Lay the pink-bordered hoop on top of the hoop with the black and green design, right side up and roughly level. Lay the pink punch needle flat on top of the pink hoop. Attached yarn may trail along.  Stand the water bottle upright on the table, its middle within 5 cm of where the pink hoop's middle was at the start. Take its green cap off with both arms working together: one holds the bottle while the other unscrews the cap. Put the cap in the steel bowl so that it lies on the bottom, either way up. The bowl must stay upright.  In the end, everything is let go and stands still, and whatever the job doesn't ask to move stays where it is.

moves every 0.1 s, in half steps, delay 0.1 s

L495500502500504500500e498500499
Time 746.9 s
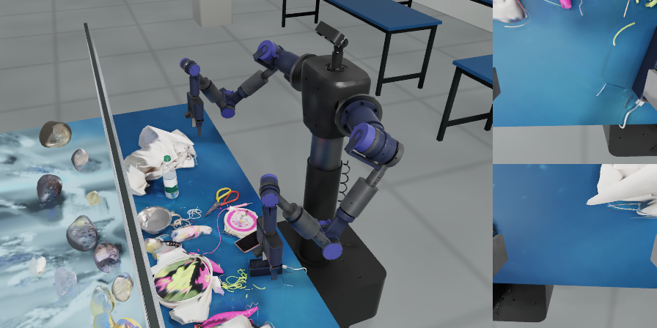C534 R437780745498600496464503593090e476771783 L520796529502600502469499595090e574781541

L483500517504514501500e493498502
L466502535505526504500e488496504
L452502549504540506500e481494506
L441504564506550506500e477490504
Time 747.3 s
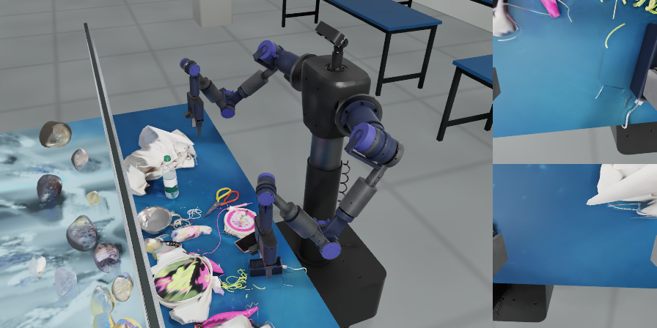C534 R437780745498600496464503593090e476771783 L515796533501600502483498599090e572780541

L433504580508558507500e471488504
L430504592509566510500e466484507
L430506604509572510500e463482508
L434508617510576508500e459480508
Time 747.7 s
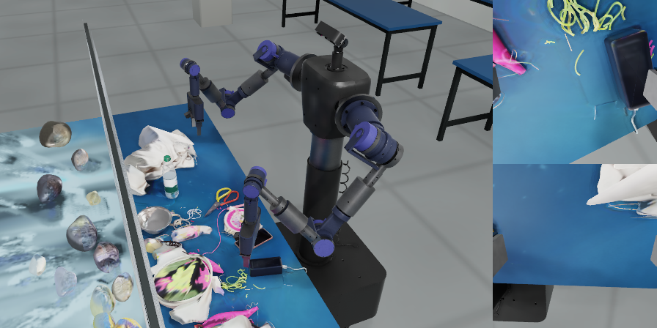C534 R437780745498600496464503593090e476771783 L500798549498600507530494595090e566777541

L442508626512578509500e457476508
L450508631514580509500e459476508
L462512635514580507500e456474510
L473514633514576507500e457472512
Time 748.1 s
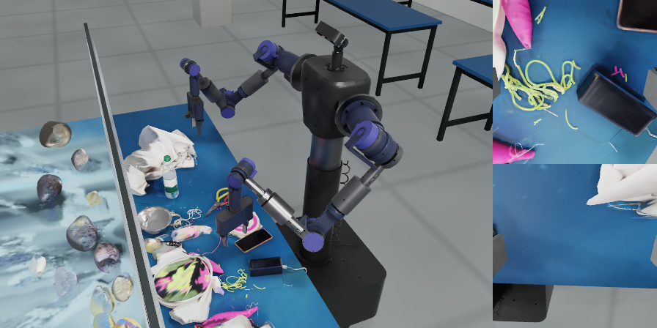C534 R437780745498600496464503593090e476771783 L488801575499599517579490560090e557772542

L483514628514574507500e459472513
L492516621515570505500e459472513
L498518610515564505500e462472512
L504518599515558505500e466472511
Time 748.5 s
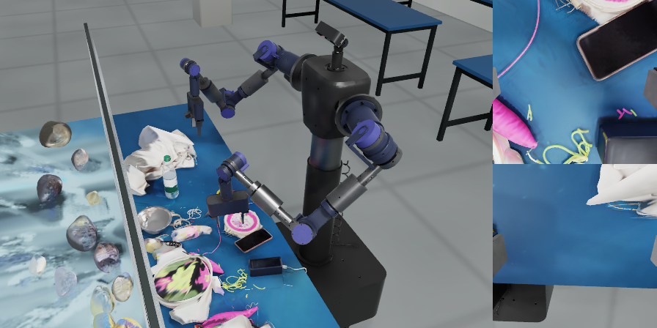C534 R437780745498600496464503593090e476771783 L484805601507596526599491508090e549766544

L508516588513552505500e468474512
L510516578511546504500e470474512
L508514565512538502500e474478512
L508512554512530502500e479482510
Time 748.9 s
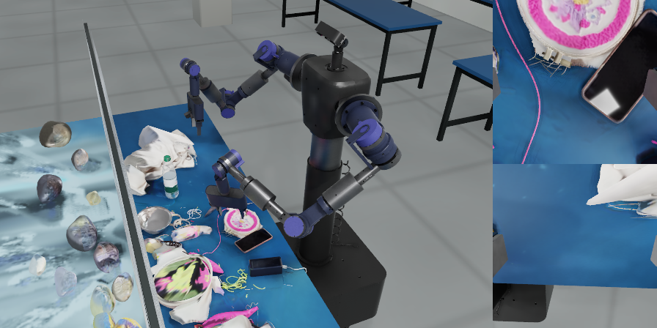C534 R437780745498600496464503593090e476771783 L485810618514594531595496470090e542761546

L508508543508524501500e485484507
L508506531506518502500e486488508
L506500519504510501500e494494504
L505498510e497498503
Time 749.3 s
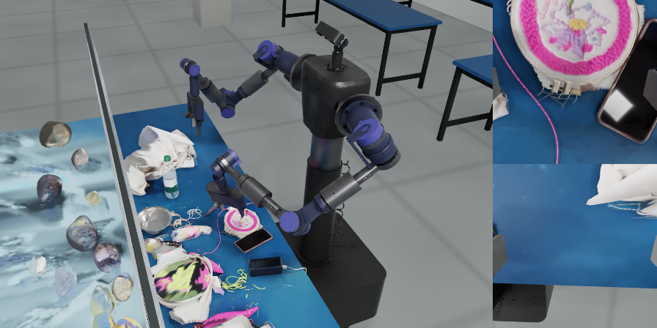C534 R437780745498600496464503593090e476771783 L486813625518593533589499455090e539758547

L504496508
L504496508
L504496508
L504496508
L501496503
L501498503
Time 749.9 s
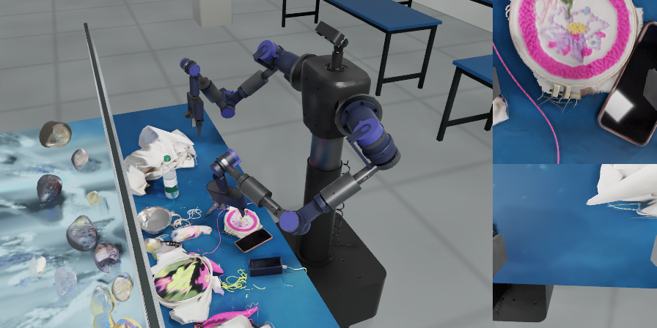C534 R437780745498600496464503593090e476771783 L486813626518593533589499454090e539758548

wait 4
L498518499495502502500e501502504
L493564495481510512500e499504519
L487604489465518521500e500508536
L484614486459524525500e501510545
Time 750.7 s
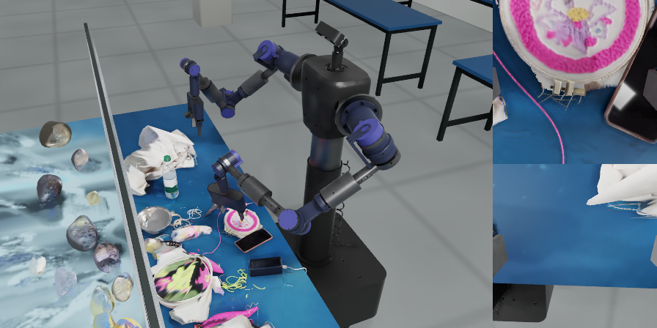C534 R437780745498600496464503593090e476771783 L485821625514596523586499449090e538758551

L483592488463526525500e500508540
L486558491476518519500e501506526
L494522498491508507500e501504509
L500504500
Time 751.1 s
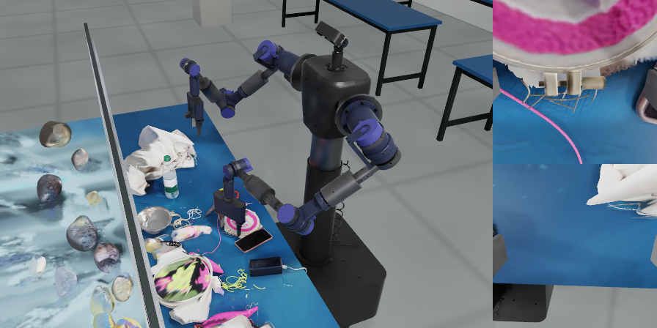C534 R437780745498600496464503593090e476771783 L483838623501600499577499437090e538759558

hold
hold
hold
L499500497500500500482
L496500492500500500482
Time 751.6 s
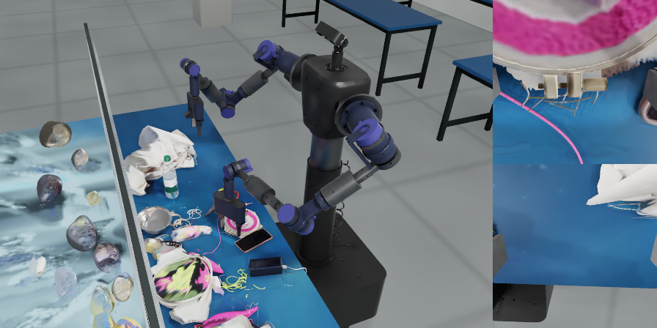C534 R437780745498600496464503593090e476771783 L482838623501600499577499436084e539760558

L498500495500500500460
L501500498500500500460
L500500500500500500460
L500500500500500500460
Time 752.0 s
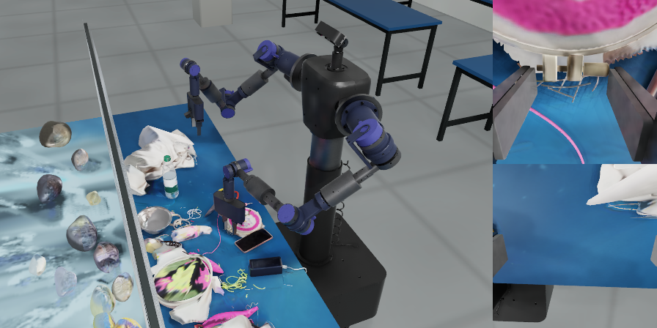C534 R437780745498600496464503593090e476771783 L482838623501600499577499436043e538760558

L500500500500500500460
L500500500500500500460
L500476500
L501452498
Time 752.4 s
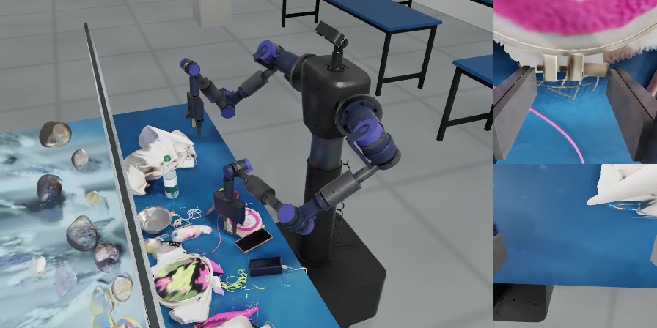C534 R437780745498600496464503593090e476771783 L482837623501600499577499436043e538759558

L492428480
L486412463
L478412443
L473416433
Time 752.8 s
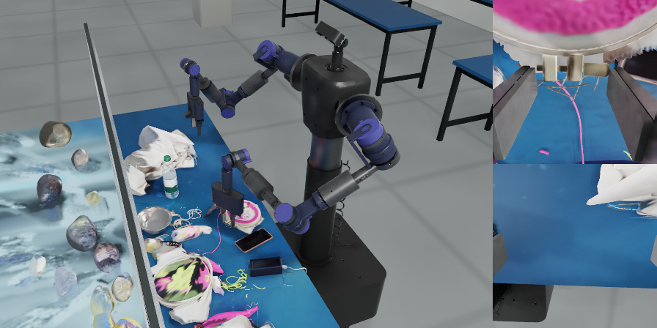C534 R437780745498600496464503593090e476771783 L480822618500600499577499436043e535755553

L485452460
L495488490
hold
hold
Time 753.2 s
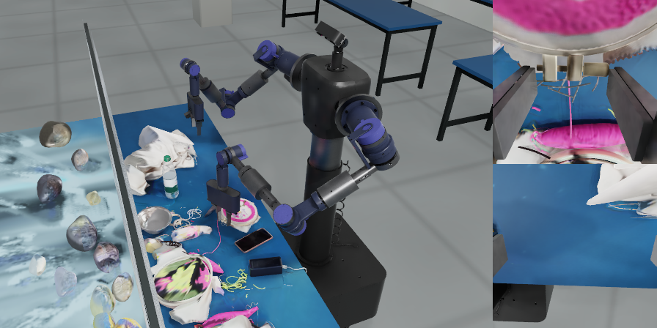C534 R437780745498600496464503593090e476771783 L477813609500600498578499437043e533751547

hold
L492504486498492499490e499496496
L471512445495472496490e494484481
L446520391494446494490e490470464
L428520346493424491490e488458451
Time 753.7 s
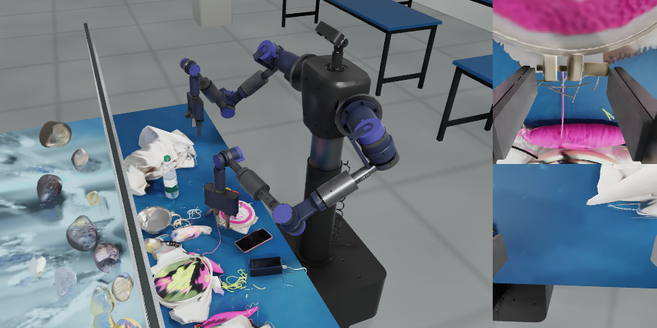C534 R437780745498600496464503593090e476771783 L474815603503600497586496449043e533749545

L425516315491410490490e486448446
L427504297491404495490e489444443
L436490296492404499490e494446440
L455486313496412501490e498450448
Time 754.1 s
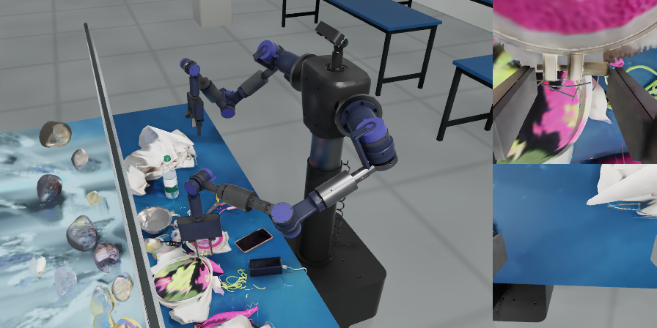C534 R437780745498600496464503593090e476771783 L459817563511599496598490516043e530739534

L471482357497432501490e500462460
L485486414499460502490e499476478
L494494464500486500490e502490490
L498498493
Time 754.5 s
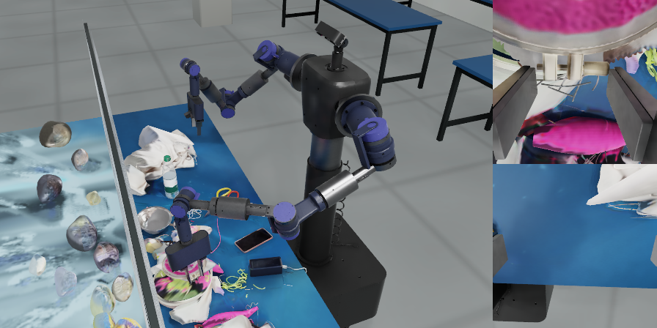C534 R437780745498600496464503593090e476771783 L454815536512599498582491556043e530731526

hold
hold
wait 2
L499520497e501506504
L495556492e497516520
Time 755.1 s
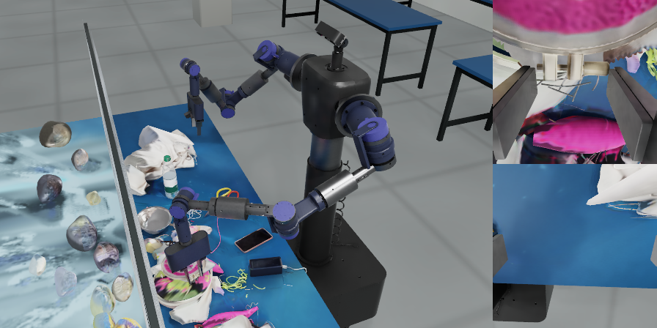C534 R437780745498600496464503593090e476771783 L453815535512599499582491556043e530731526

L495558490e497518525
L501530498e500510511
L502506501
hold
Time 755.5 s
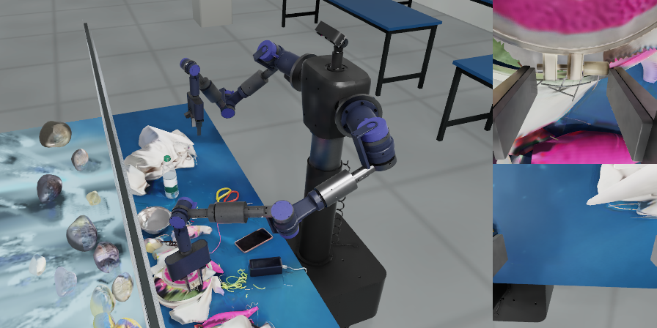C534 R437780745498600496464503593090e476771783 L453824534512599499582491556043e529733530

hold
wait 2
L500500500500500500516
L500500500500500500516
L500500500500500500511
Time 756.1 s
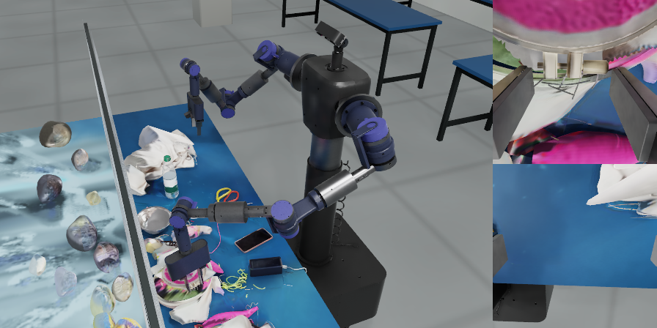C534 R437780745498600496464503593090e476771783 L453824534512599499582491556053e529733530

hold
hold
hold
L500476500
L500450500
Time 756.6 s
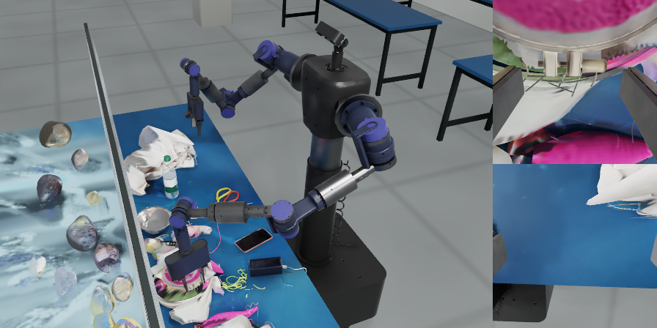C534 R437780745498600496464503593090e476771783 L453823535512599499583491556060e529733529

L503432516504516501491
L507422532506532502491
L513424545506536502483
L516430555506536502484
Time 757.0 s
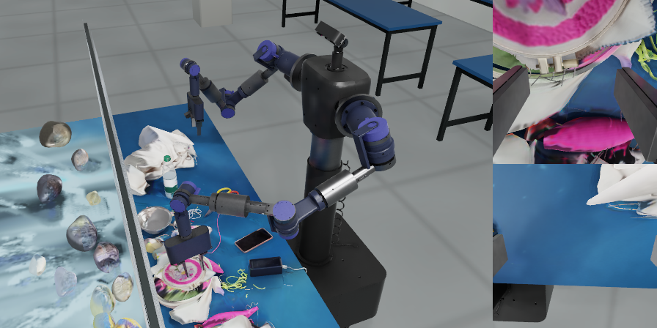C534 R437780745498600496464503593090e476771783 L453809541511599500590490542047e530729525

L510462531504520499494
L502490505
hold
hold
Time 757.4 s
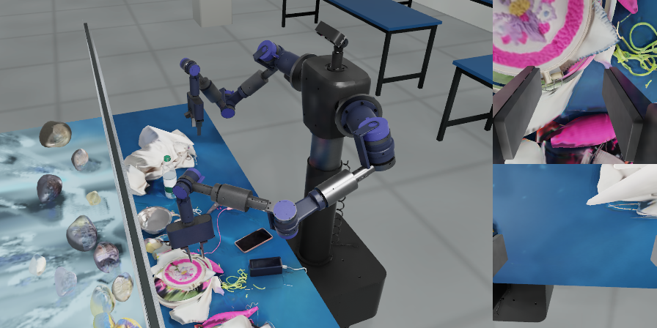C534 R437780745498600496464503593090e476771783 L455801547511599502595489530038e530727523

hold
L498506529500508500500e493504512
L496524609504532499500e477512551
L503542708511560500500e462520599
L524552790513582500500e455524641
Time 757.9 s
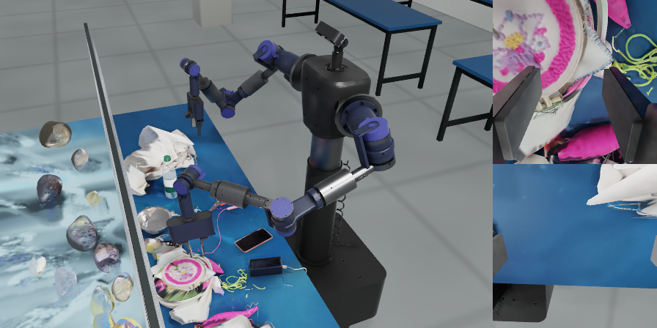C534 R437780745498600496464503593090e476771783 L455804561511599501598489513038e527729531

L560550839517596500500e460524675
L546526706511558500500e480514608
L568520704510558502500e491508612
L613522775515584501500e498508657
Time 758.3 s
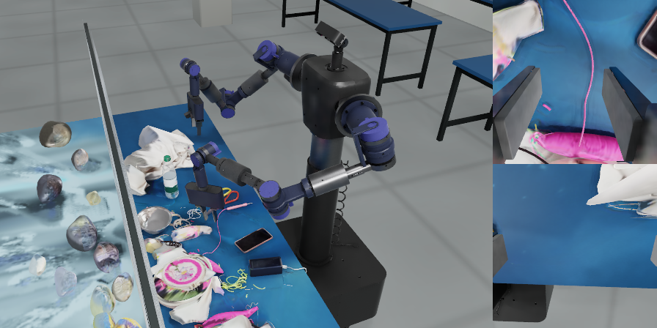C534 R437780745498600496464503593090e476771783 L464813617513599504590490457038e521733559

L583510686511554500500e502504605
L584504650510546502500e509502586
L602502669512556502500e516500602
L584496631510540502500e514500578
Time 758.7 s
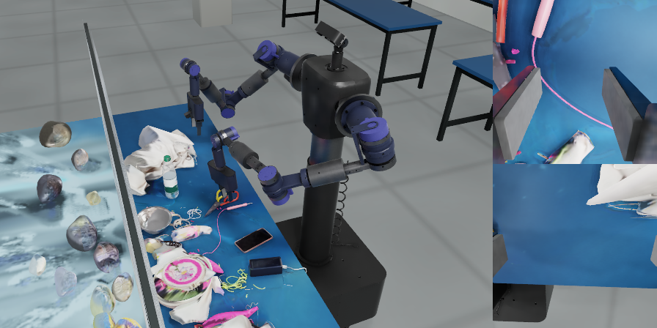C534 R437780745498600496464503593090e476771783 L483815660514599507561497421037e521734581

L532498548504514501500e507500528
L505500508
hold
hold
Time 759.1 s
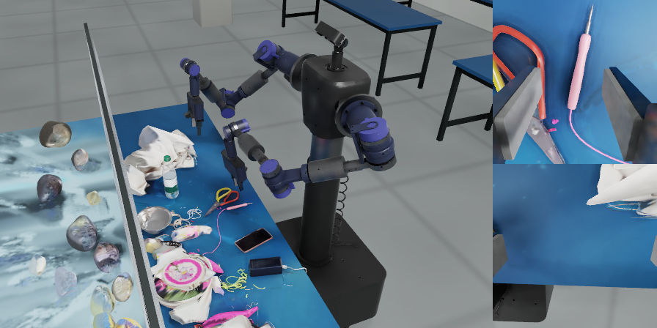C534 R437780745498600496464503593090e476771783 L492815672515598509550500414037e524735591

hold
L492556493495508509500e512518509
L483654481486530527500e535554526
L488664481485536529500e541560528
L501578492493516512500e521530512
L503516499
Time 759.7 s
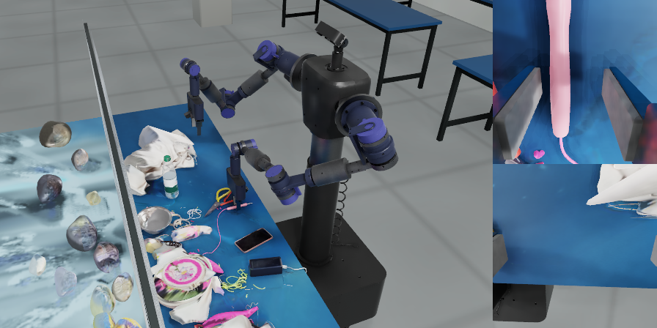C534 R437780745498600496464503593090e476771783 L489841668501600499534498406037e529742594

hold
hold
hold
L498500506
L497500509
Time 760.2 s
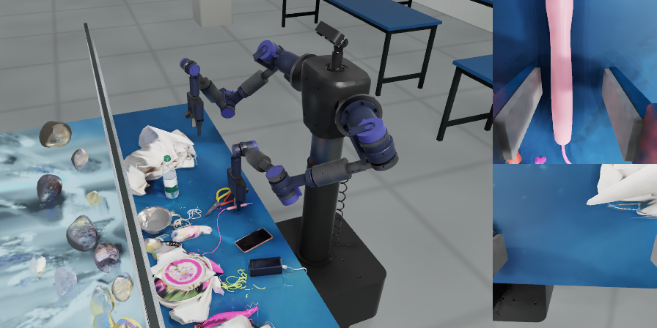C534 R437780745498600496464503593090e476771783 L489841668501600499534498406037e529743594

L498500506500500500463
L499500502500502500464
L500500500500500500483
L500500500500500500489
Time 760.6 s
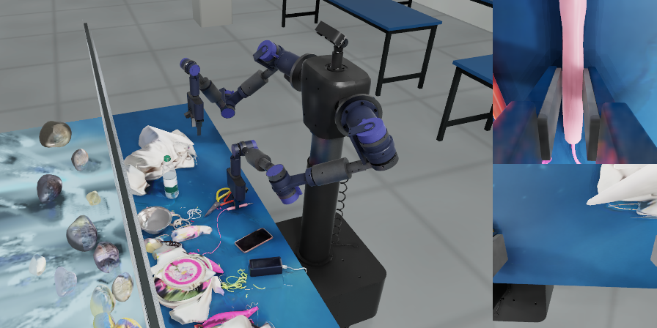C534 R437780745498600496464503593090e476771783 L488841669500600499534499406012e529743596

L500500500500500500489
L500500500500500500489
L500470500
L500440500
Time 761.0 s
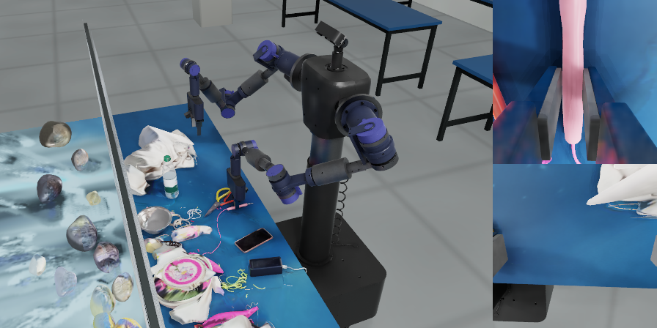C534 R437780745498600496464503593090e476771783 L488840669500600499534499406012e529742595

L488420481
L483410466e460450447
L472412447e460448434
L463418431
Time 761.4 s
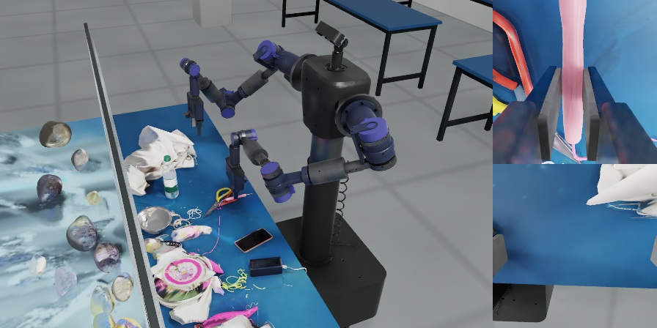C534 R437780745498600496464503593090e476771783 L486823665500600499533500406012e523735588

L478452460
L493488489
hold
hold
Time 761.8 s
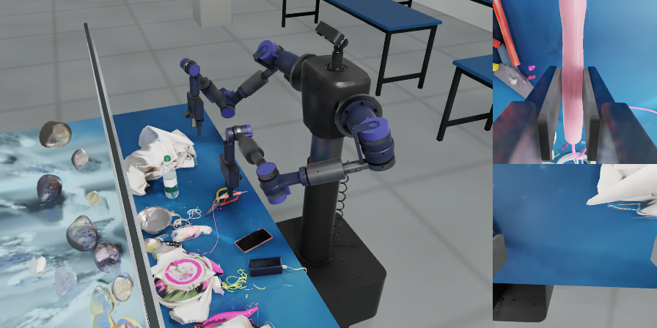C534 R437780745498600496464503593090e476771783 L482814657499600499535499406012e519730579

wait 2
L493502491e499500496
L474508465e496496482
L451514429496502499490e493490466
L429516396495502496490e491484454
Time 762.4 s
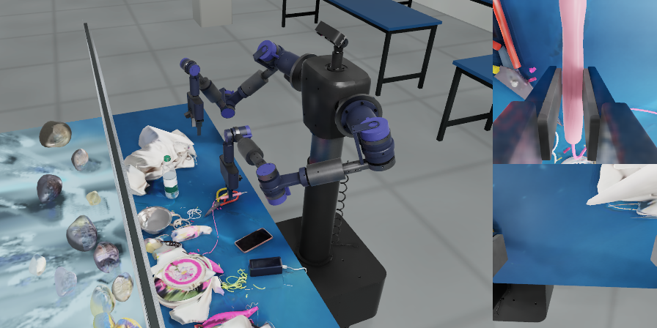C534 R437780745498600496464503593090e476771783 L480816654501600500533499405012e519729577

L413516366e491480437
L404512342497498497490e493478427
L400506319e494474423
L405498312e498470416
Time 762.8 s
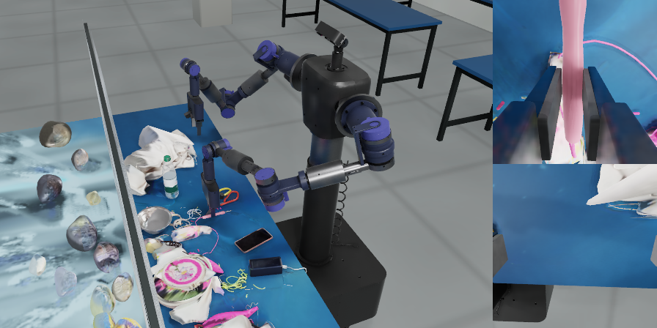C534 R437780745498600496464503593090e476771783 L461819623503600496531495405012e517725564

L409490301501498503490e504470414
L422482306502498505490e507470415
L433478310500496506490e509472422
L446476332502496507490e511474436
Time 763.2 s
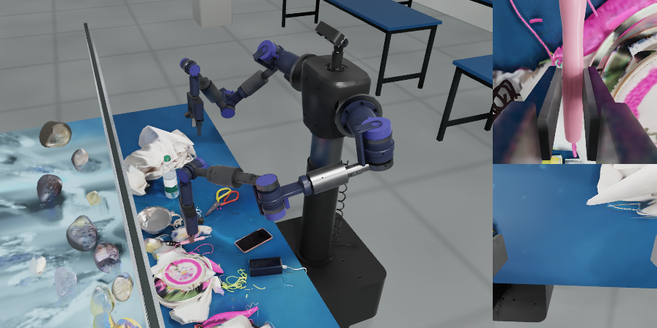C534 R437780745498600496464503593090e476771783 L443816581501600497531497405012e518719547

L461478356502496507490e512478445
L474480390e510484461
L487488436e505490481
L495496479e503496491
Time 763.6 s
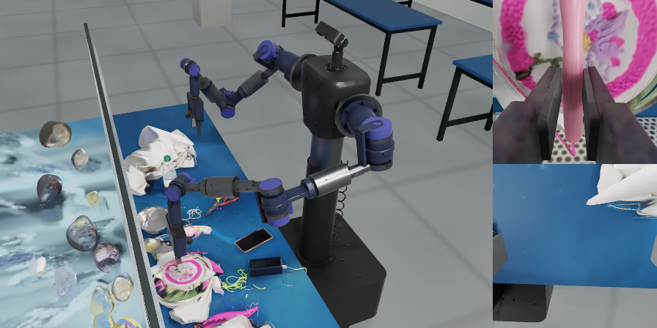C534 R437780745498600496464503593090e476771783 L435812552498600497534498406012e520715536

hold
hold
hold
hold
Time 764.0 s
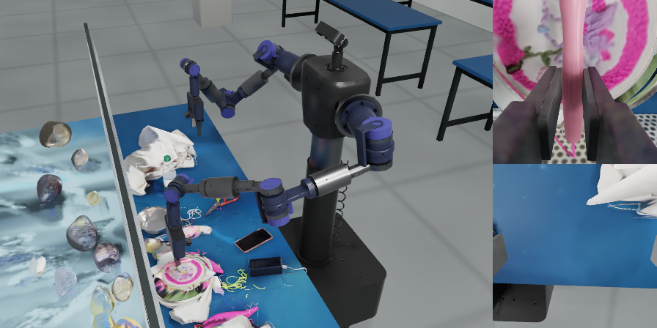C534 R437780745498600496464503593090e476771783 L435812551498600497534498406012e520714536

hold
hold
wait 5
L501526504501500503490e503508497
L506574513501500504490e504526508
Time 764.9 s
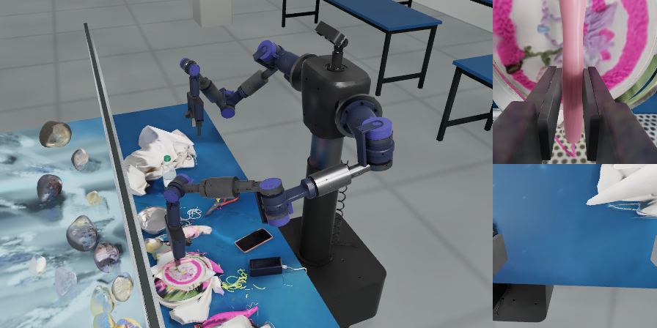C534 R437780745498600496464503593090e476771783 L434813552496600498533499406012e520716536

L510582512e503530514
L507542505e500516511
L501508503
hold
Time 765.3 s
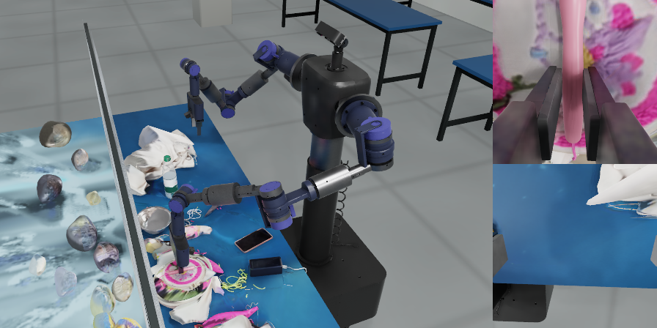C534 R437780745498600496464503593090e476771783 L437825553496600497533499406012e520719538

hold
hold
hold
hold
L500500500499500502519
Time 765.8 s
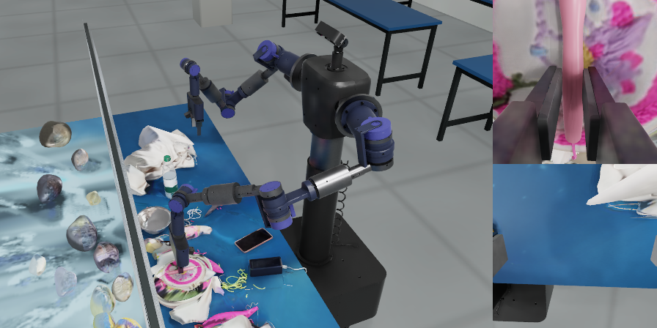C534 R437780745498600496464503593090e476771783 L436825553496600497534499406012e520719538

L500500500499500502519
L501500498498500499509
hold
hold
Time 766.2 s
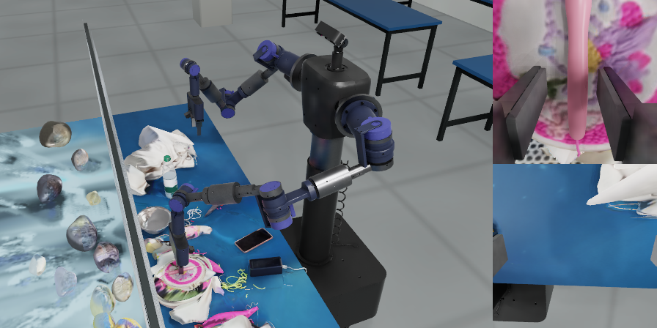C534 R437780745498600496464503593090e476771783 L436824554495600498534499406031e520719538

hold
L500470500500500500504
L500440500500500500505
L510424512510488495537
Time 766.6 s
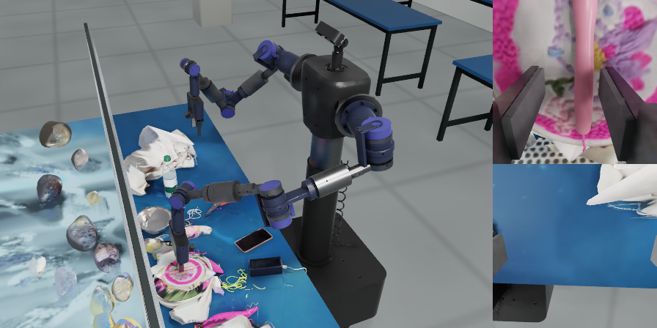C534 R437780745498600496464503593090e476771783 L436821556495600498533499405034e520716536

L523418523521476490535
L539416540524474487536
L550416550526474488520
L530452530515486495505
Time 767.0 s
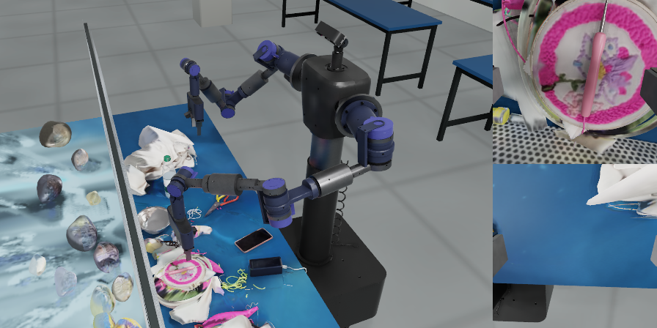C534 R437780745498600496464503593090e476771783 L443803562502599512549509413088e522709528

L505488504
hold
hold
hold
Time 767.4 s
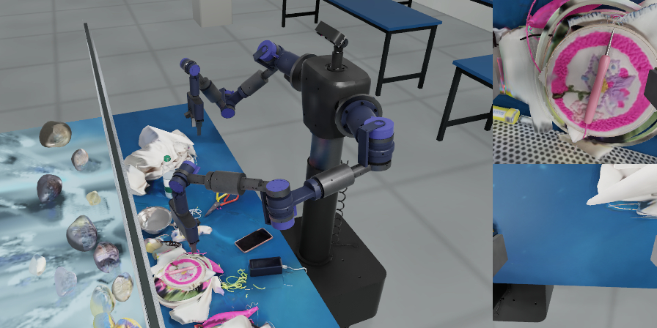C534 R437780745498600496464503593090e475771782 L445798564502599517553513416091e524707523

R491500488498504499500e496498488
R464496459494516498500e484492456
R435490421493532495500e469480416
R418482391494540494500e458464382
R413474370496542494500e456448363
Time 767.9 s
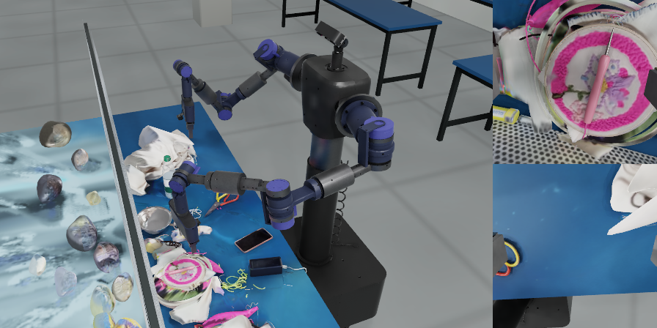C534 R427779734500600493481507598090e471767771 L445798563502599516553513416091e524707523

R421466361499540496500e460432358
R432460365505534498500e466422364
R451456384511526500500e477420383
R467460409510518502500e486432410
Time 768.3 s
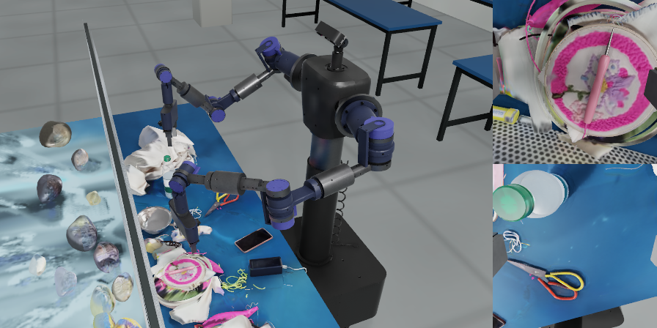C534 R411773706501600495510505599090e464755744 L445798563503599516553513416091e524707523

R481472446506510502500e494458447
R495488479e499484478
R499498496
hold
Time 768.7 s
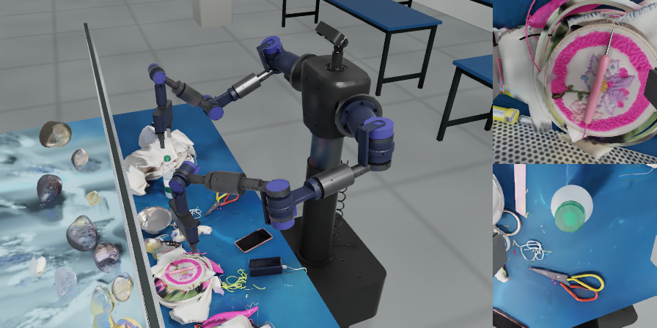C534 R407768696499600499516501599090e462747732 L445798563503599516553513416091e524707523

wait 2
R497524497502508501500e508512503
R495582492502520501500e524540511
R500622489500528500500e538558518
R505602493500522500500e532548516
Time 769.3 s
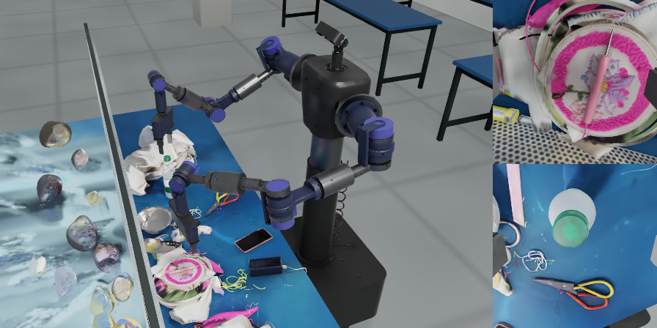C534 R406779695499600500528501596090e465750734 L445798563503599516553513416091e524707523

R503546497500508500500e514520507
R503510499
R500500500
hold
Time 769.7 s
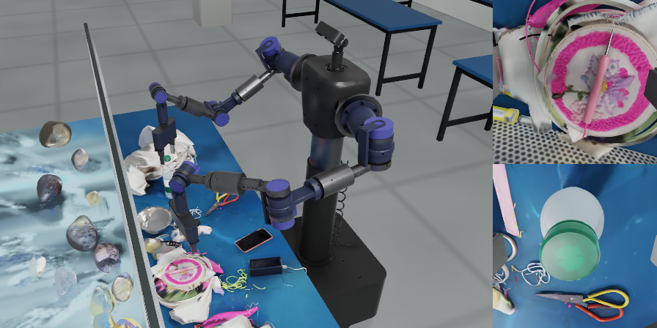C534 R407789695500600500534500594090e468756736 L445798563503599516553513416091e524707523

hold
R498500493500500500482
R498500489500500500482
R498500493500500500460
R498498499500500500460
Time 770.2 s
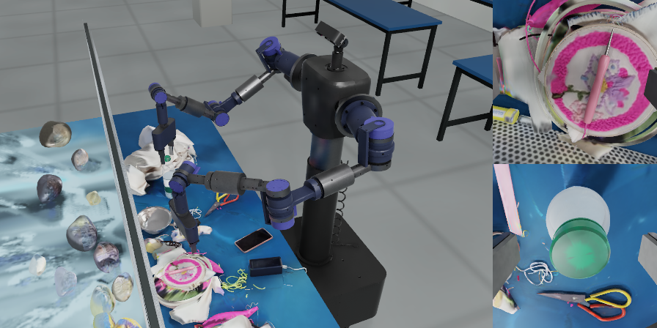C534 R407789694500600500534500594065e468756735 L445798563503599516553513416091e524707523

R499500502500500500460
R500500500500500500461
R500500500500500500467
R500500500500500500467
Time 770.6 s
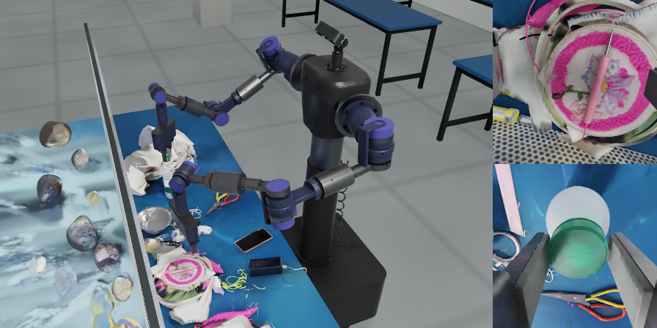C534 R407789693500600500534500594035e468755735 L445798563503599516553513416091e524707523

R500500500500500500467
R500480500
R500460500
R514438490
R530422483
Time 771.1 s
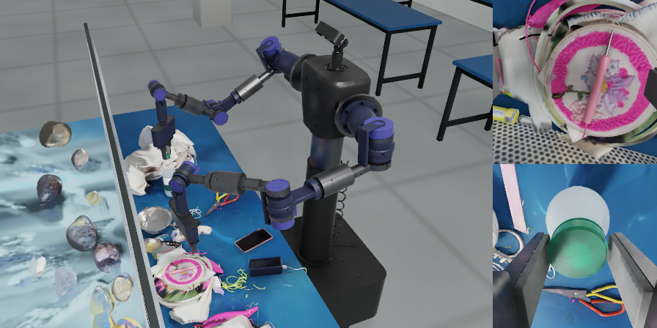C534 R407783693500600499534501594035e467753733 L445798563503599516553513416091e524707523

R519454488
R504490495
hold
hold
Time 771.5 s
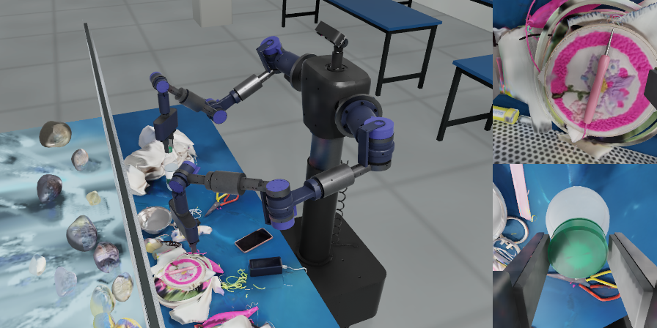C534 R411776691500600500534500594035e466750731 L445798563503599516553513416091e524707523

hold
hold
R508500490e504500495
R533502463e514504484
R566506428500502500490e527510472
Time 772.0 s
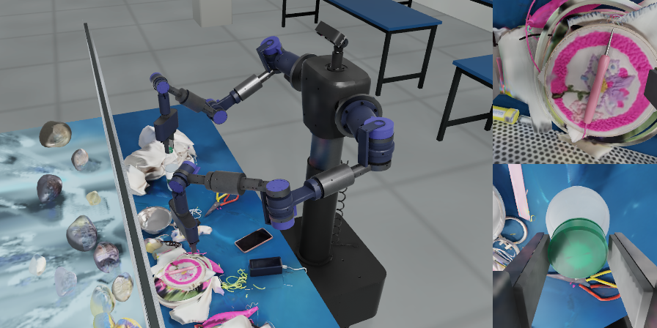C534 R412776689500600500534500594035e467751730 L445798563503599516553513416091e524707523

R602510401e540516459
R633510385e554518451
R659510379e562518446
R678508386e569518446
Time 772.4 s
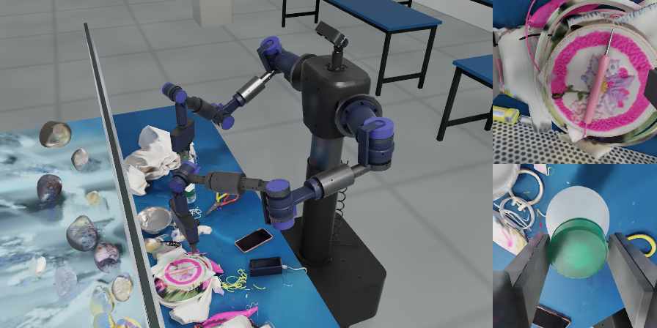C534 R436777667499600500536501593035e476754721 L445798563503599516553513416091e524707523

R687506400e572516449
R685504418e570514453
R674502438e566510460
R650500457e557508467
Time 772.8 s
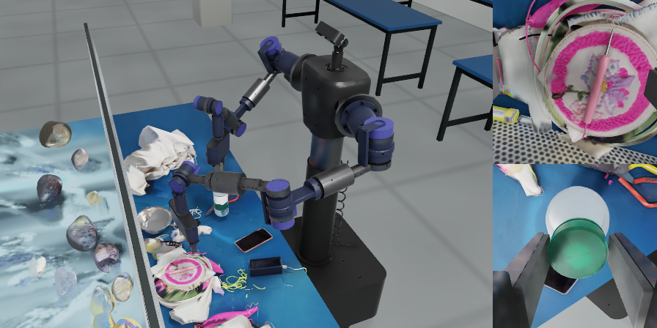C534 R475778647499600499536501593035e490757711 L445798563503599516553513416091e524707523

R614500473e542504477
R567500486e526502488
R525500494e510502495
R505500498
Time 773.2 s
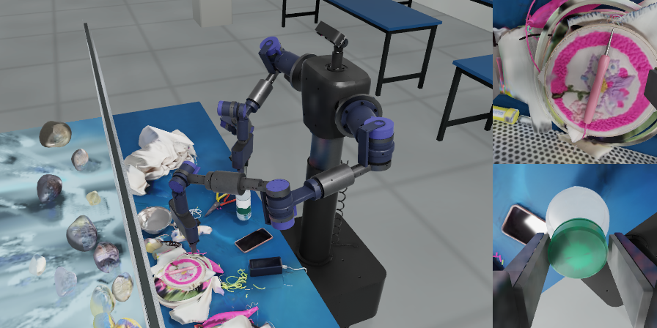C534 R496778642500600499534501594035e499758706 L445798563503599516553513416091e524707523

hold
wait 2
R500522500498498499490e514516507
R500566500e546542519
R501576503e552544521
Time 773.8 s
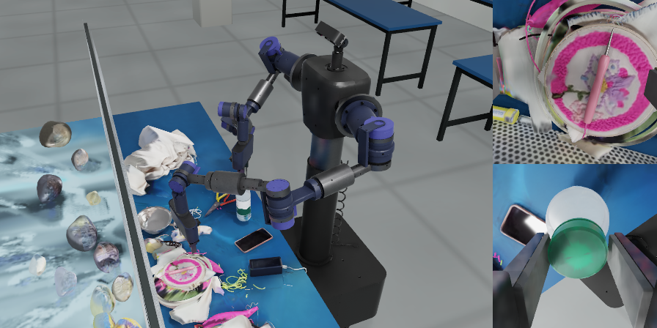C534 R495782642500600499534501594035e500759707 L445798563503599516553513416091e524707523

R503540503e526520510
R504508501
hold
hold
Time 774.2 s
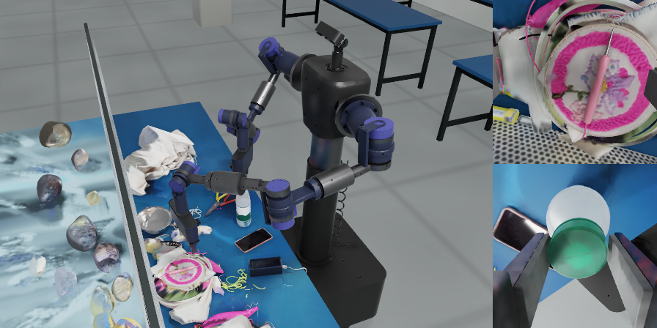C534 R496789642500600499534501594035e506764710 L445798563503599516553513416091e524707523

hold
L504506508503500499500e500504500
L517526534513496498500e508516490
L537548569526490499500e520532473
L557562595538482495500e533546461
L576562619546476491500e544554454
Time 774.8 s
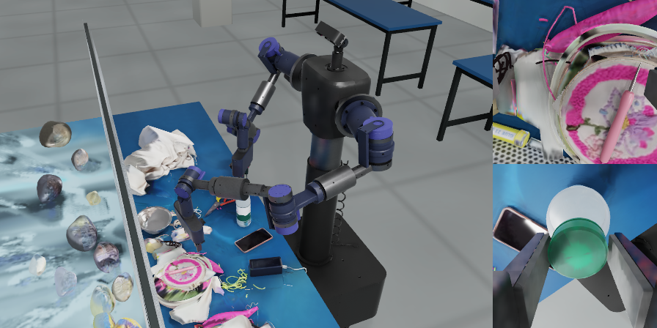C534 R496789642500600499534501594035e506764710 L450806575502596530557523421091e527712520

L594552632552470487500e555560448
L605532632556462482500e566560441
L611508628558454474500e575558440
L608490605557450467500e581552440
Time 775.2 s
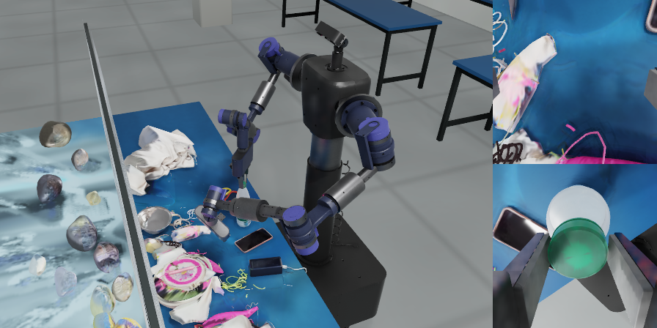C534 R496789642500600499534501594035e506764710 L471815604499576565577542452091e540724509

L601476584552448463500e584544443
L592468563546446461500e585534448
L581468540540450459500e580526455
L567472520531456460500e571518462
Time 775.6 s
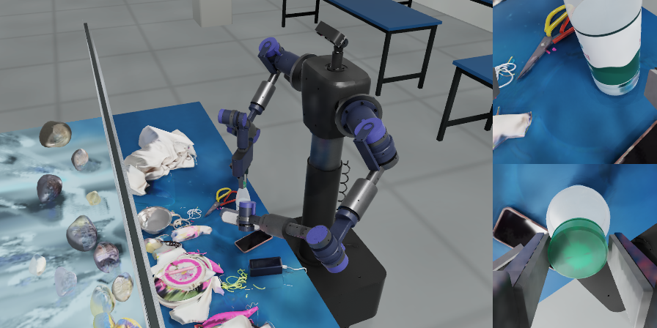C534 R496789642500600499534501594035e506764710 L492809622485548586596526502091e557732497

L556476510523464466500e560510469
L540484502518472475500e544506478
L522492499510484484500e526502488
L508498501503494492500e510502495
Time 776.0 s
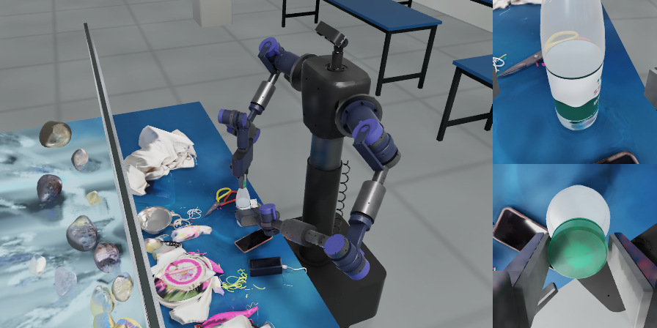C534 R496789642500600499534501594035e506764710 L502804625473538588596501529091e568735491

L501500498
hold
hold
hold
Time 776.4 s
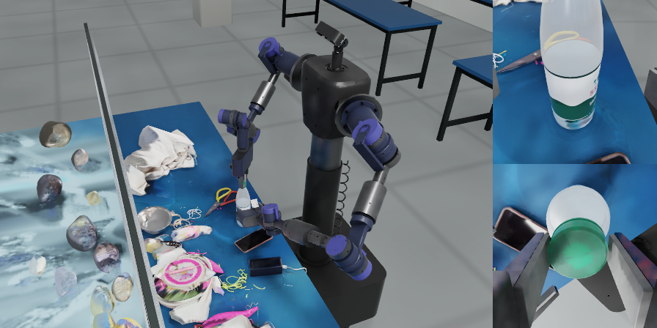C534 R496789642500600499534501594035e506764710 L503804624472538588595499531091e568736492

hold
L487520523e486522521
L466562575e455564566
L459586619e437590603
L474566606e453572589
L491528548e481530540
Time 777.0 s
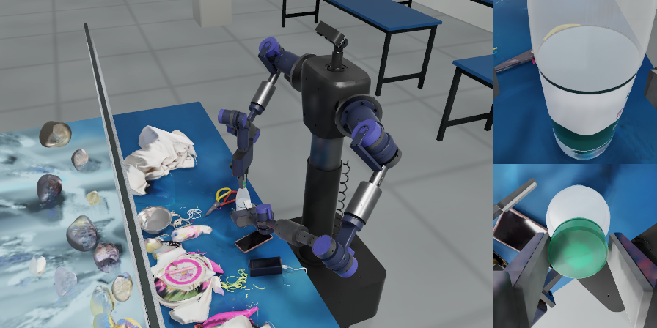C534 R496789642500600499534501594035e506764710 L495816640471538588595500531091e561746503

L502502513
hold
hold
hold
L500500500500500500460
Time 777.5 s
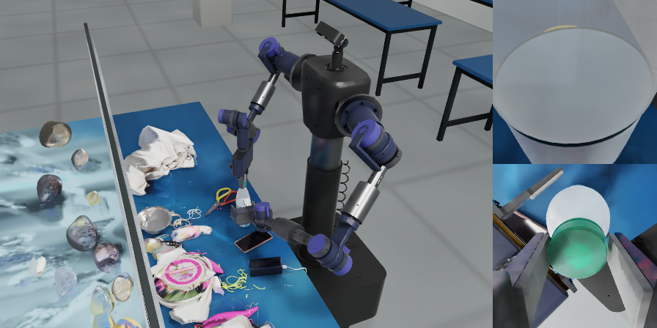C534 R496789642500600499534501594035e506764710 L496818644472538588595499530091e559750508

L500500500499500502460
L500500500500500500460
L500500500500500500460
L500500500500500500460
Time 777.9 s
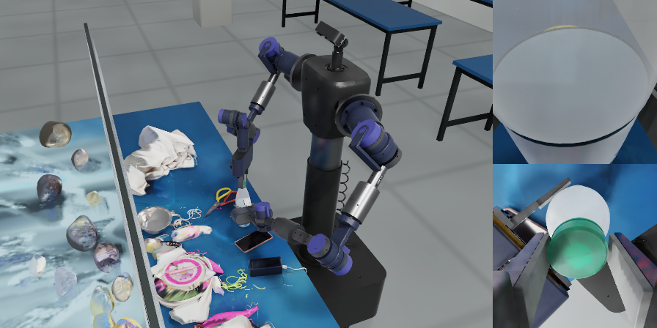C534 R496789642500600499534501594035e506764710 L496818645472538588595499530064e559750508

L500500500500500500460
R500500500502452501490
R500500500502406501490
R498500499500394500490
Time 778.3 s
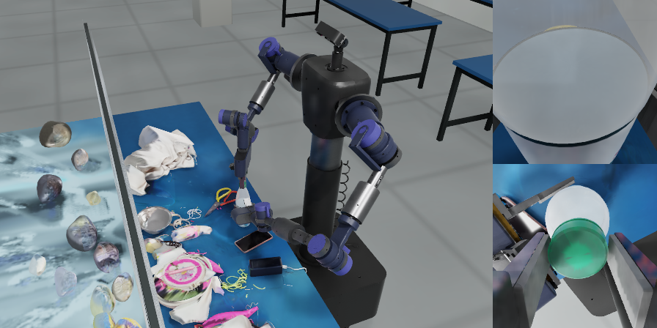C534 R496789642500600499509501600035e503763710 L496818644472538588595500530064e559750508

R496500501499394502490
R496500501499396502490e437478515
R497500501500396500490e440476514
R496498501500426500490
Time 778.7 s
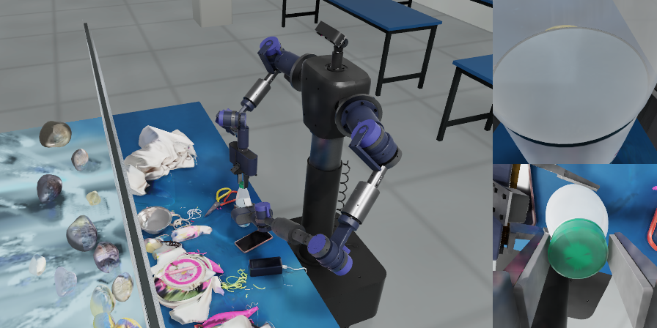C534 R496789642499600499432500574035e491760713 L496818644472538588595500530064e559750508

R496496499499458502490
R500496500499462502490
R500496500500462500490
R498494499500462500490
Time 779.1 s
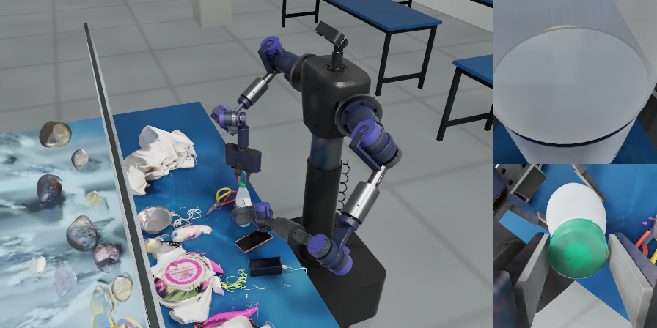C534 R496788642499600499410500543035e485757714 L496818644472538588595500530064e559750508

R500492500500464500490e499496497
R500490500500464500490e502496494
R500488500500464500490
R500476500500472500490
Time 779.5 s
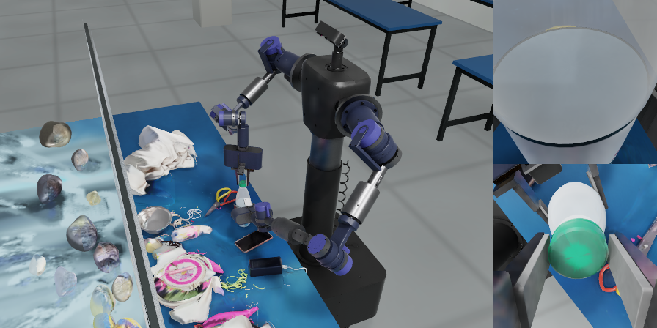C534 R496787642500600499401500515035e483755714 L496818644472538588595500530064e559750508

R500466500500480500490
R500454500500488500490
R501442498e513480471
R501464498e516492480
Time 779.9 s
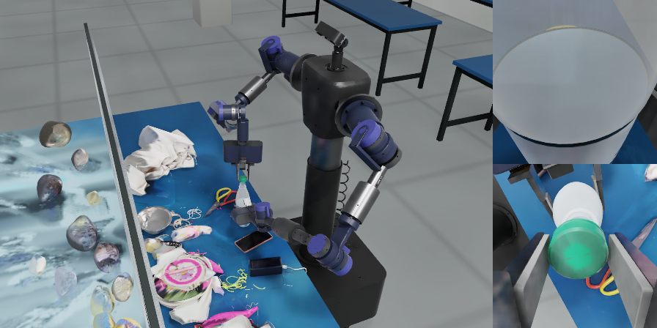C534 R496779642500600498400500502035e481751712 L496818644472538588595499531064e559750508

R501494498
hold
hold
R495504496500502500490e499500502
R475516482496510499490e493502508
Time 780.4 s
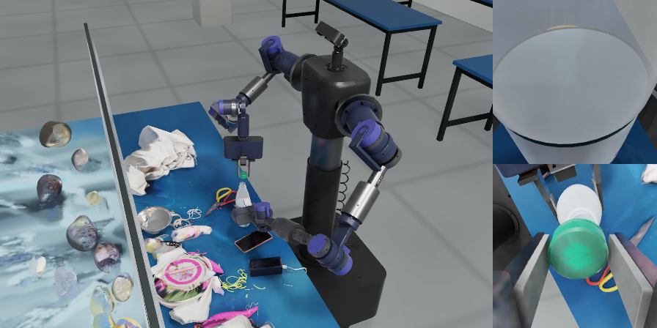C534 R496775642500600498400500501035e483750710 L496818644472538588595499530064e559750508

R448530468490518498490e485506518
R418544457488526498490e477508528
R391558454486532497490e473508533
R366568460483538500490e470510540
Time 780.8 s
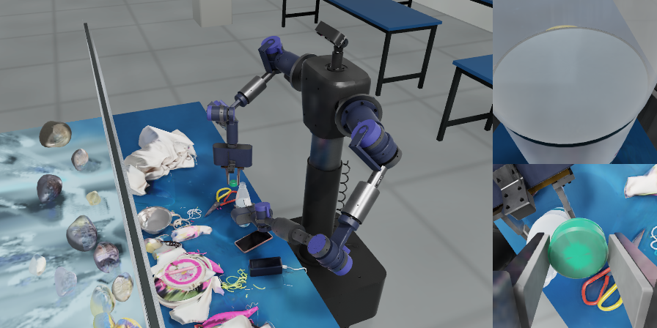C534 R483783634501600491401502516035e479751714 L496818644472538588595499530064e559750508

R343576469483540505490e468510546
R325580483483542506490e468508548
R314580503485542507490e469510550
R313578521486540510490e472508547
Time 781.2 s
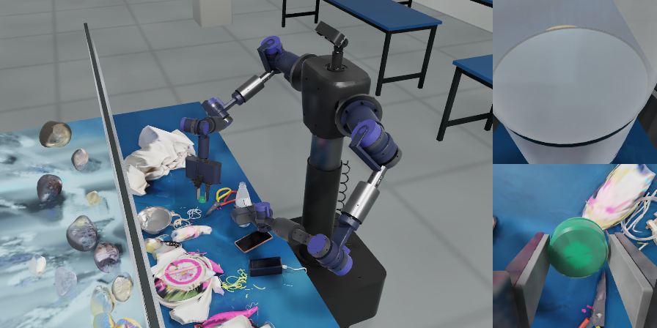C534 R448799627493597478411503545035e472753723 L496818644472538588595499530064e559750508

R324570538487536512490e474508548
R341562546489532513490e478506543
R364552551491526512490e481504536
R403538544495518509490e487502525
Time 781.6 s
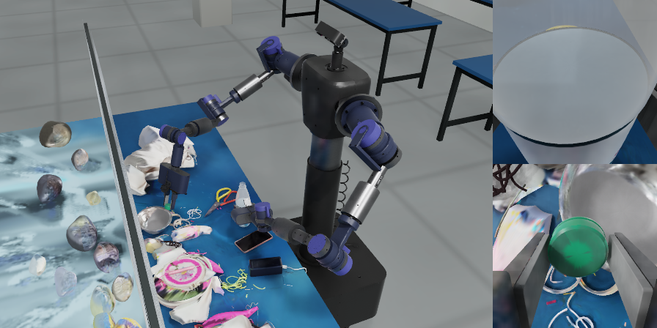C534 R411813635478594473425502566035e467755733 L496818644472538588595499530064e559750508

R443522528499512504490e493500514
R479508511e497498503
hold
hold
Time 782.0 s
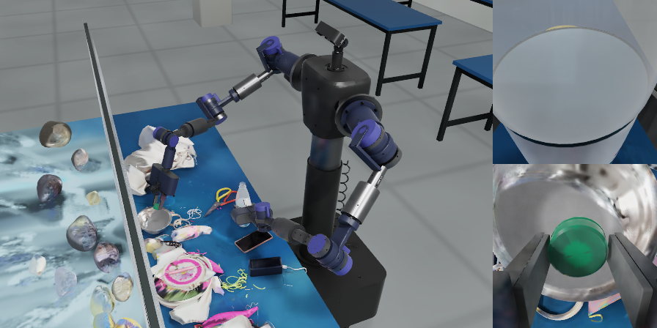C534 R400818641473593474431500572035e466755736 L496818644472538588595499530064e559750508

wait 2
R495524492497500501490e506504496
R487574476494498504490e518512485
R484608473494498506490e528514476
R491592484496500505490e525512479
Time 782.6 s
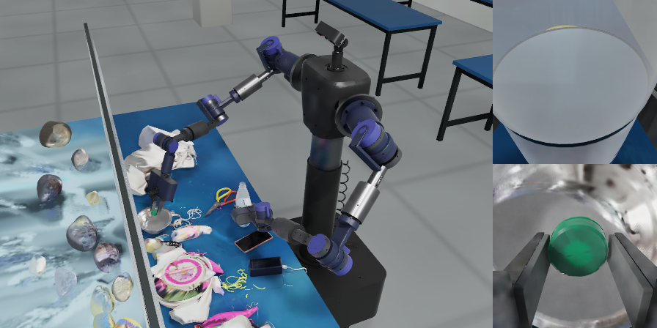C534 R397827637471591471430501572035e468756734 L496818644472538588595499530064e559750508

R500540494e510504491
R503508499
hold
hold
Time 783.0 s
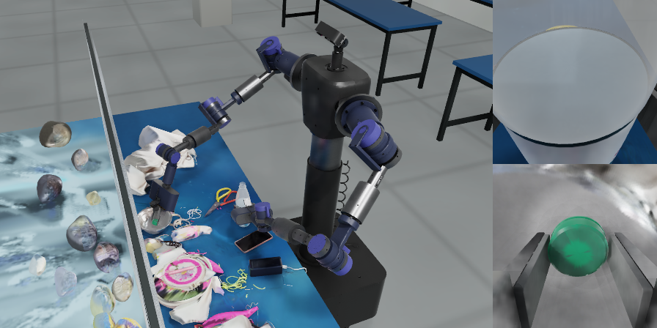C534 R398837636470591470430501572035e471758732 L496818644472538588595499530064e559750508

hold
R500500500500500500515 L500500500500500500527
R500500500500500500515 L500500500500500500527
R500500500500500500510 L500500500500500500519
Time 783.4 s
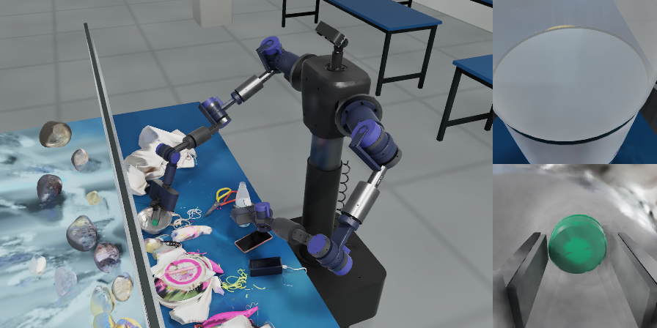C534 R398837636470591470430501572045e471758732 L496818644472538588595499530081e559750508

hold
hold
hold
R503470503 L507478481
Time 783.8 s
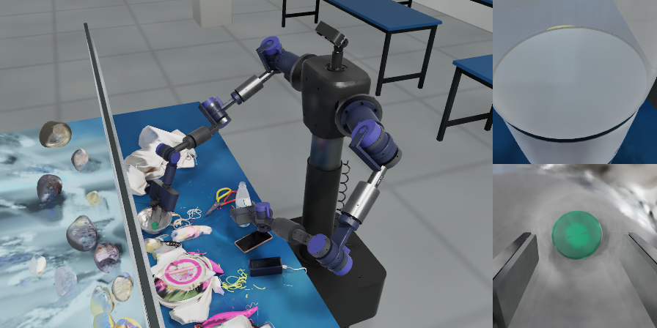C534 R398837636470591470430501572051e470758733 L496818644472538588595499530091e559749507

R506440506 L512456462
R513422516500500500506 L514438443
R521412525500500500506 L519426435
R531408532500500500516 L518422428
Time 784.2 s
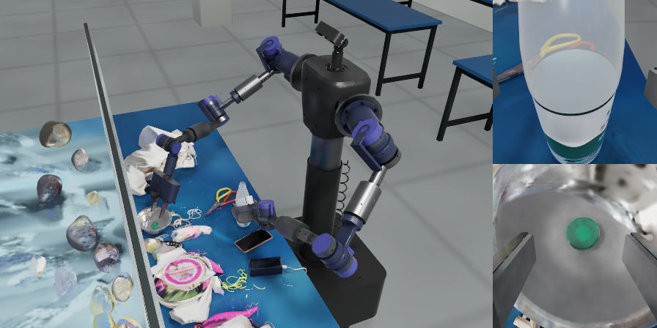C534 R400822637470590469430501571055e468758737 L498808636472538588595500530091e562741499

R536412543502500501515e500516534 L517424425
R519452524e505512515 L509458458
R504492506 L500490489
hold
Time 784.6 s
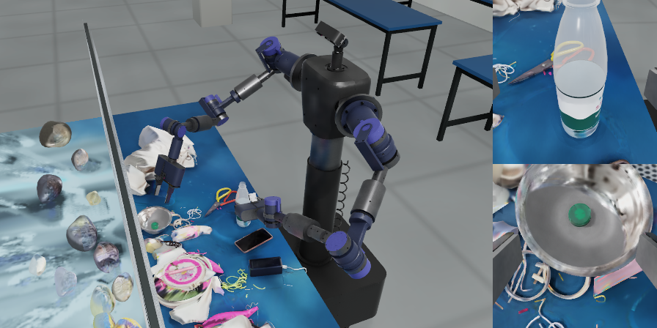C534 R406808643470590469430501571071e467760742 L501796624471538588595501531091e568729489

hold
hold
hold
hold
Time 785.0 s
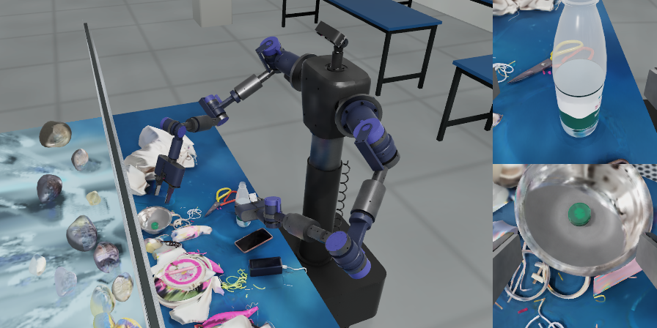C534 R406808643470590469430501571071e467760742 L501796624471538588595501531091e568729489

hold
hold
hold
hold
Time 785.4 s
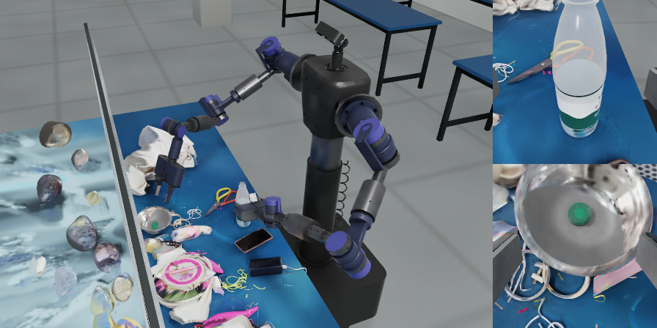C534 R406808643470590469430501571071e467760742 L501796624471538588595501531091e568729489

hold
hold
hold
hold
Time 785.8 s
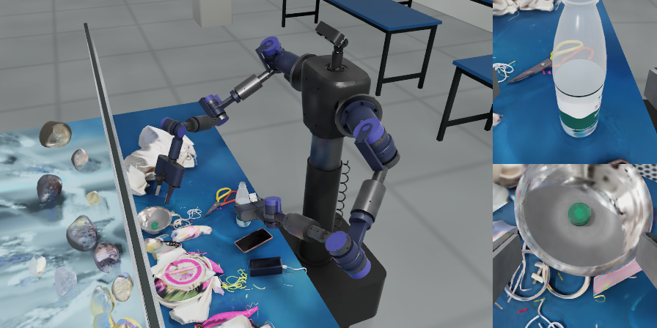C534 R406808643470590469430501571071e467760742 L501796624471538588595501531091e568729489

done
